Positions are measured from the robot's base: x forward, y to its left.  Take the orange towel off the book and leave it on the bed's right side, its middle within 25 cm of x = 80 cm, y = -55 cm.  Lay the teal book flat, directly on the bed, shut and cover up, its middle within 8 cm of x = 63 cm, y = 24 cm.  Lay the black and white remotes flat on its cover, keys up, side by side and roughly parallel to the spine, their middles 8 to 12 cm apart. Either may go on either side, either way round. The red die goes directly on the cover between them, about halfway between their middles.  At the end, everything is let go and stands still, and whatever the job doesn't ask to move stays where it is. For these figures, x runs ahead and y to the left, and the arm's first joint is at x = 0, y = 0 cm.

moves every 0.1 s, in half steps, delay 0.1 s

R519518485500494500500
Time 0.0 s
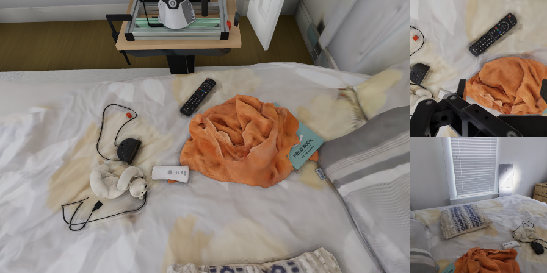C563 R486559385503600494597499526089e464478506

R537536470501490502500
R545544463501488502500
R551554455501484502494
R555554447503482500494
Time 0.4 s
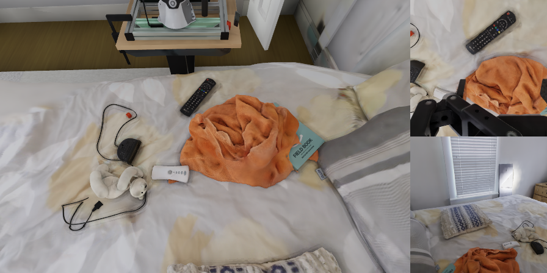C563 R491565381503600494595499530087e465477501

R557554443503480500495
R560552438504480502500
R563552435504480502500
R565552434503480503500
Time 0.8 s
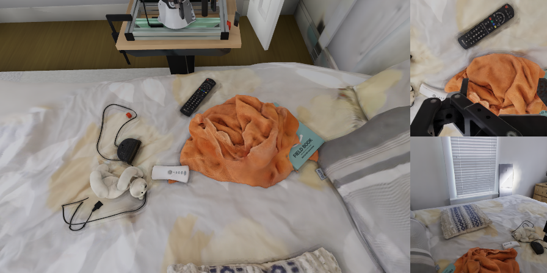C563 R499574375503600495593499538082e467476490

R563552432503480503493
R561552432503480503493
R559552430503480503495
R559552430501478502500
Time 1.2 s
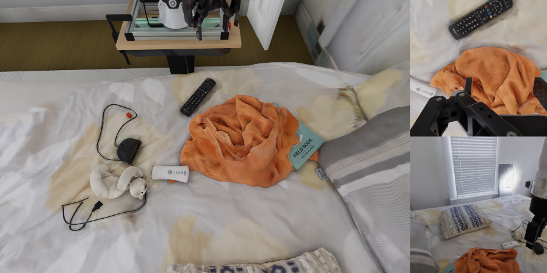C563 R508582368502600497589500546075e470477477

R561554429501478502500
R562554431503478503500
R562554431503480503493
R564556429503480503493
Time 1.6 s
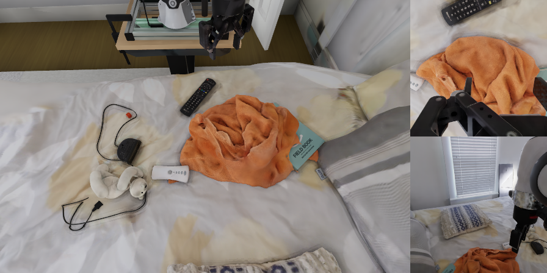C563 R518592360502600498584500555071e474480463

R564556429501480502495
R562556428501478502500
R562556428501478502500
R562556428501478502500
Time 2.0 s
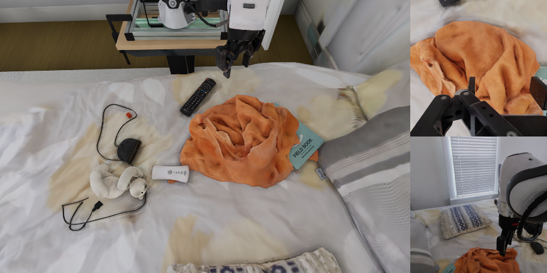C563 R526600353501600499579500561068e477485452

R562558431501482502494
R558556435500484503494
R551550440500486503500
R544540446498488501500
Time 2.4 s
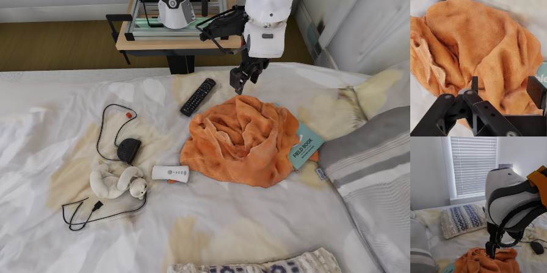C563 R534609347500600500574500567062e481492442

R533528455500492500500
R525520461500494500500
R520516465
R517514470
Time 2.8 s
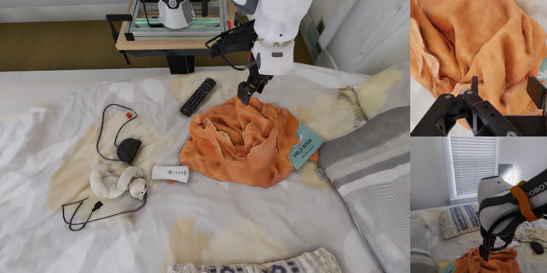C563 R538614343501600501573499569062e484496437

R515512474
R515512477
R513512479
R513512479
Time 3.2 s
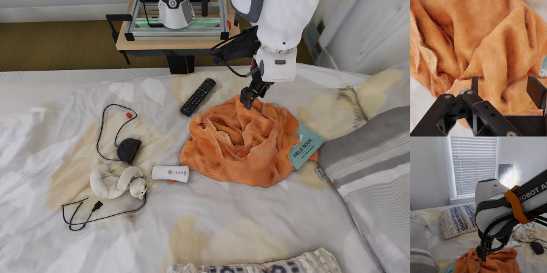C563 R540616341501600501572499569062e485499434

R509508480
R508504481
R504500483
R503498485
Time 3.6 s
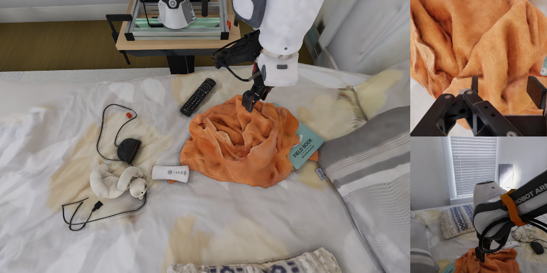C563 R541617340501600501572499569062e486500433

R503496487
R501496489
R501498492
R501498494
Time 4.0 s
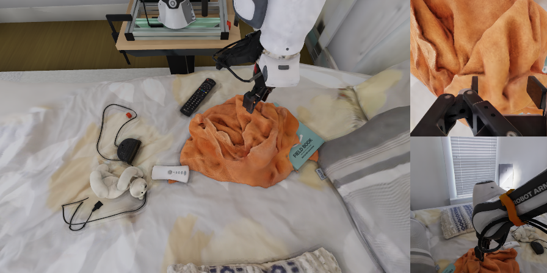C563 R541617339501600500572500570062e486501432

hold
hold
hold
hold
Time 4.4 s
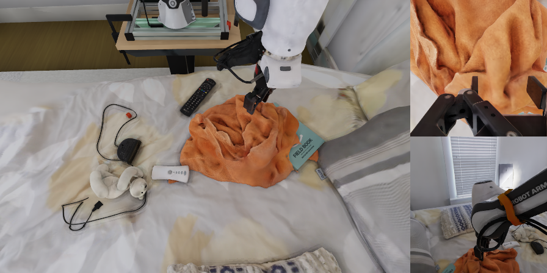C563 R541617338500600500571500570062e486501432

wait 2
R498516501
R499528498
R499536498
R500532497
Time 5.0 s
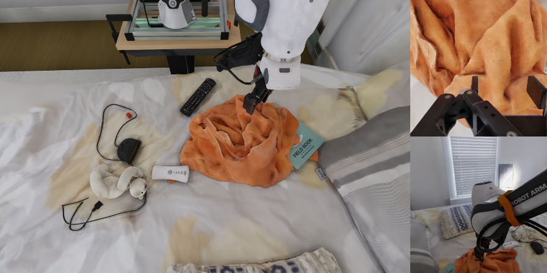C563 R541619339499600502571499570062e486502431

R504528492
R504524489
R504522489494502499500
R504522489494502499500
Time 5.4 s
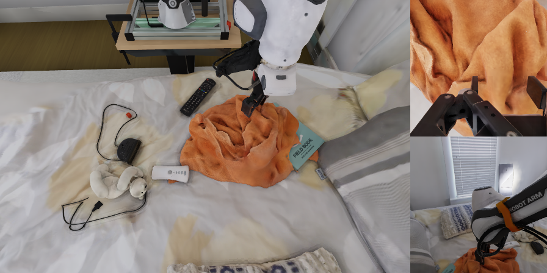C563 R541623339499600502571499570062e487504430

R505522491495502497500
R507522489495502497500
R505516491496502498500
R504510492
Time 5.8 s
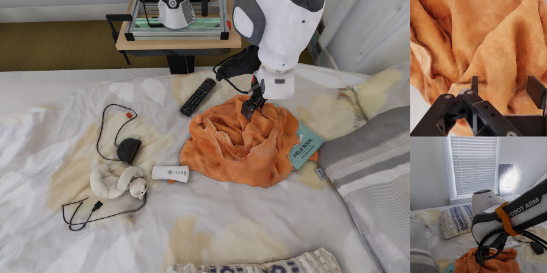C563 R541626339499600502571499570062e488505429

R504504492
R504502492496502498500
R504502492496504498500
R502502493
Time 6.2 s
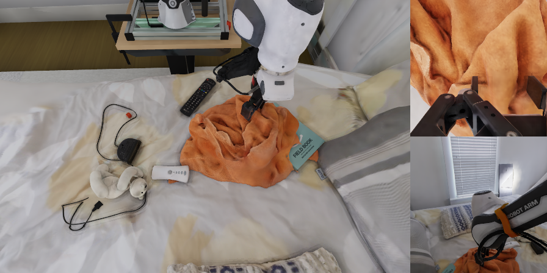C563 R541626338499600501571500570062e488505429

R502502496
hold
hold
hold
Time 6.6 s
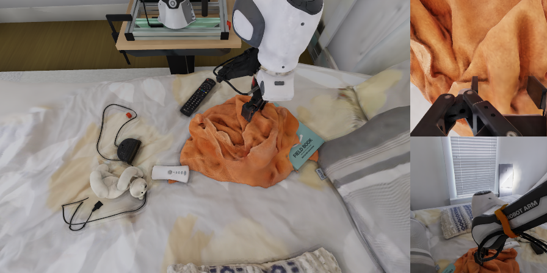C563 R541627338500600500572500569062e488506429

hold
R498500501500500500460
R498500501500498500460
R498500501500498500460
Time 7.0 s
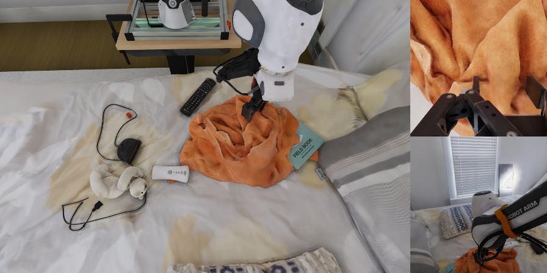C563 R541627337500600500572500569050e488506429

R498500501500498500460
R498500501500498500460
R500500503500498500469
R500500503500500500479
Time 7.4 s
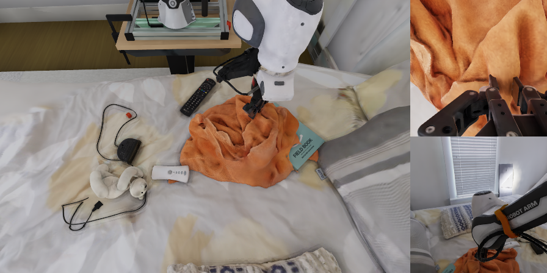C563 R542627338499600500572500570015e488506429

R496500501500500500485
R496500501500500500486
R496500501500500500487
R497500503500500500487
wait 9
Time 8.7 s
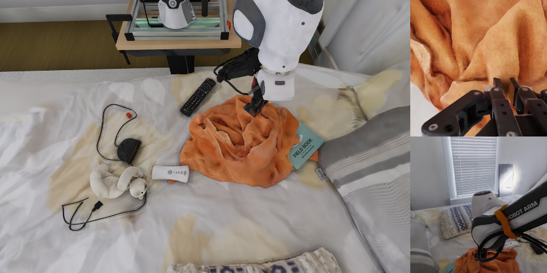C563 R542627338500600500572500570013e488505429

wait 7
R494476502
R493452504
R491408505
R492364506
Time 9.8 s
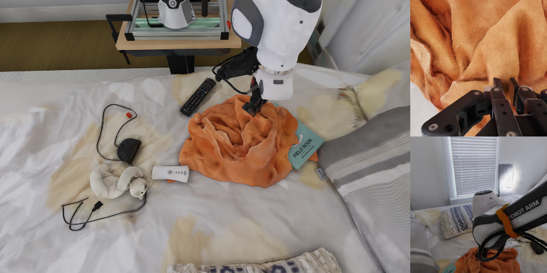C563 R540625338499600500572501569013e487503431

R495328507
R505358509
R509354511
R510354512502498493490
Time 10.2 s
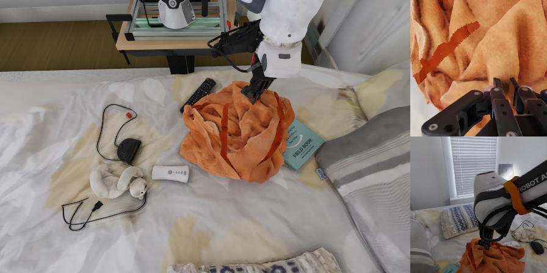C563 R536605338497600499573503569013e484496437

R510340512502498493490
R501326507502496493490
R494316505501496494490
R481332502499496493490
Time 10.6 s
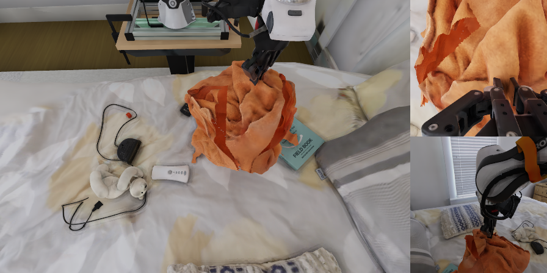C563 R533585340497600500573503569013e481490444

R473352502501496492490
R463380502502492493490
R457398499501488494490
R451416497501484494490
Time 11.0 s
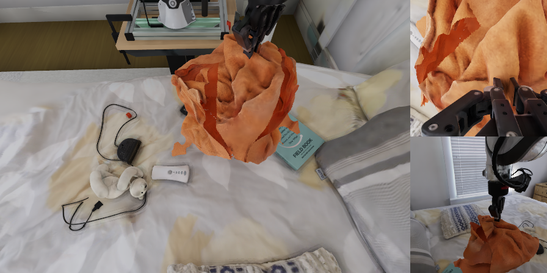C563 R523568341497600500572503570013e477486450

R445426496501482494490
R441434497501480494490
R433444498499480496490
R430452500499480496490
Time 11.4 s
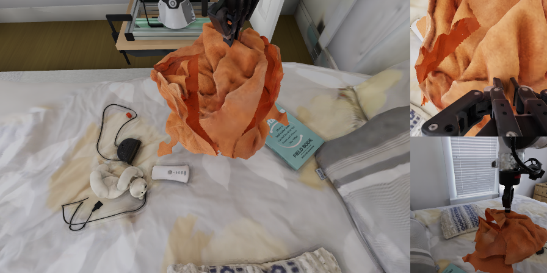C563 R511562340496600500566503575013e474484453

R430460503499480496490
R430466506499480496490
R429468504498480494490
R430470503498482494490
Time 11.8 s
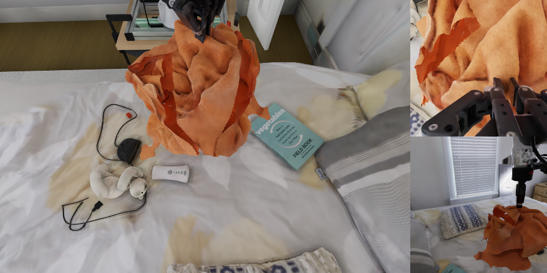C563 R496561340495600500560503580013e471482456

R430470500496482495490
R431470498495482494490
R432472496493482495490
R432472493493482495490
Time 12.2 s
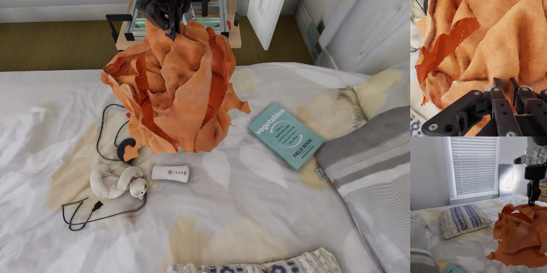C563 R481560341494600501554502584013e468481458

R431472489492482494490
R433472488492482494490
R430472485491480495490
R430472485491480495490
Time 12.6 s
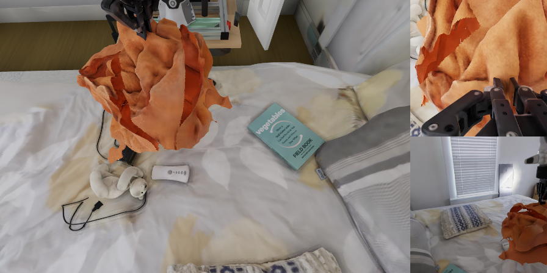C563 R467561342494600501548502588013e465480460

R432472483492480496490
R432470483492482496490
R431470482492482496490
R429470480492482496490
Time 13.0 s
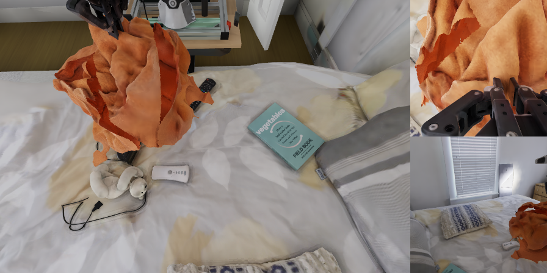C563 R452561342494600501541502591013e463480461

R428470479490482498490
R427470477490480498490
R427470474490480498490
R426472473490480498490
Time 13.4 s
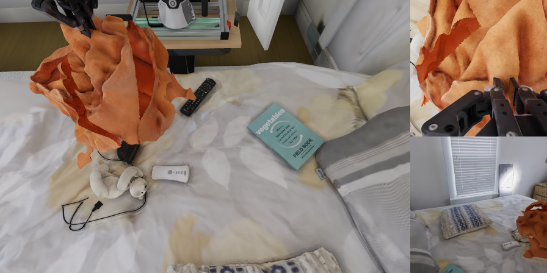C563 R438561343494600500534502594013e461480461

R425472469490482498490
R425472466490482498490
R424472461490482498490
R423474457490480498490
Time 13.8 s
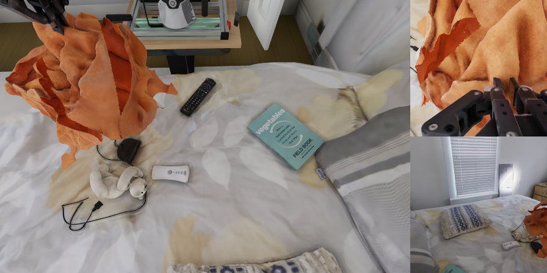C563 R424560345493600499527503596013e458480461

R422474453490480498490
R420474450490480498490
R417472446490482498490
R417472446490482498490
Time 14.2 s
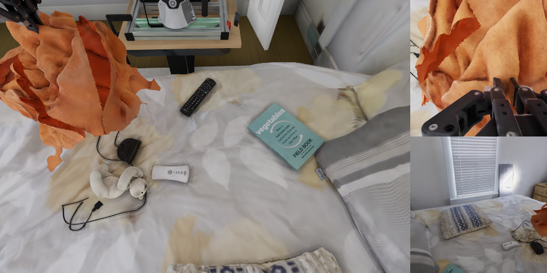C563 R410560346493600498520503598013e455481459

R416472445492482499490
R414472446492480499490
R416474445492480499490
R414478446493480498490
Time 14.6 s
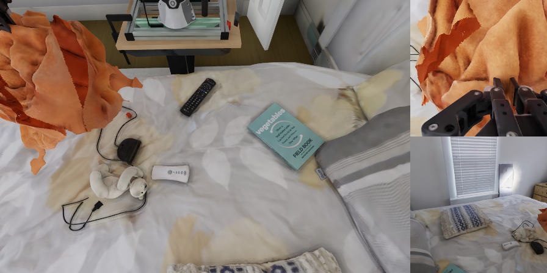C563 R395560346493600497513504599013e452483456

R413480445493480498490
R414482446493480498490
R414490446493480498490
R416496448493480498490
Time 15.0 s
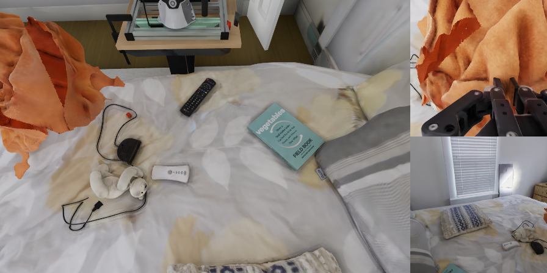C563 R381562345492600496505505600013e447487451

R417500446494480499490
R420510444494480499490
R422516443493480501490
R425522440492482499490
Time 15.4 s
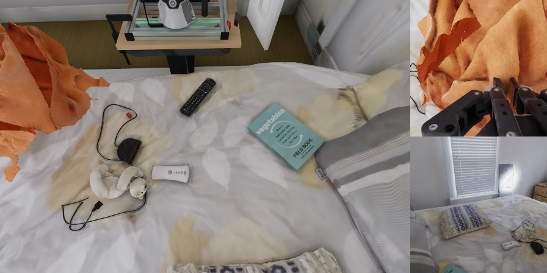C563 R368566345492600496497504600013e441491446

R427530436490484500490
R427536433488488502490
R430540433488488502490
R437548433488490502490
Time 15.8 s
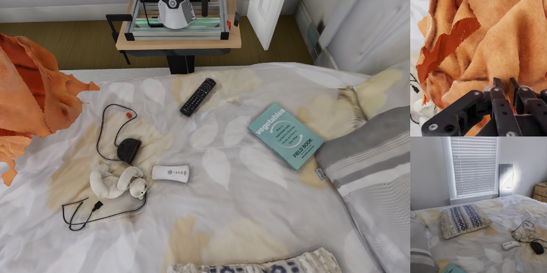C563 R356575343492600495493504600013e435497441

R441552432488490502490
R446554431488490502490
R453558430488490502490
R456562430487490503490
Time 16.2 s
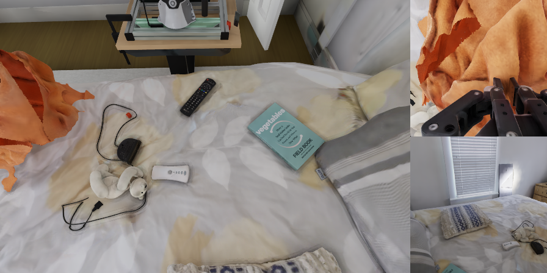C563 R348586342491599495490504599013e430504437

R460562429487492503490
R461564431487492500490
R461564431487492500490
R461564431487492500490
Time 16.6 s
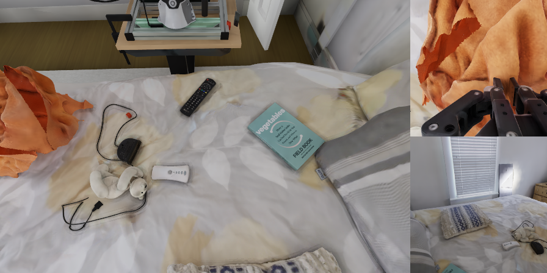C563 R342599340490599494488504599013e426511433

R460566429486490501490
R460570429486490501490
R464568431487492500490
R472552435487494500490
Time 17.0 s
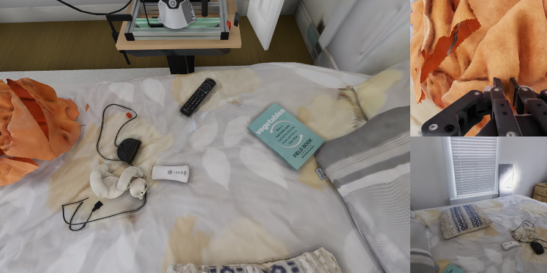C563 R335612337489599493485505599013e421520430

R478542435487494500490
R481532436487494500490
R485526437486494499490
R487522441486494499490
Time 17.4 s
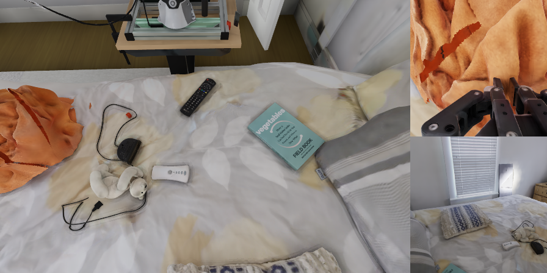C563 R333618336488599493485505599013e419526428

R489518442486494499490
R493514444487494497490
R493512444487494497490
R497514446487496497490
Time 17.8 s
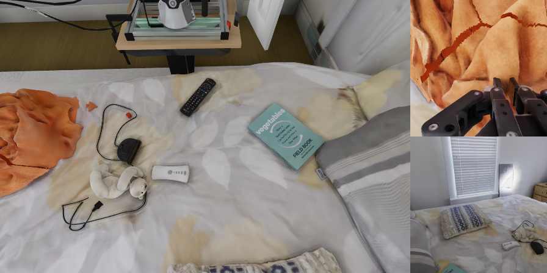C563 R330621335487599492484506598013e417530427

R499518449489496496490
R503518451489496496490
R506518454491496495490
R510518456491496495490
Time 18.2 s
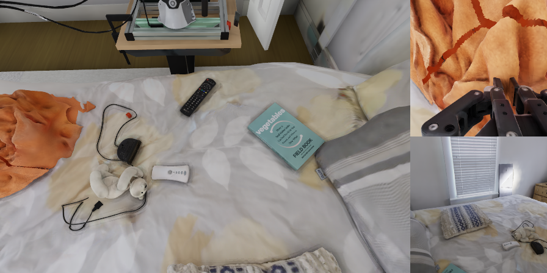C563 R328621334486599491483507598013e417533427

R511518457491496495490
R514518457491496495490
R514516457491496495490
R514516460492496494490
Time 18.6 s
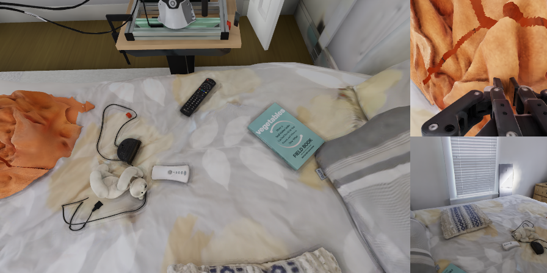C563 R328622333486599490483507598013e416534427

R515516462492498494490
R516514463492498494490
R518514465492498494490
R518514465493498495490
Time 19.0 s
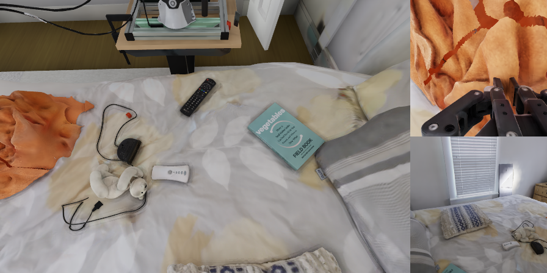C563 R327622333486599490483508598013e416535427

R518514465493498495490
R518514465493498495540
R519514466493498495540
R519514466493498495540
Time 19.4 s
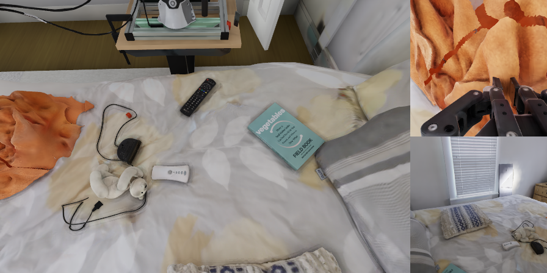C563 R328622332487599489483508598024e416535427

R516514472493498495537
R511514475495498497528
R508514478495498497519
R506512479496498498510
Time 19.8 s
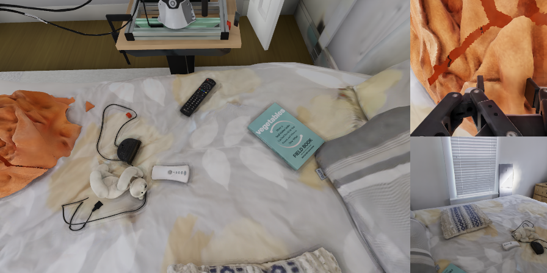C563 R329623331488599488483509598059e416535427

R503508479
R503506482
R504506486
R504504486
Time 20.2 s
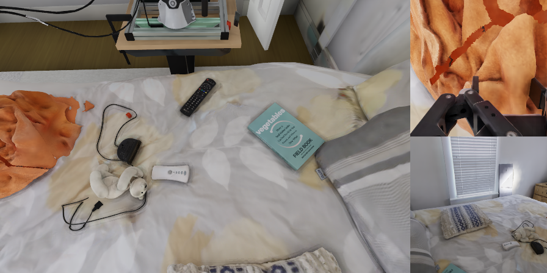C563 R329623330488599488482510598061e416536426

R505504488
R505506488
R505504488
R505504488
R505504488
R505504488
R505504488
R505504488
R505504488
R505504488
R505504488
R505504488
R511482488
R517458489
R536434491
R556412493499498496500
R582412499503496495500
R604424507506494492500
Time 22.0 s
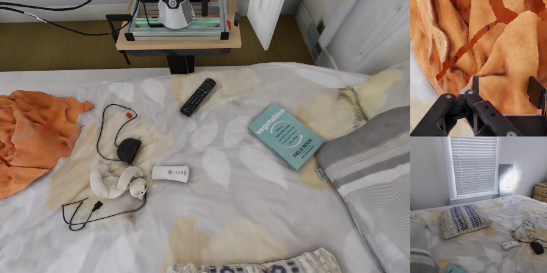C563 R332618327488598486481511597061e418532426

R615440517509494492500
R618456524509494492500
R618466530511496494500
R615470532511496494500
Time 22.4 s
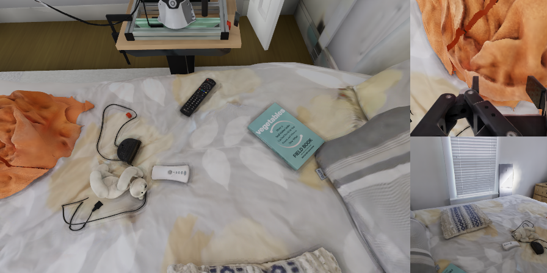C563 R347614326493599489476509597061e423523427

R612470532510496497500
R612470532509496498500
R609470532509498498500
R608470530507498499500
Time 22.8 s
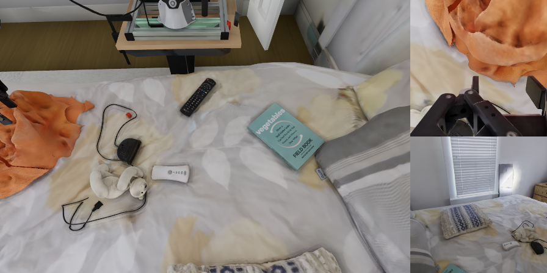C563 R363614328498600494473506596061e429515428

R607470529508498501500
R604472529508498501500
R603474527507496502500
R603476527506496501500
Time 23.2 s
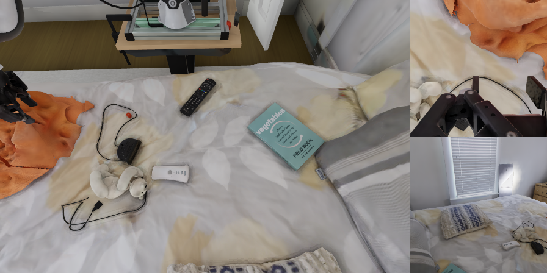C563 R378614329501600498470503595061e434509429

R601476528506498501500
R600476527503498503500
R598478528501498504500
R597478526
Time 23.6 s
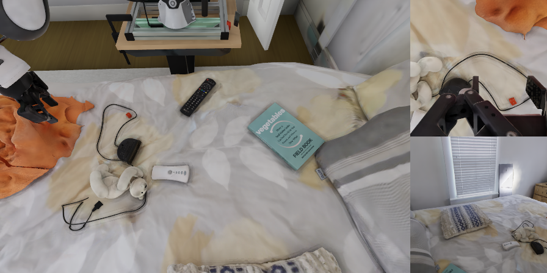C563 R393615330503600500466501594061e439505431

R598480528499498506492
R598480528499498506492
R595480528499498506495
R595482528499498506500
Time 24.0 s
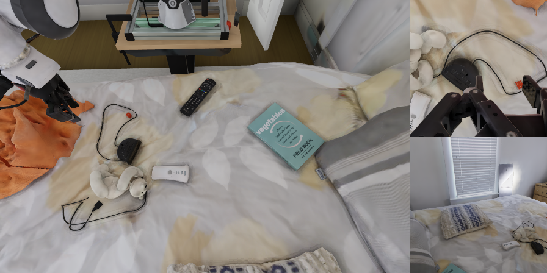C563 R408617331504600501464501593052e444501432

R594482526499498506500
R593484525499498506500
R593484525498498507493
R593484525498498507493
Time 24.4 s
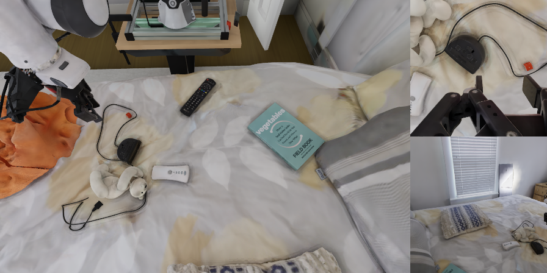C563 R423618332505600502461500592051e449498434

R590484524498498507495
R590484524498498507500
R589484523497498505500
R589486523497498505500
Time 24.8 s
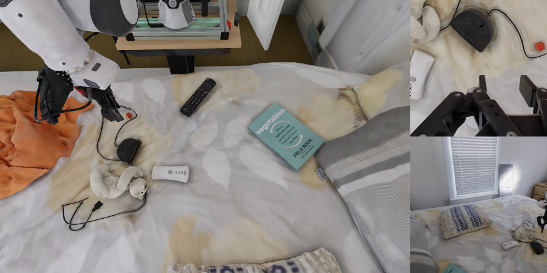C563 R438620333505600503459500591046e453497434

R589486523497498505494
R589486520497498505494
R589484520497498505500
R588484518497496505500
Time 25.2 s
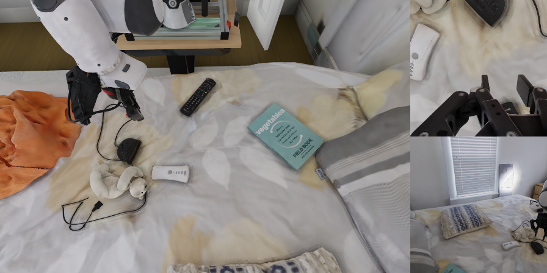C563 R453622334506600503456500590040e457496435

R586486520497496505500
R585486518497498505500
R585486518497498505494
R586486517497498505494
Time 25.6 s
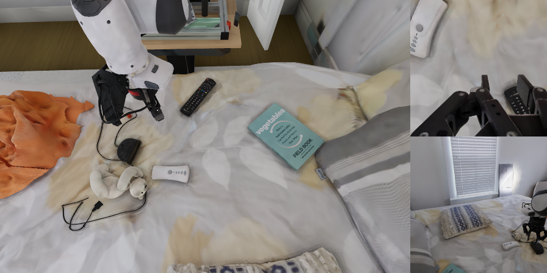C563 R468624336507600504453500589039e461495435

R585488515497498505495
R584490514497498505500
R585492513497498505500
R584494511497498505500
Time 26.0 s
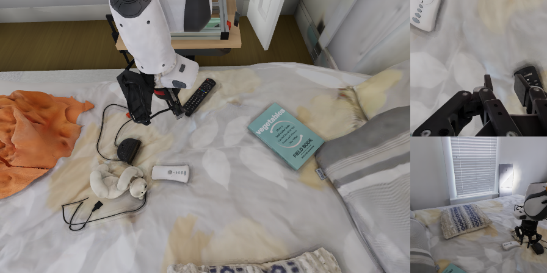C563 R482625338507600505451499587034e465496434

R586498507497496505494
R588502506497496505494
R585504503495498504500
R587502498495498504500
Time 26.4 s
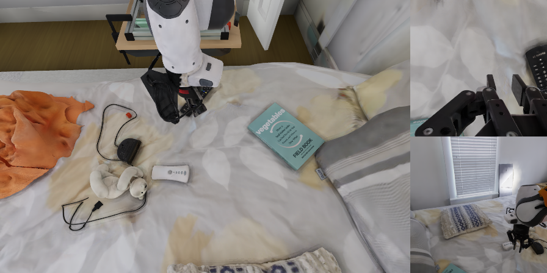C563 R497626340507600506448499586027e469496434

R587502496495498504500
R587500493495498504500
R590500490495498504494
R592502489495498504494
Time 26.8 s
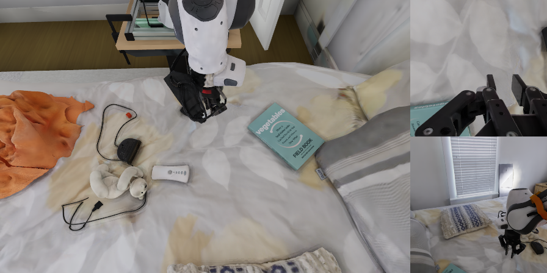C563 R510628342507600506446499584026e473498432

R591502488495496504495
R594504488495496504500
R594504488495498504500
R594502488495498504500
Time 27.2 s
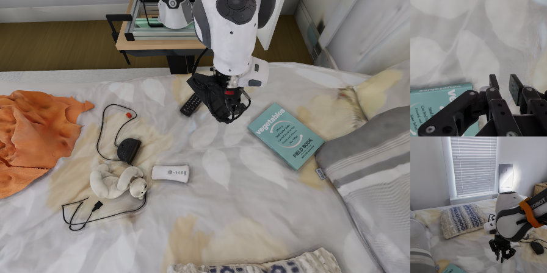C563 R525630343508600506444499583021e478501430

R594502488495498504494
R594502488497496503494
R592502489498496504495
R592502489
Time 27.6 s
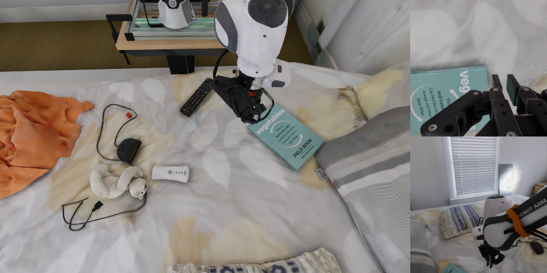C563 R539632343509599506441500581015e483505428

R593502491498498504500
R593500491
R593500491498496504494
R593500491498496504494
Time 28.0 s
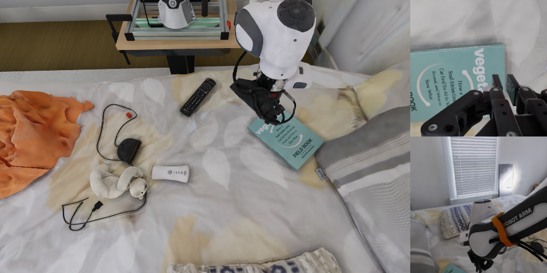C563 R554634344509599506439501579013e489510425

R595502489498496504500
R595502489
R598502490498498504500
R598502490498498504500
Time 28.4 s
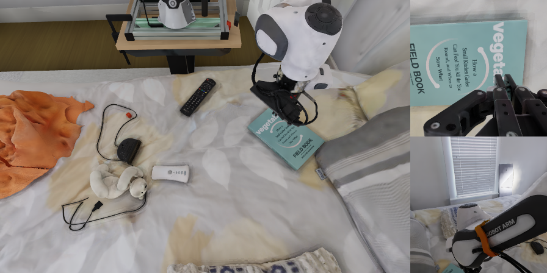C563 R568636345510599507437500578008e495516424

R595502489498496504494
R585500487497498505494
R574498486497498505500
R563496485497500505500
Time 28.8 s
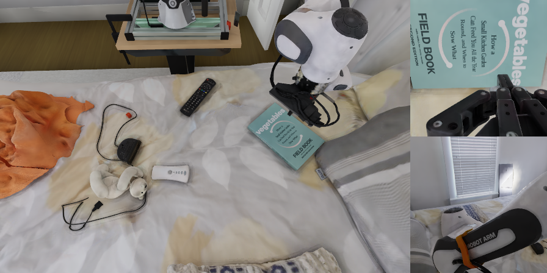C563 R581638346510599508435500576002e501524423

R551494484
R536490484495500504500
R529490484495500504499
R525488487497500505499
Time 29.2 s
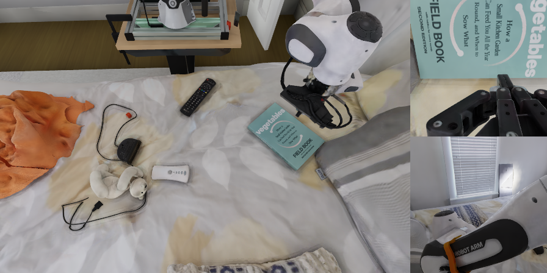C563 R587640346510599508434500575002e505529422

R525488490497500505499
R526486491497500505499
R528488493495500504499
R528488493495502504499
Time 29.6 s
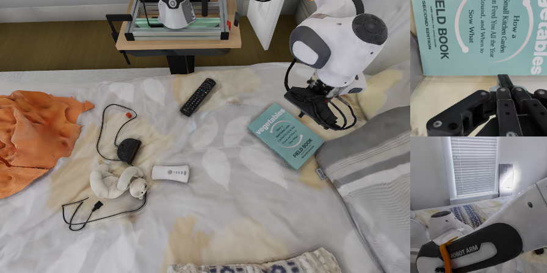C563 R589640346510599509434500575002e507532422

R522486492497502505499
R516486492497502505499
R511484491495502507499
R508484491494502505499
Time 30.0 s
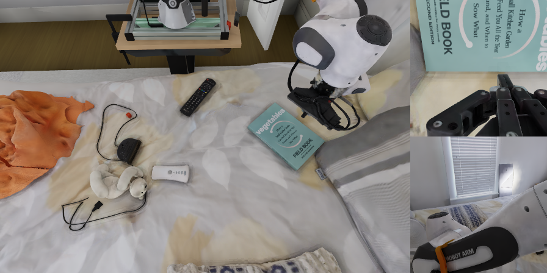C563 R591641346510599509433500575002e508533422

R506482492494502505499
R508482494495502504499
R506484495
R504490499
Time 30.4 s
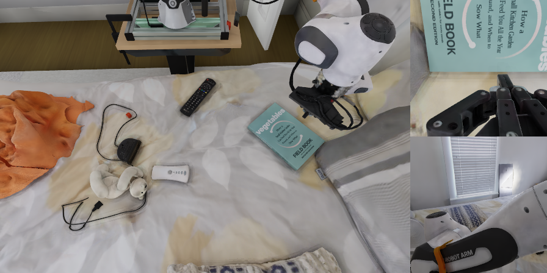C563 R592639345509599507434501575002e508534422

R500494500
hold
hold
hold
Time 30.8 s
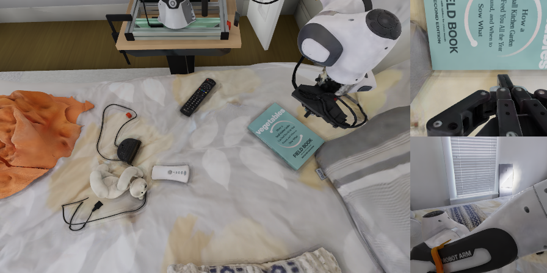C563 R593638345508599507434501575002e509535423

R523516497496500498499
R549532493492500494499
R561538489490500490499
R575552485485500489499
R582560480484502487499
R583564475483502486499
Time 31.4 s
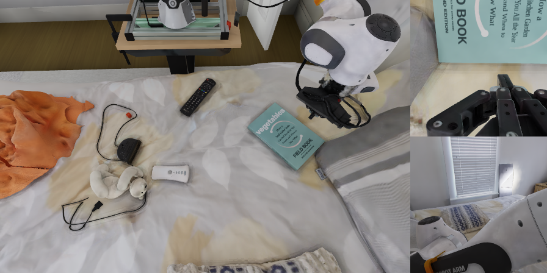C563 R601644345512599503434506575002e512541423

R565574475485502489499
R545580476488500492499
R525572477492500494499
R514558476493500495499
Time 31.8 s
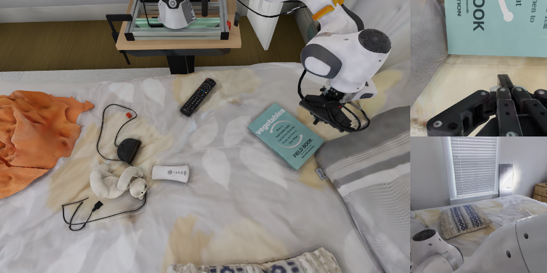C563 R608655345515599500435510575002e516551424

R501538470493500495499
R492522468492500496499
R485510460492502496499
R479506455491506495499
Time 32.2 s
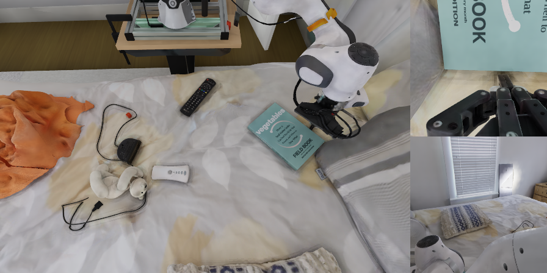C563 R607660342515599498436511576002e516557424

R475504448489514493499
R474508444489520493499
R469512443491526495499
R463512442491528495499
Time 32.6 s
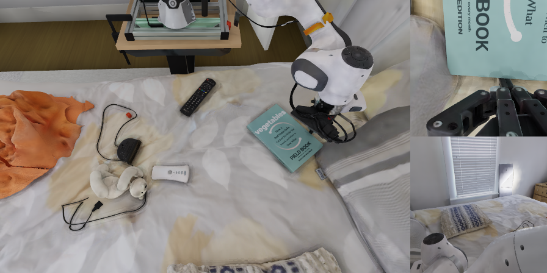C563 R604659336517598494443515581002e515557423

R462512441491528495499
R459512441491528495499
R457512442491528495499
R455512442491528495499
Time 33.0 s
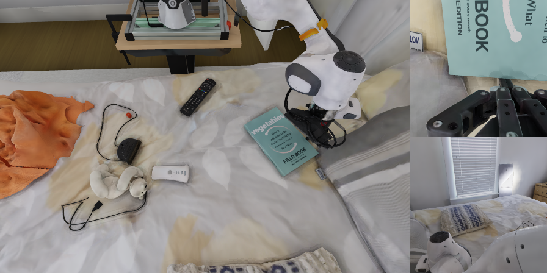C563 R599660328517598488455519587002e513558421

R453512446493528495499
R452512448493530495499
R452512451493530495499
R452512451493530495499
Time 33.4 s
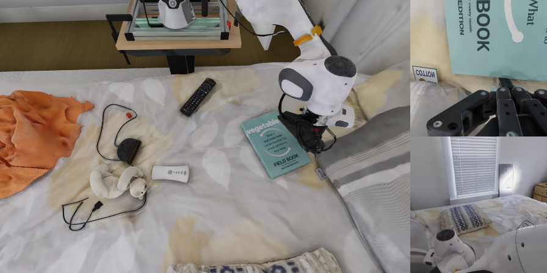C563 R593661321516597483468522592002e512559420

R449512454495528497499
R445512455496528495499
R443512456498528494499
R440512456498528494499
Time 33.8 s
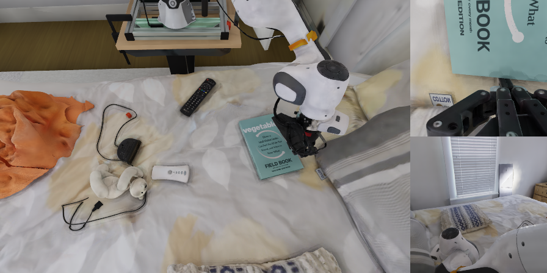C563 R586661315515597479483524596002e510559419

R440510459501528494499
R440510461501528494499
R438508463501528494499
R437508464502528496499
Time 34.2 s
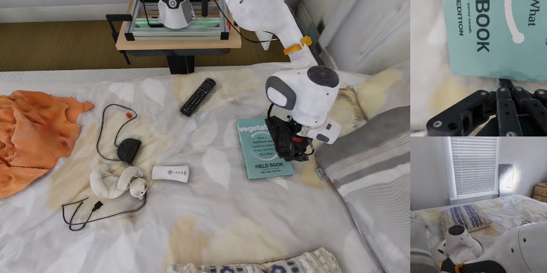C563 R580661311514596478495523597002e508559418

R436508467502528496499
R433508469505528496499
R430508472505528496499
R427508474506528498499
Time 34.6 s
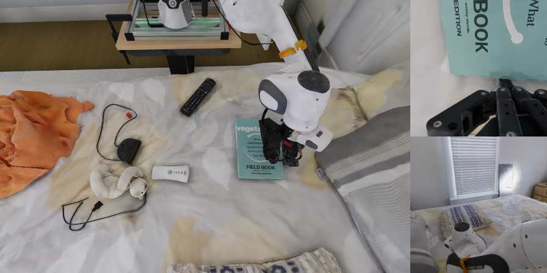C563 R573661306513596477509522597002e505559416

R427508477507528499499
R427508480508528501499
R428506484510528500499
R429504486510528500499
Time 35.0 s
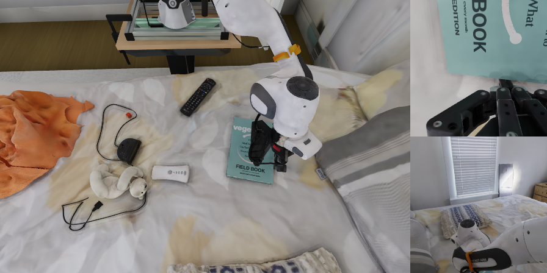C563 R564662303511597478523519596002e502559415

R427502487510528500499
R426500489511528501499
R426500491513526503499
R425500494513526503499
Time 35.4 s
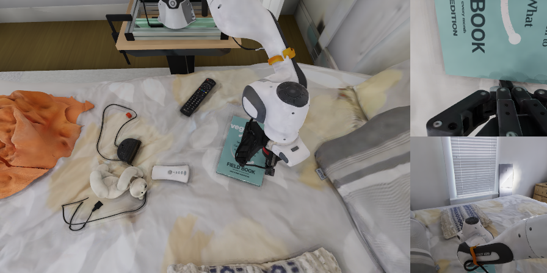C563 R556663300509598481535515592002e500559414

R431498495511524501499
R436498498510524502499
R440498500510522502499
R442496501510522502499
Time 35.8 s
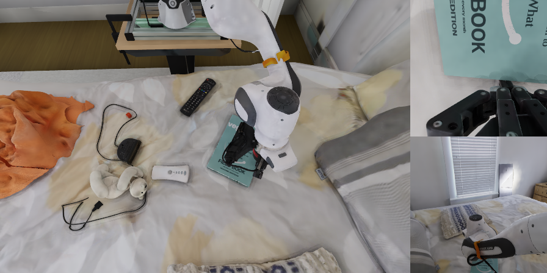C563 R548663299507598483546512588002e498559413

R455488498508518501499
R466480497508514501499
R477456498506508501499
R486432499506506501499
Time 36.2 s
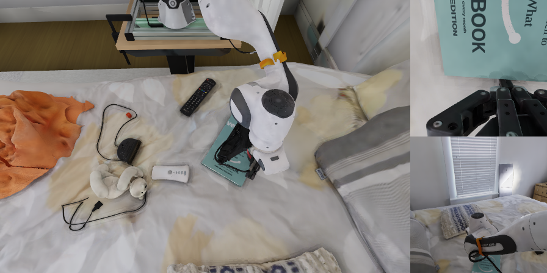C563 R544662298505599486551510585002e497558412

R482414520506504501514
R476404540508502501513
R467410566513502503527
R459418588517502504518
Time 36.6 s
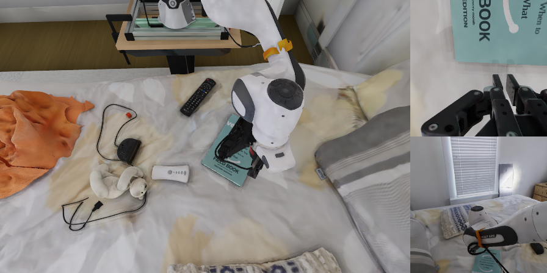C563 R543650298504599486552510585015e496549413

R453424601518502506534
R451430608518502506526
R451430610518502506534
R451430613517502504526
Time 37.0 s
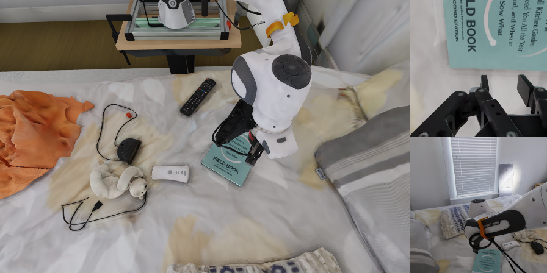C563 R540640308502600493551505586050e495533416

R455438602515502503526
R458446594513504503517
R466462572510504502509
R475478554506502501500
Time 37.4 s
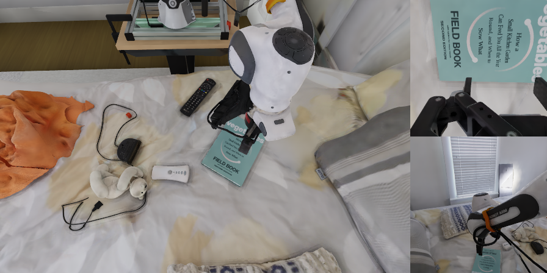C563 R536633317499600498552502586076e493521420

R481488539
R484494528
R488494523
R490494519
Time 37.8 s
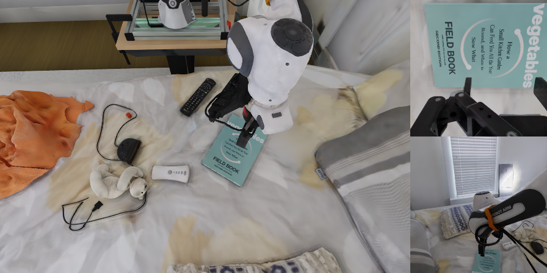C563 R535632320499600500552501586076e492518422

R490494516
R492498512
R494502508
R498504504
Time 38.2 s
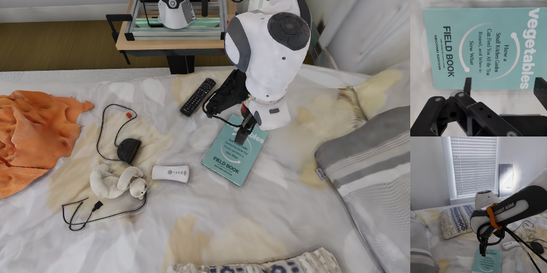C563 R533631322499600500553501585076e492516423

R501506502
R502504499
R502502496
R502500496
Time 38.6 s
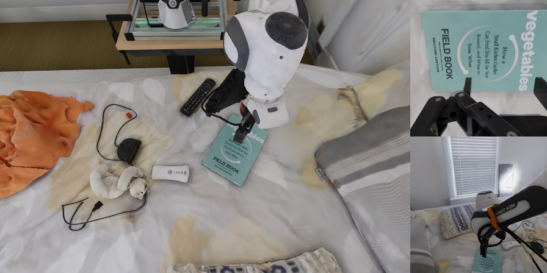C563 R533631323499600500553501585076e492515423

R501500494
R502500496
R502500496
R502500496
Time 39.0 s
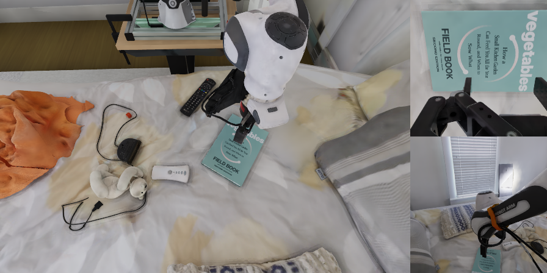C563 R533631323499600500552501585076e492515423

R502500496
R502500496
R502500496
R502500496
R502502496
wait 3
R474508488502494499500
R447514476502488499500
R435516471502486499500
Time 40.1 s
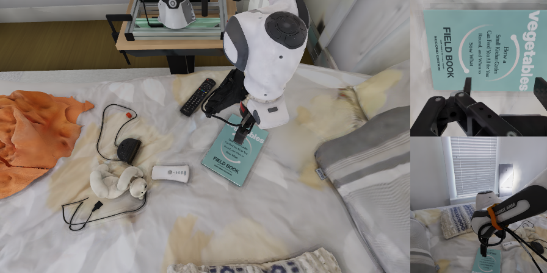C563 R531631321499600499550501587076e491515422

R422520465502484499500
R421520464502482499500
R421522464502480499500
R423522463502480499500
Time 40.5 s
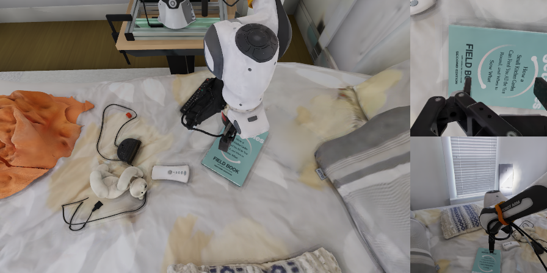C563 R518633316499600500542500591076e486517420

R423522463502478499500
R423522463502478499500
R423522463502478499500
R420520462500478500500
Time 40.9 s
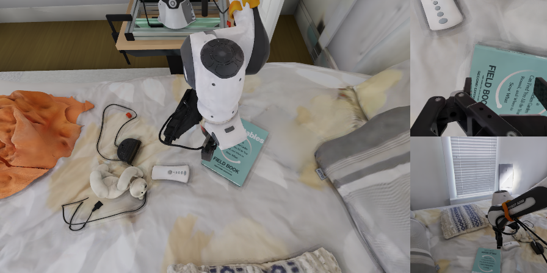C563 R505636311500600500532500595076e481520417

R421520464500478500500
R420520462501476502500
R419520461503476500500
R419522461503476500500
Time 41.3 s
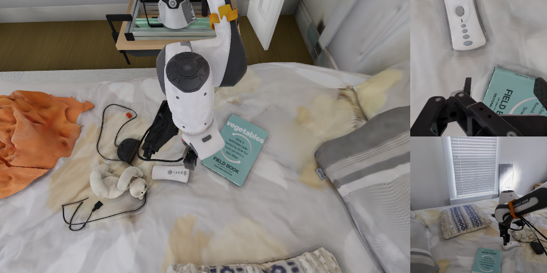C563 R492639306500600499522501598076e475524414

R419526461503476500500
R419530461501476502500
R423532463501476502500
R449526472501484502500
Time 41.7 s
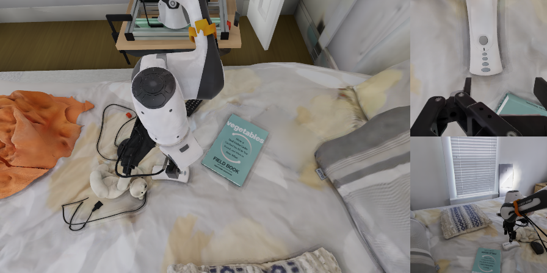C563 R478642301500600500510500599076e470529411

R464534481502490499500
R477538488503492500500
R482542491503494500500
R482540491
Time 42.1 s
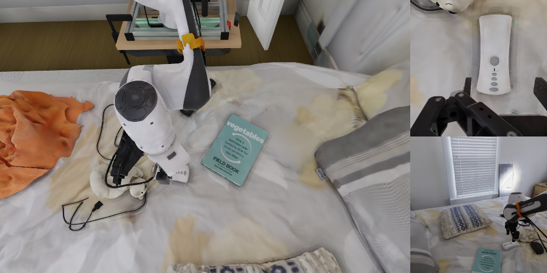C563 R473647299500600500506500600076e467535409

R484534493
R484526493
R486522493
R486518493
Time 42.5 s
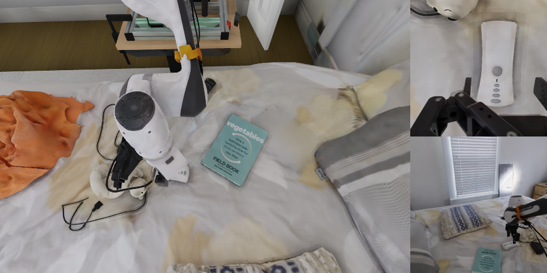C563 R471652298500600501505499600076e466539408

R491514495
R493514495
R493516495
R495516497
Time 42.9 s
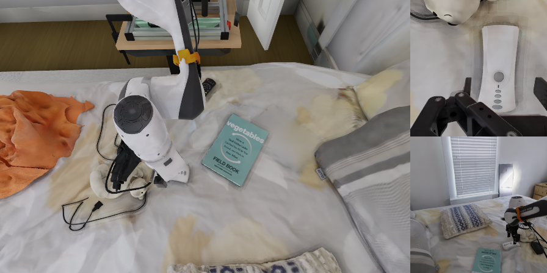C563 R470654298500600501505499600076e466540408

R495512497
R496508495
R495504494
R495502494
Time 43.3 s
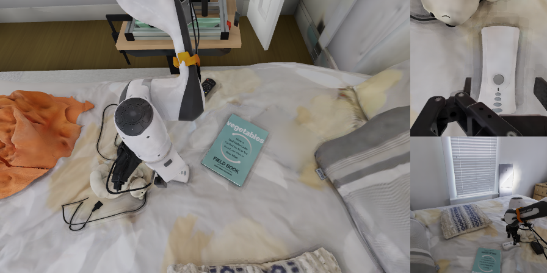C563 R470655298500600501505499600076e466541408

R496502495
R499504498
hold
hold
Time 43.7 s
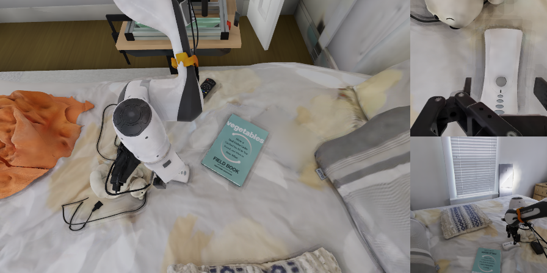C563 R469655298500600501504499600076e465542407

hold
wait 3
R500514503
R498526504
R498534504
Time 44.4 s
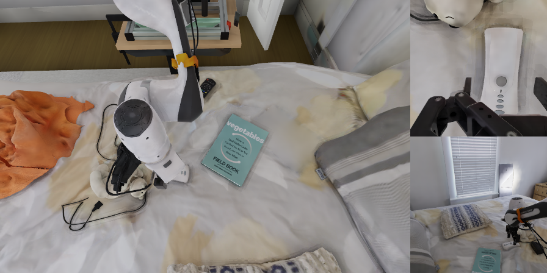C563 R470656298500600501504499600076e465543407

R498534501498500501500
R497530497
R498526494
R498522494
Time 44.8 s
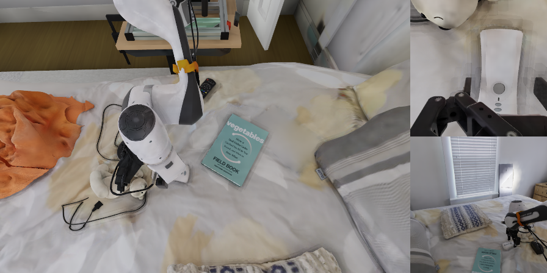C563 R470661299500600502504498600076e465545407

R498520494
R498520494
R498516494
R498510494
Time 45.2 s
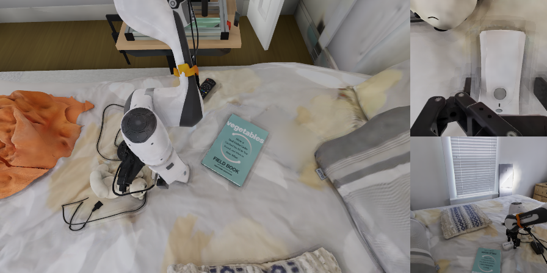C563 R470664299500600502504498600076e465547407

R496506493
R496504493
R496502493
R498502494
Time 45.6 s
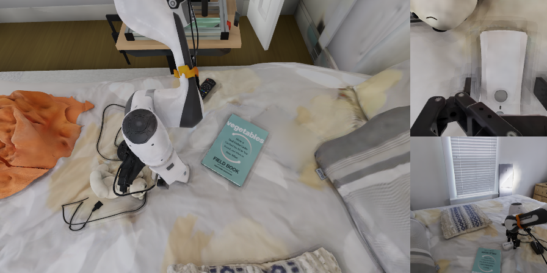C563 R470664299500600501504499600076e465547407

R496502495
R497502497
hold
hold
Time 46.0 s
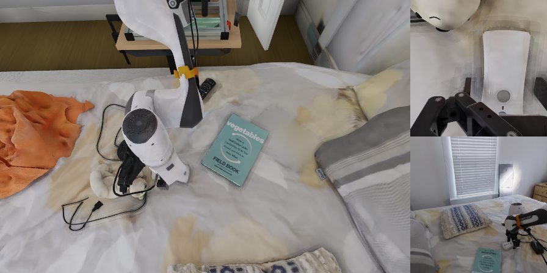C563 R470665299500600500504500600076e465548407

hold
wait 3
R500500500500498500460
R501500502500498500460
R501500502500498500460
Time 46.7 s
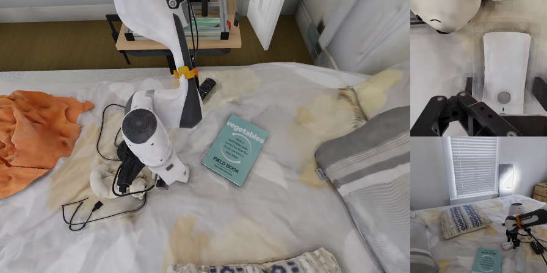C563 R469665298500600500504500600064e465548407

R501500502500498500460
R501502502500498500460
R501502504500498500460
R501502504500498500460
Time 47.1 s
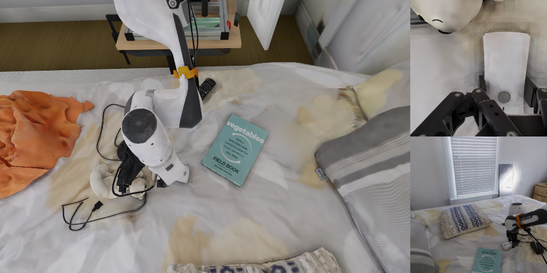C563 R469664298500600500504500600047e465548407

R501502504500500500460
R501502504
R501502504
R501502504
R501502504
R501502504
R501502504
R501502504
R501502504
R501502504
R501502504
R501502504
R501502504
R503478503
R504454505
R507412505
R509370508
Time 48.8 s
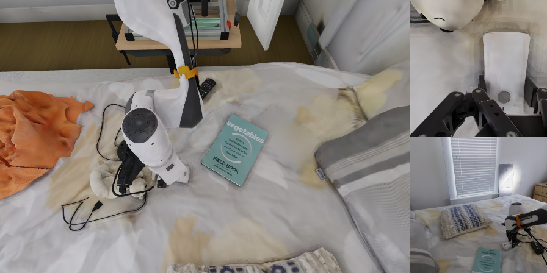C563 R470663297500600499504501600047e465545407

R530366517503490500490
R549380532507480499490
R572418544509468498490
R588452550510460497490
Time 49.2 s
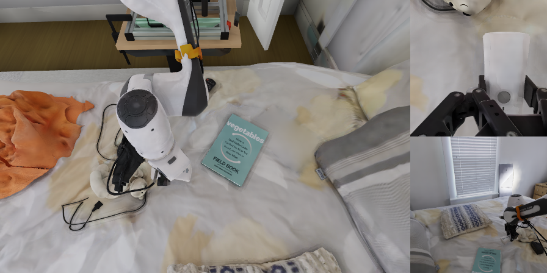C563 R475647296500600497497503600047e467537409

R592474549509458498490
R592482546509456498490
R591480542509456498490
R589476538509454498490
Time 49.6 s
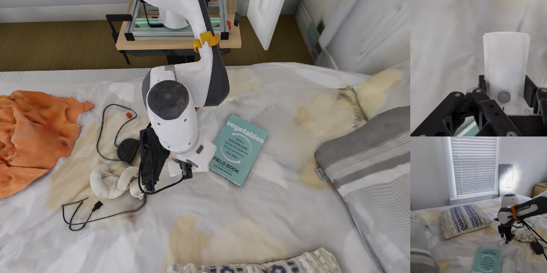C563 R490647301501600499475501597047e471534410

R586474535507454499490
R586474535507456499490
R586474535507456499490
R588474534509456498490
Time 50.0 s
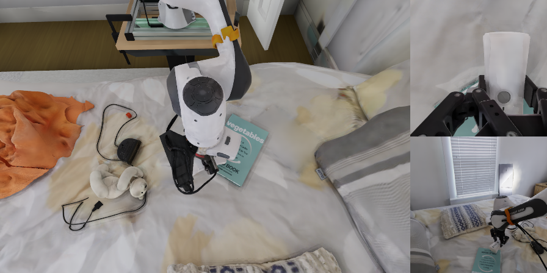C563 R505647304501600501454500589047e476534410

R586476533509454498490
R585476528507454496490
R586478523506456498490
R588478518506456498490
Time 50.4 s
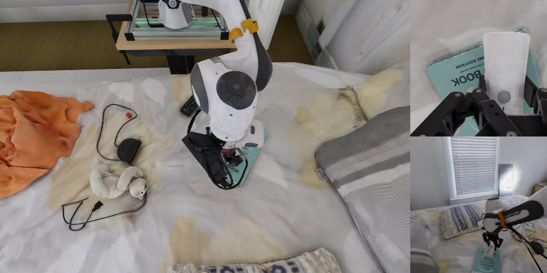C563 R519646309501600503435498576047e480534411

R589482517506456498490
R590486514506456498490
R562490506506468498490
R548506502506476498490
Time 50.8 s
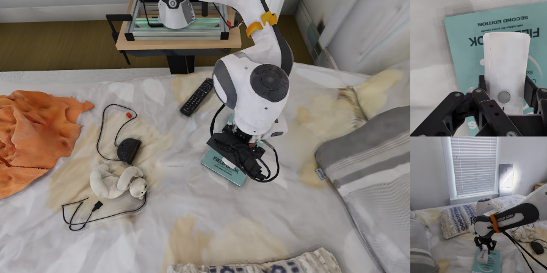C563 R533645313500600504420498560047e485536411

R536518499504484499490
R530524499503486497490
R528522500503488497490
R527516498503490497490
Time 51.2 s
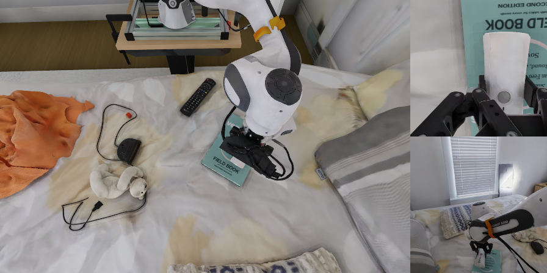C563 R537650315499600505416497554047e488540411

R523504494503494497490
R516502492
R509500492
R505502493
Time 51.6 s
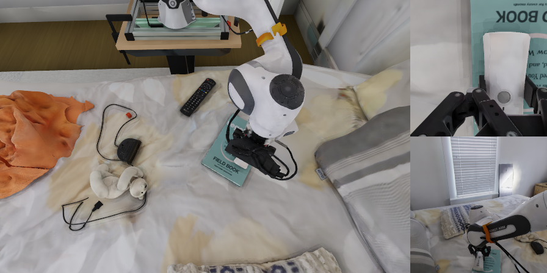C563 R540653315499600506415497552047e489543411

R503504495
R503504495
R505500493
R505498493
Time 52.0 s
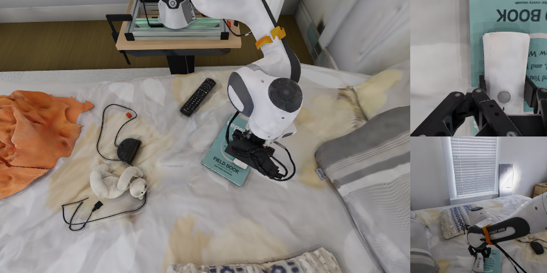C563 R539655315499600506415496552047e489544411

R505498493
R505498493
R505498493
R505498493
R503498495
R502496496
hold
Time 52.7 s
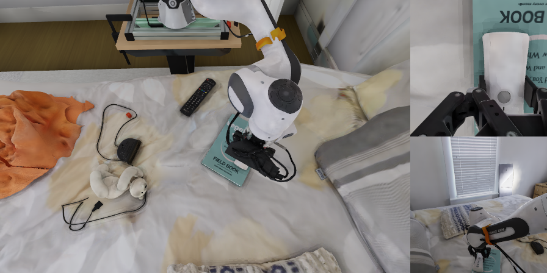C563 R540655315500600506414497552046e489545410

hold
R498496501
R498496501
R498496501
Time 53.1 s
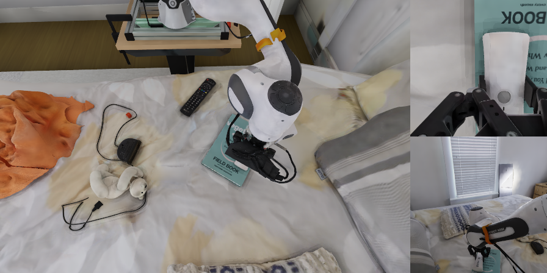C563 R540655314501600507414497552046e489546410

hold
hold
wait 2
R500498503500500500523
R500498503500500500523
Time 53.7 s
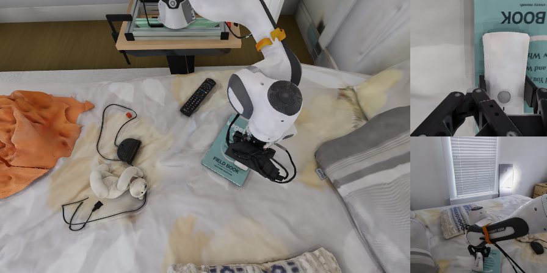C563 R540655314501600507414497552046e489546410

R500498503500500500523
R498498501500500500516
R498498501500500500507
hold
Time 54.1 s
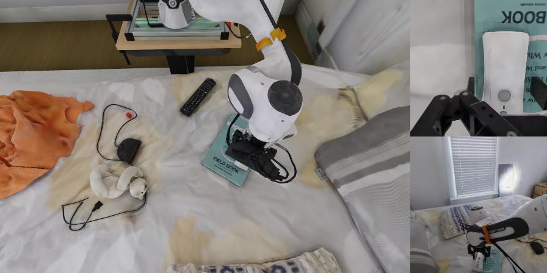C563 R540655314501600507414497552069e489546410

hold
hold
hold
hold
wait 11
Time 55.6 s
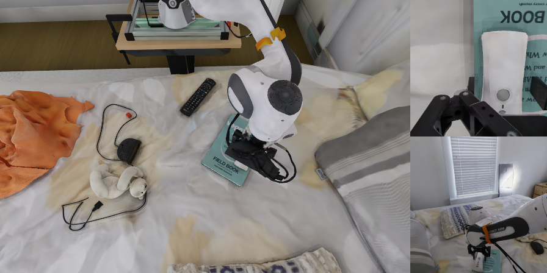C563 R540655315501600507414497551069e489545410

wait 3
R498478501
R498454504
R487434521
R475424539
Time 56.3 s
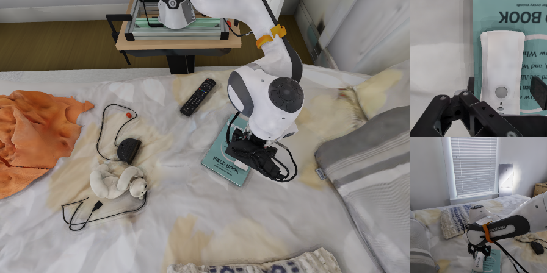C563 R539651315500600506414497551069e488541411

R461442563500502500500
R450464580497504500500
R444482593
R442492602498506501500
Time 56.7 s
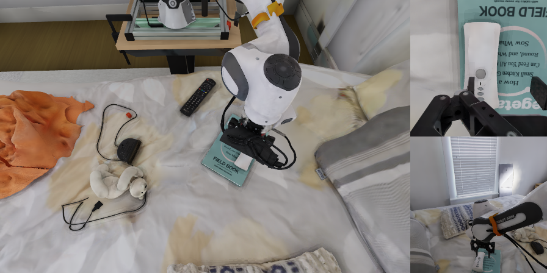C563 R534644322501600505414498550069e483527414

R441494605498508501500
R443492601497508500500
R445488597496508501505
R445486594496508501505
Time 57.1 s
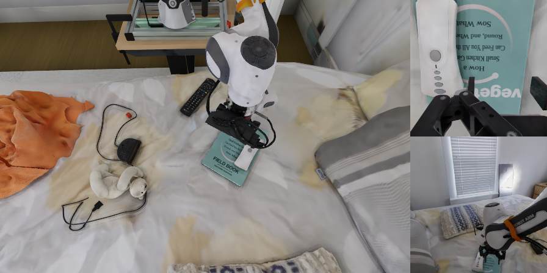C563 R525645335501600506414498551071e477514420

R446484589496508501500
R447484587494508499500
R449484583493506501500
R450484580493506501500
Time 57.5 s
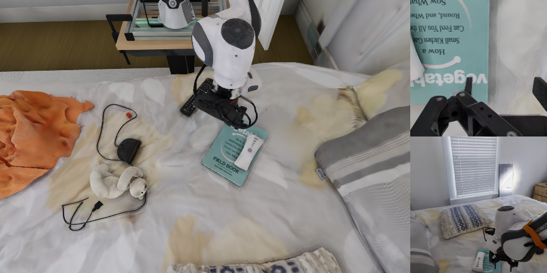C563 R516645349500600505415498552074e473504426

R451484579493506501500
R451484576493506501500
R452484573493506501500
R452484571493506501500
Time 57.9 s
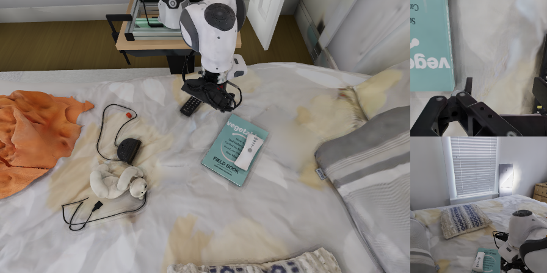C563 R507645362500600504415498553074e470497433

R451486569493506501500
R452488568492506499500
R460502556492506499500
R470514543493504501500
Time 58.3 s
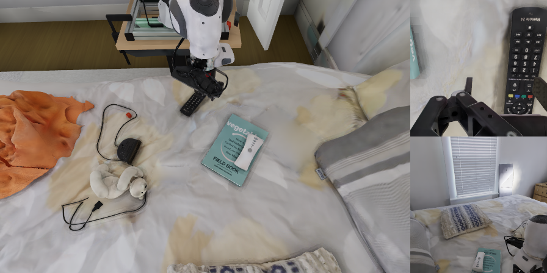C563 R499646376500600503416499555074e468492439

R478520526493504501500
R486520511493504501500
R491518502493504501500
R496514493493504501500
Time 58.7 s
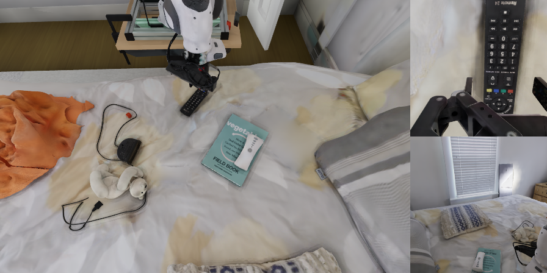C563 R495650382500600503416499555074e467491440

R503514487493504501500
R506516482494504499500
R509518480
R509522477
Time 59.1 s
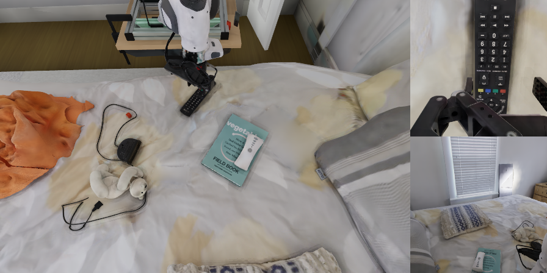C563 R493651385500600502417499555074e467491439

R509524477
R511522475
R511518473
R513512471
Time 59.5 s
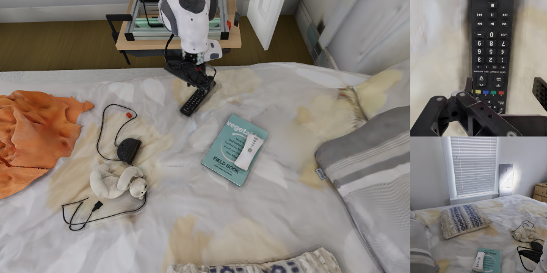C563 R493653385500600502417499555074e467492438

R511510470
R513508469
R513508469
R511508473
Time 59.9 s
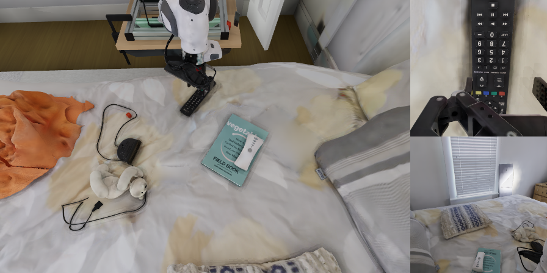C563 R494654385500600501417500556074e467493438

R509508477
R504506483
R501504492
hold
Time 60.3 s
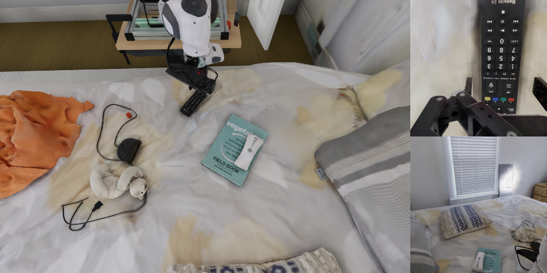C563 R495655382500600500417500556074e468494436

hold
R500496503
R500496503
R500496503
R500496503
R500496503
R500496503
R500496503
R500496503
R500496503
R500496503
R500496503
R500496503
R500496503
R500496503
R500496503
R500498503
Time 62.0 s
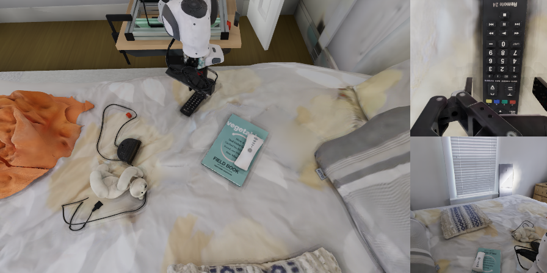C563 R495655381500600500417500556074e468494436

hold
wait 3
R500510503
R500520503
R501526504501498502500
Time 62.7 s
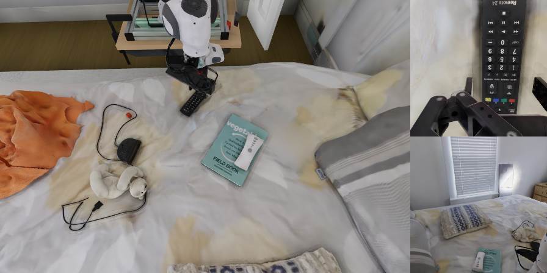C563 R495655382500600500417500556074e468494436

R501530502
R502534499
R502536496
R503538495
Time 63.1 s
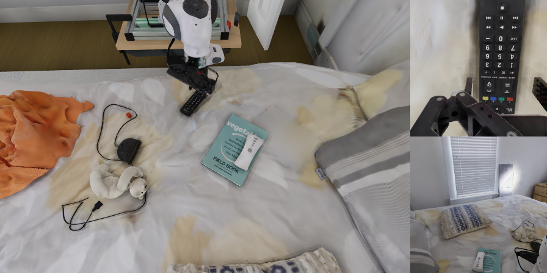C563 R495656384499600501417499555074e469495435

R504540492
R504534489
R504530486
R504524483
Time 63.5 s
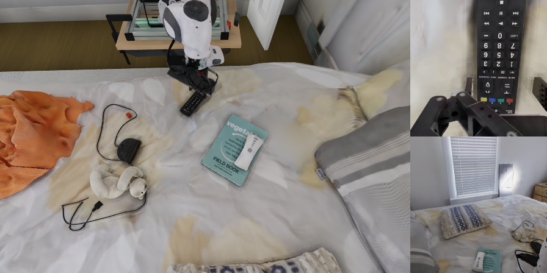C563 R495659385499600501417499555074e469496434

R503522482
R503520482
R503520482
R503520485
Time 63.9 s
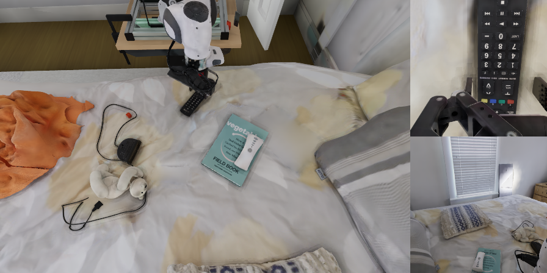C563 R495659384499600501417499555074e470497433

R502516490
R501510494
hold
hold
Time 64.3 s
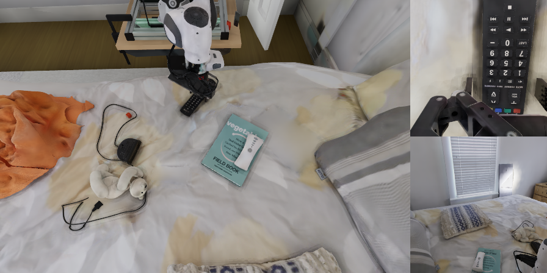C563 R495662382500600500417500556074e470499431

R498496501
R500496503
R500496503
R500496503
R500496503
R500496503
R500496503
R500496503
R500496503
R500496503
R500496503
R498496501
R498496501
R498496501
R500496503500498500460
R498496504500498500460
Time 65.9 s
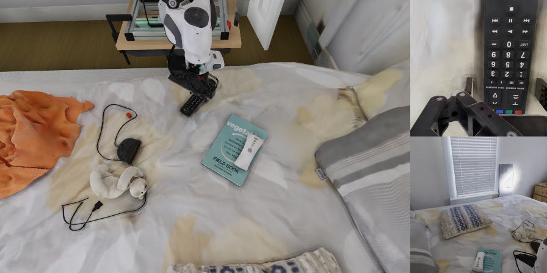C563 R495662382500600500417500556071e470499431

R498498504500498500460
R500498503500500500460
R498500501500500500460
R500502500500500500460
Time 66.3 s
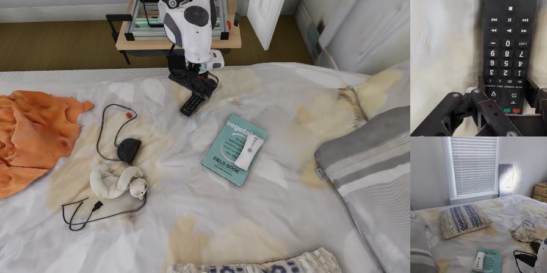C563 R495661382500600500417500555050e470498431

R500502500500500500460
R500502500500500500460
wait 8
R500478500
R500454497
R504414492
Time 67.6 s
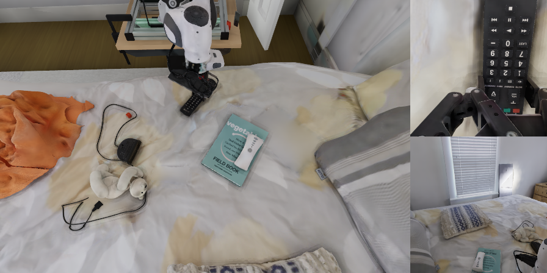C563 R495660382500600500417500555050e470497433

R504380489
R512390464
R517412445501496502490
R525444436
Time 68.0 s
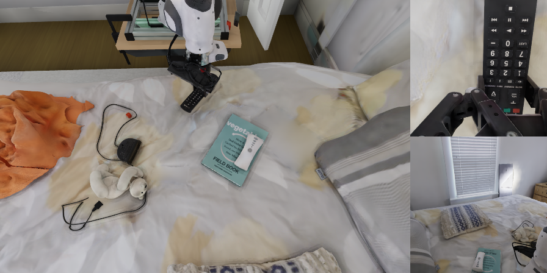C563 R497647378499600499417500556050e468492439

R536472421504494499490
R543488410506496498490
R548500404506496498490
R554510399507496496490
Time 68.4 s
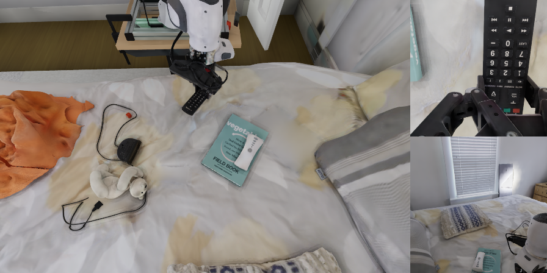C563 R501641368497600498416499555050e468492439

R557514396507496496490
R559516395507496496490
R560514394507496496490
R559514392507496496490
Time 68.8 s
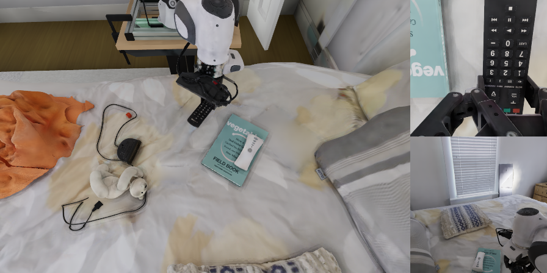C563 R507642355497600498416498554050e470497433

R557514393507494496490
R557516393509494495490
R556518395509496495490
R555518397508496494490
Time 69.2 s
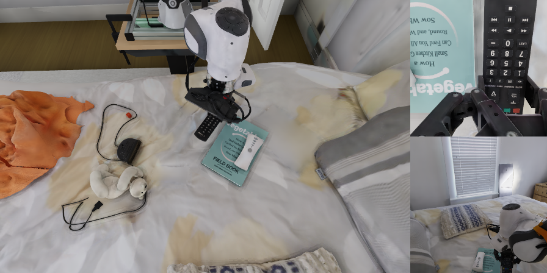C563 R513642341496600499415497553050e472505426

R545518422508496494490
R539534440508496494490
R533546455506498495490
R528550462506498495490
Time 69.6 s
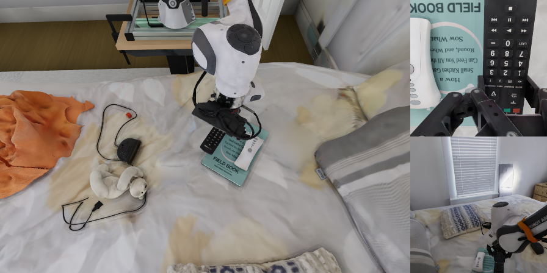C563 R517644332496600500415497552050e474512420

R523550465506498495490
R517542468505498496490
R514534470506498498490
R511524475506496498490
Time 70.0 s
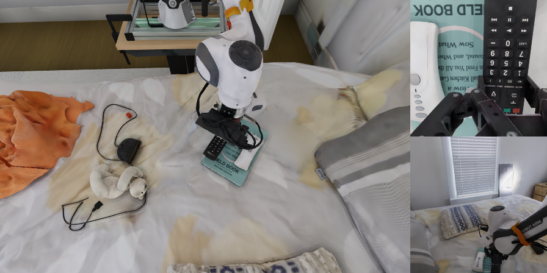C563 R519650330497600501415497553050e476518417

R510522481504496499490
R507522486
R505524491
R505526491
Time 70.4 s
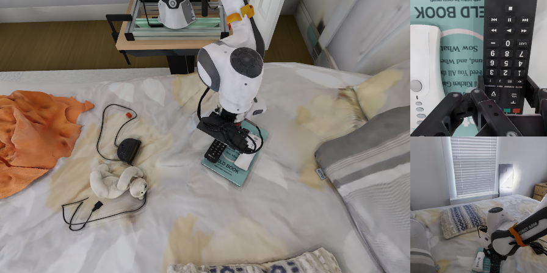C563 R520652329497600501415497552049e476520416

R504522489
R505518488
R506514485
R506510485
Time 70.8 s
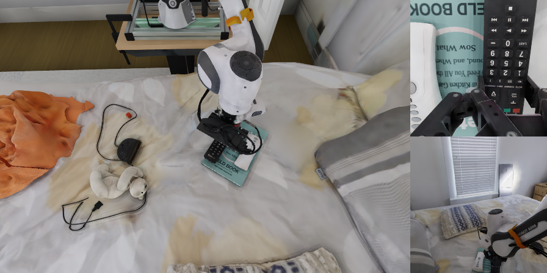C563 R519654330497600502415496552049e477521415

R507510484
R506510485
R505510488
R504508492
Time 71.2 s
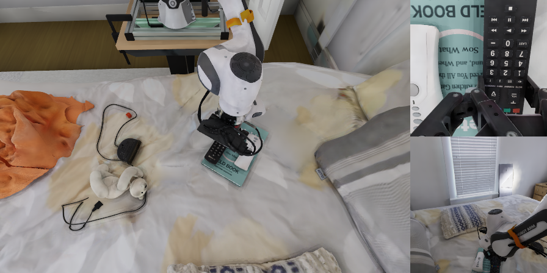C563 R520655328497600502414497551049e477522415

R503504497
hold
R503496503
R501496504
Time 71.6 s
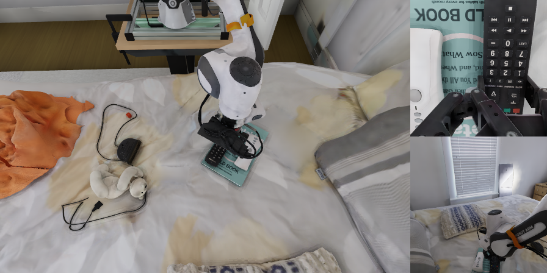C563 R520656327497600502414497551049e477524414

R501496504
R498498504
R498498504
R497498503
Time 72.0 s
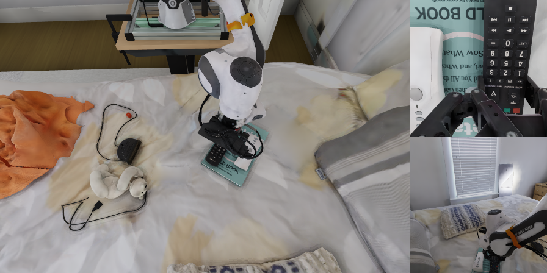C563 R520655327498600502414497551049e477524414

R498498501
R498498501
R498498501
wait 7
R498498501500500500523
R498498501500500500523
R498498501500500500523
R500498503500500500516
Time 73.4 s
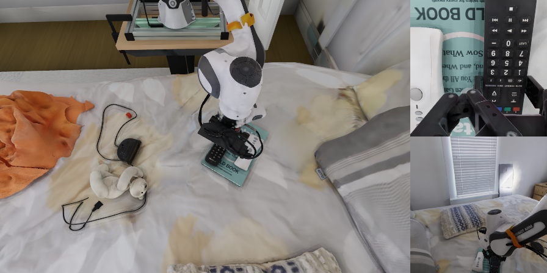C563 R520655327498600502414497551065e477524414

R498500504502500499507
R498502504
R498502504
hold
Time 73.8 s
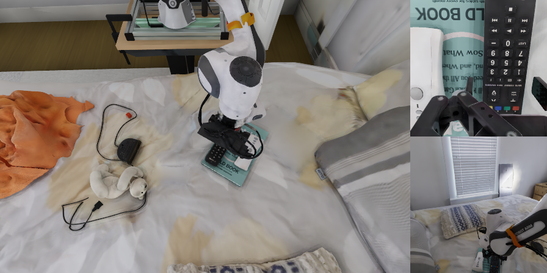C563 R520655327498600503414497551073e477524414

hold
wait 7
R501474502
R498452501
R479432507498508501500
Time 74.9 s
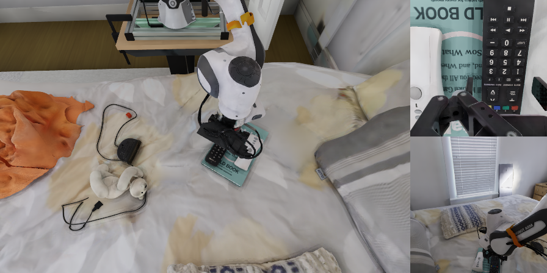C563 R520654327499600503414497551073e476522415

R460420515498514501500
R435436525498528501500
R417458535500540503500
R407480541500548503494
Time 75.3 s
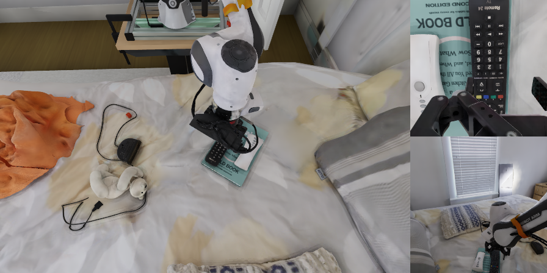C563 R513644329499600503419498559073e473515418

R405492539498550501494
R406498536497552503493
R407498532494552502500
R408494529494552502495
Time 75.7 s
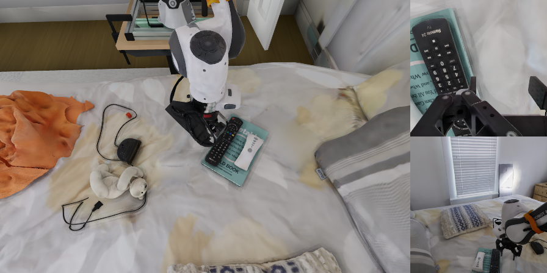C563 R499644334500600505435496576064e467509422

R409492528494552502500
R409490528494552502500
R409490528493552504500
R411490527493552504496
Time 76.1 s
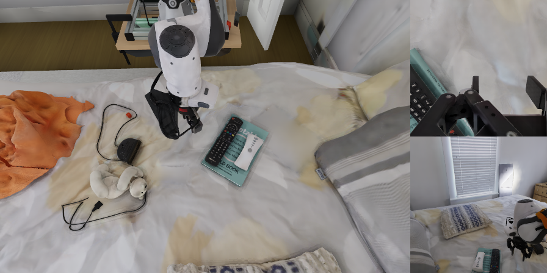C563 R485644339500600504456496589061e463504426

R411492527494552502500
R411490527494552502494
R411490524494552502500
R410490522494552505495
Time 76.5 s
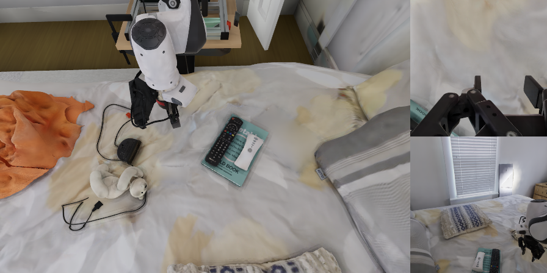C563 R471644344501600504479496598053e460501429

R411490521494552505500
R411490521494552502500
R411490521494552502500
R410490520494552502495
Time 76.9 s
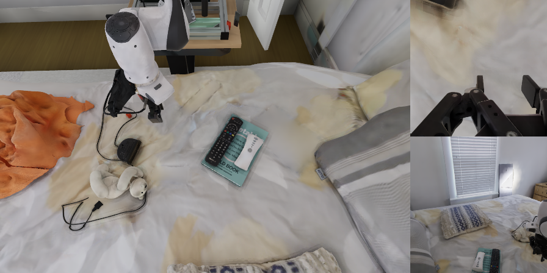C563 R457644349501600504503496600051e457498432

R410490520494552505495
R410492520494552505494
R412492518494552505500
R412492518494552502500
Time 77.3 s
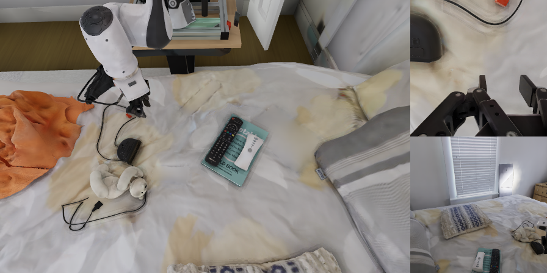C563 R443644353501600503528497596044e453497434

R410490517494552502500
R414504519494548502495
R425514515494542505495
R438522512495536504500
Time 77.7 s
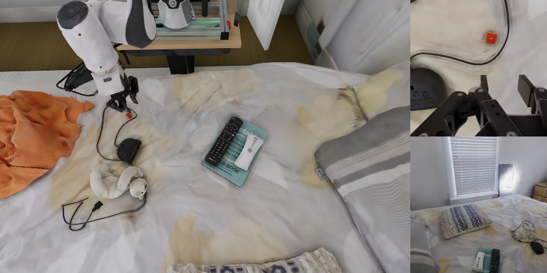C563 R429644358501600502549497587039e450496436

R451524507495530504500
R468520495495522504500
R477526491495514504500
R481530487495510504500
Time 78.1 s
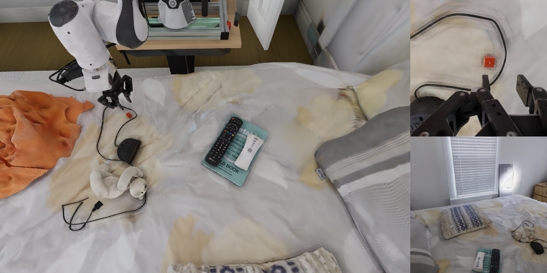C563 R424647361502600502558498582039e448497436

R486532486495506504500
R486532486497506505500
R486530486497506505500
R484530484497504505500
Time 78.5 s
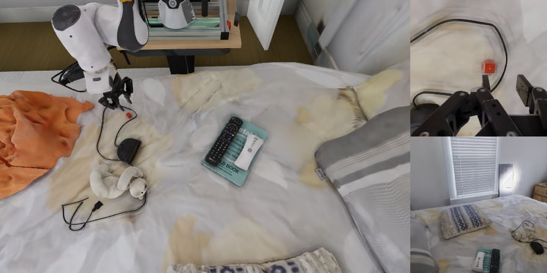C563 R424650362501600502559498581039e447498434

R483528486497504505500
R483522483497504503500
R485518481497504503500
R485514479495504504500
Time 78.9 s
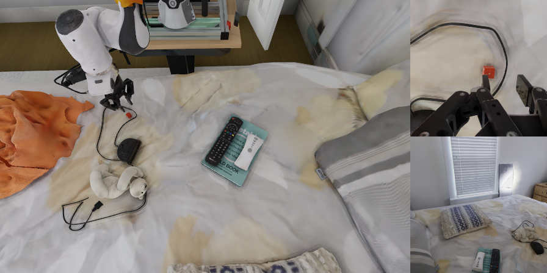C563 R423652363501600502559498581039e447499433

R487512477495502504500
R489512478495502504500
R489510478
R489510478
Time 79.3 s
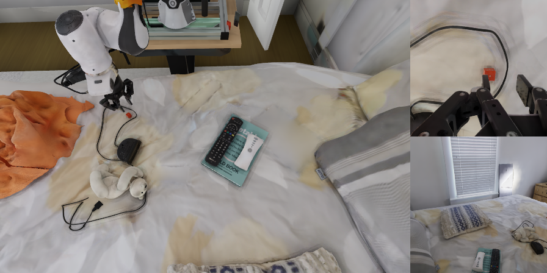C563 R423653363501600502559498580039e447500433

R489510478
R489510478
R492510481
R492508484
R494504487
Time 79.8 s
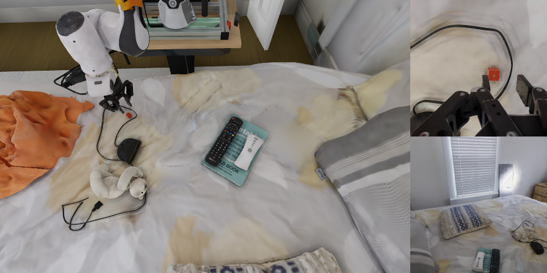C563 R422654361500600500560500580039e446501432

R496502493
R497500497
hold
hold
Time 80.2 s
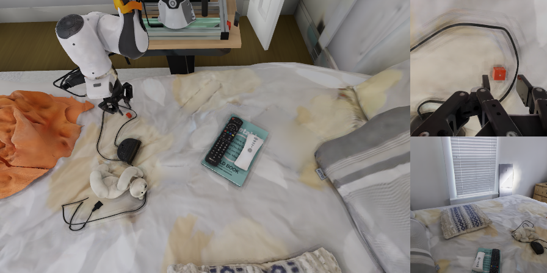C563 R421654360500600500560500580039e446502431

hold
hold
hold
hold
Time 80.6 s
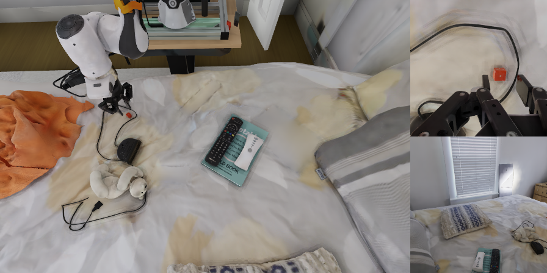C563 R421654360500600500560500580039e446502431

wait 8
R503514503502502499500
R503526503
R503534503502504499500
R503538500500504500492
R501538494498504501492
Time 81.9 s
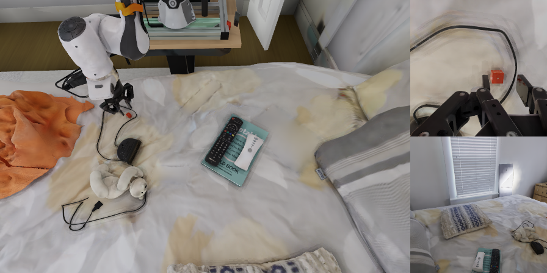C563 R422657362500600501561499579037e446503430

R500534490497504500494
R498532488
R497530484
R497528484
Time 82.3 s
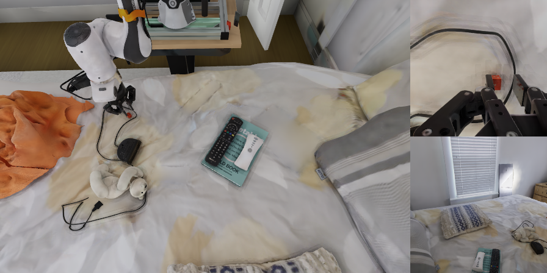C563 R422660362500600501562499579030e446505428

R497526484
R499524486
R497518484
R497514484
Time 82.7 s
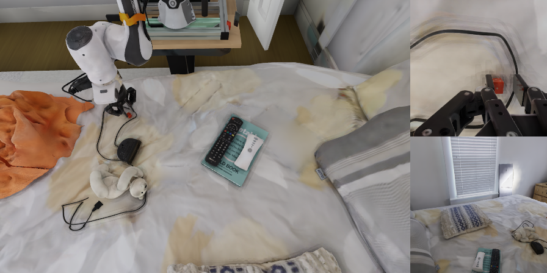C563 R422662362500600502562499579030e445506427

R497510484
R497510484
R499510486
R500510487
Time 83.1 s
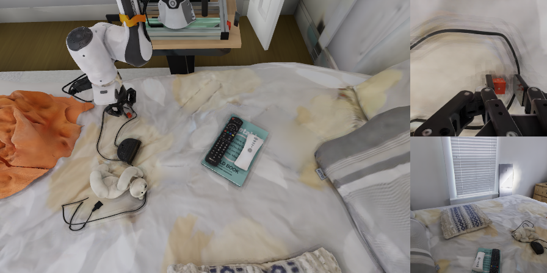C563 R422663362500600501562499579030e445507427

R501508492
R502504493
R502504496
R502504496
R502504496500502500470
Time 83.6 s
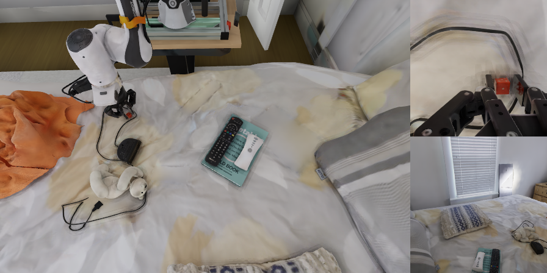C563 R421663361500600501562500578031e445507426

R502504496500502500470
R503504497500502500473
R503504500500500500482
R503502500500500500485
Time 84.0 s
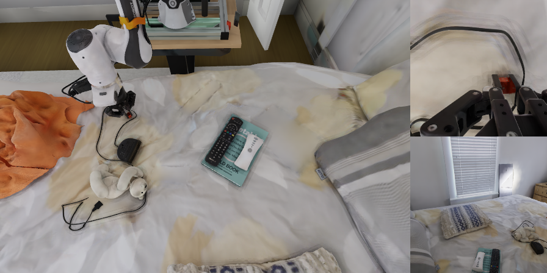C563 R421663360500600500563500578016e445507426

R503502500500500500485
R503502500500500500485
R503502500
R504502502
R504502502
R504502502
R504502502
R504502502
R504502502
R504502502
R504502502
R503502503
R503502503
R503502503
R504478502
R504454502
R506410501
R508366504
R535362502
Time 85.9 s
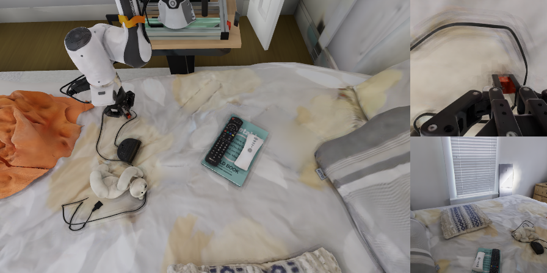C563 R421659358499600499563502578016e446505428

R561374502
R574402509504496499490
R587438511506496501490
R590462512507496499490
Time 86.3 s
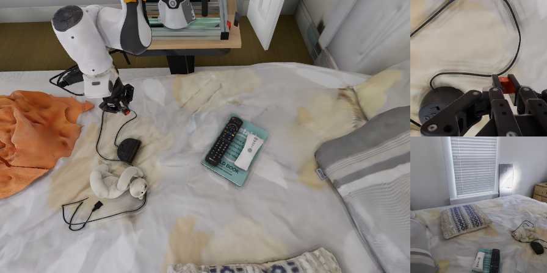C563 R430645352500600497563502578016e451498433

R589476507507496502490
R588478503507494502490
R587478498507494502490
R583478494505494503490
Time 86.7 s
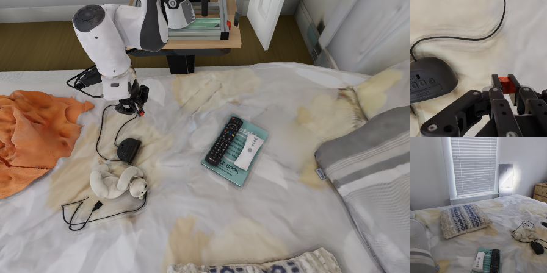C563 R445644350501600498561501579016e456497433

R578480488505496503490
R577482483505496503490
R576484482505496503490
R576488479505494503490
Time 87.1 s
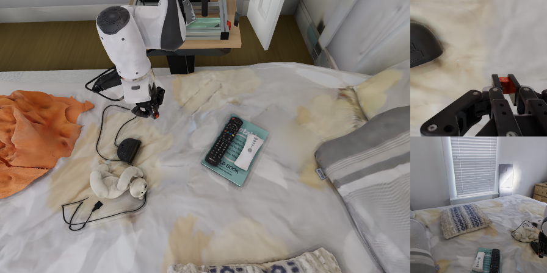C563 R459643346502600498560501580016e461498432

R577490478505494503490
R576492476507494505490
R576492476507496505490
R578492475507496505490
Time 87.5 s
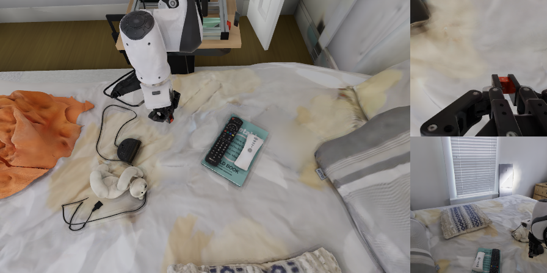C563 R473643341502600498558500581016e466500430

R575492475505496506490
R575490472505494506490
R575490472505494506490
R574490470505494506490
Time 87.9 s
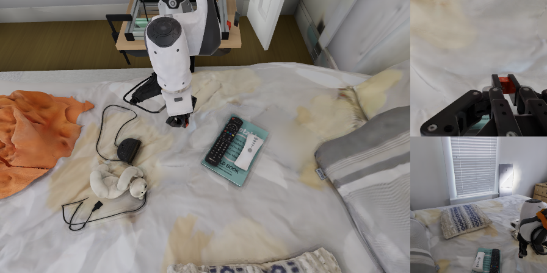C563 R487643336502600498557500582016e471503427

R574492470505496506490
R574492470505496506490
R573492469505496506490
R573492469504494507490
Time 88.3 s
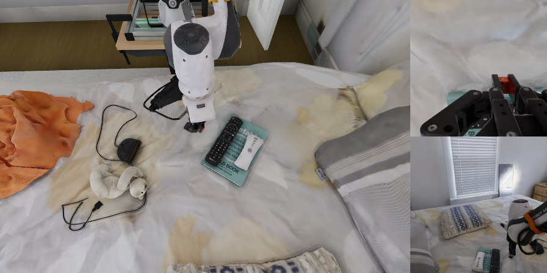C563 R501643332503600499556499583016e476507424

R573492466504494507490
R573492466504494507490
R574492465504494507490
R574492465502496506490
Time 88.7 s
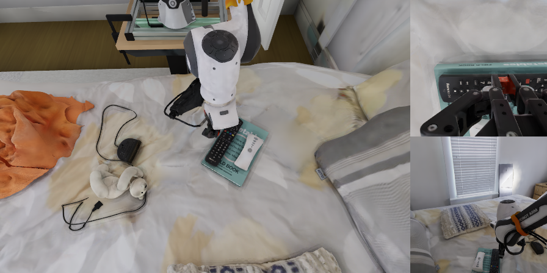C563 R514643327503600499554499584016e482512422

R573492463502496506490
R564510468504496507490
R551522471504496507490
R539532475502496509490
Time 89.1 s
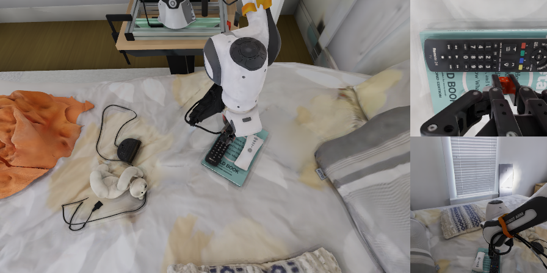C563 R527645323503600499553499585016e486519419

R526530478502496509490
R510526487502498509490
R498520491502498509490
R490514498502498509490
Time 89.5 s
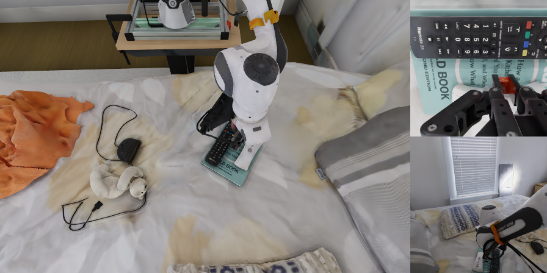C563 R532652321503600500552499585016e489526416

R487502497501498507490
R486498499501498507490
R486498499501498507490
R487500500501498507490
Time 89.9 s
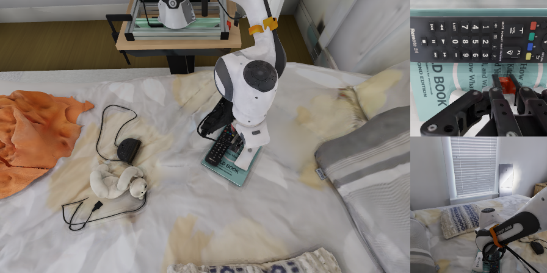C563 R532654322503600501552498585016e490528415

R487504500501498507490
R486504499498498507490
R487498497498498507490
R488496495498498507490
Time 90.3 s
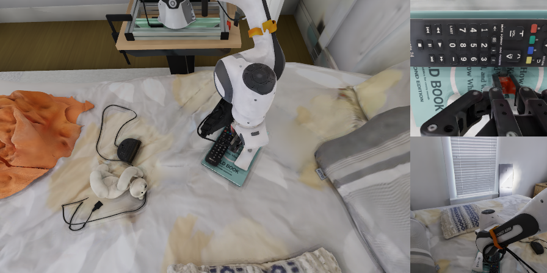C563 R531656322503600501552498585016e490529415

R487496497498498507490
R487496497498498507490
R487496497498498507490
R487496497498498507490
R489496496499498506490
R490496498
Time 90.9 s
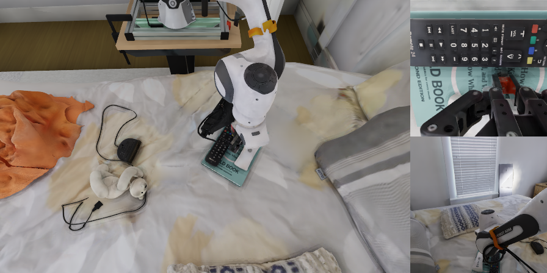C563 R531656322501600501552499586016e490529415

R492496499
R492496499
R493496498
R494496499
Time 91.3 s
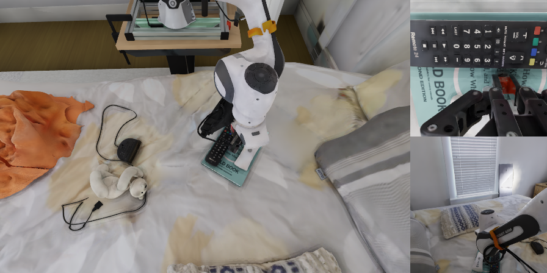C563 R530656322500600500552500586016e490529415

R498496501
R501496502
R503496503
R504496502
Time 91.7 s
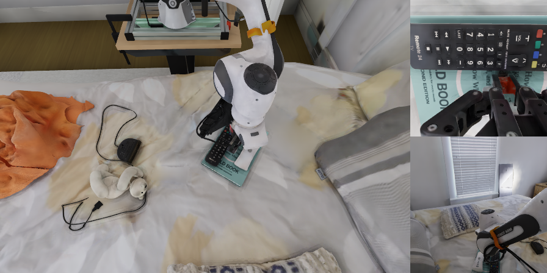C563 R529656321500600501552500586016e490529415

R504498502
hold
hold
hold
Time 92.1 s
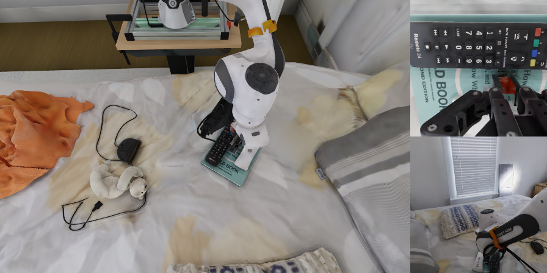C563 R530655322500600501551500586016e490529415

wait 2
R498500501500500500525
R498500501500500500525
R498500501500500500525
R498500501500500500516
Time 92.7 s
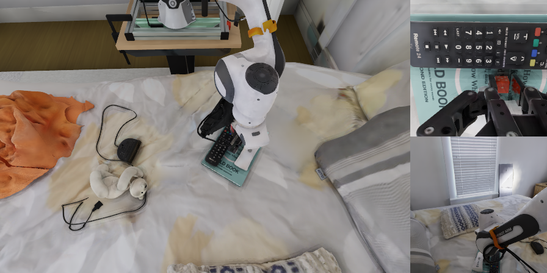C563 R530655322500600501551500586033e490529415

R498500501500500500507
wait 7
R501476502
R501452502
R498408507
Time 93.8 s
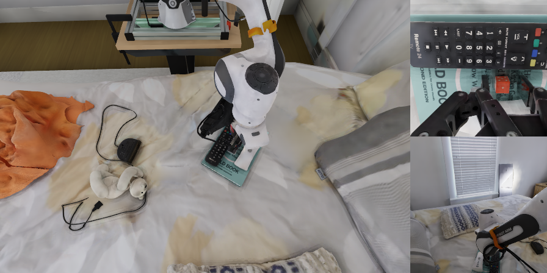C563 R530655321500600501551500586040e490527416

R496368514
R488362536500500500522
R481370559502500499522
R476394582502500499538
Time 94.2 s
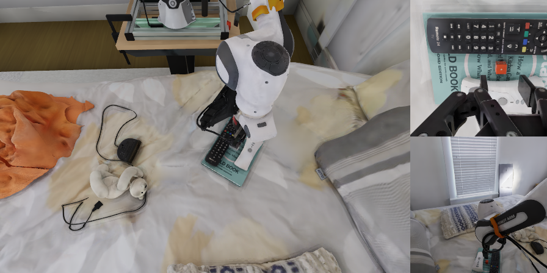C563 R529637321499600499551501586052e488518420

R471412594503500497528
R473432587503502497528
R479446575503502497519
R489464556502502496510
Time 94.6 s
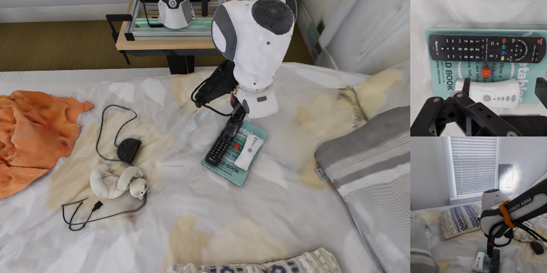C563 R525626330498600500551501586088e486506427

R496478539
R502488527
R504494520
R506494513499502493500
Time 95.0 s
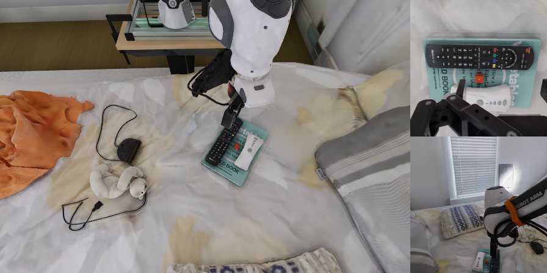C563 R524625333497600501551500586089e485503430

R505492509
R502492506
R503494503
hold
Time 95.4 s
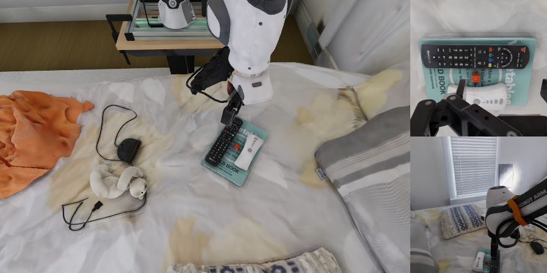C563 R525624334500600500552500585089e484502431

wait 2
R500502497
R499502496
R499502496
R499502496
R500502497
R500502497
R500502497
R500502497
R500502497
R500502497
R500502497
R500502497
R500502497
R500502497
R500502497
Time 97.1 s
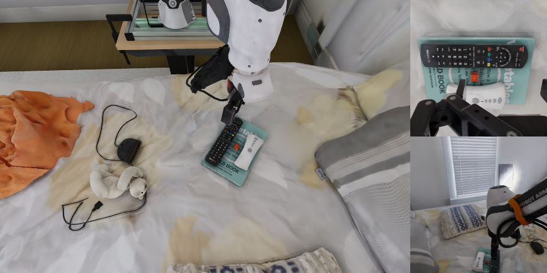C563 R525624335500600500552499586089e483501431

R500502497
R500502497
R500502497
R500502497
R502500496
R502500496
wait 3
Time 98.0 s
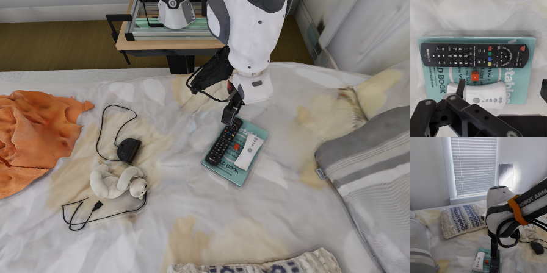C563 R525624334500600500552500586089e483502431

done
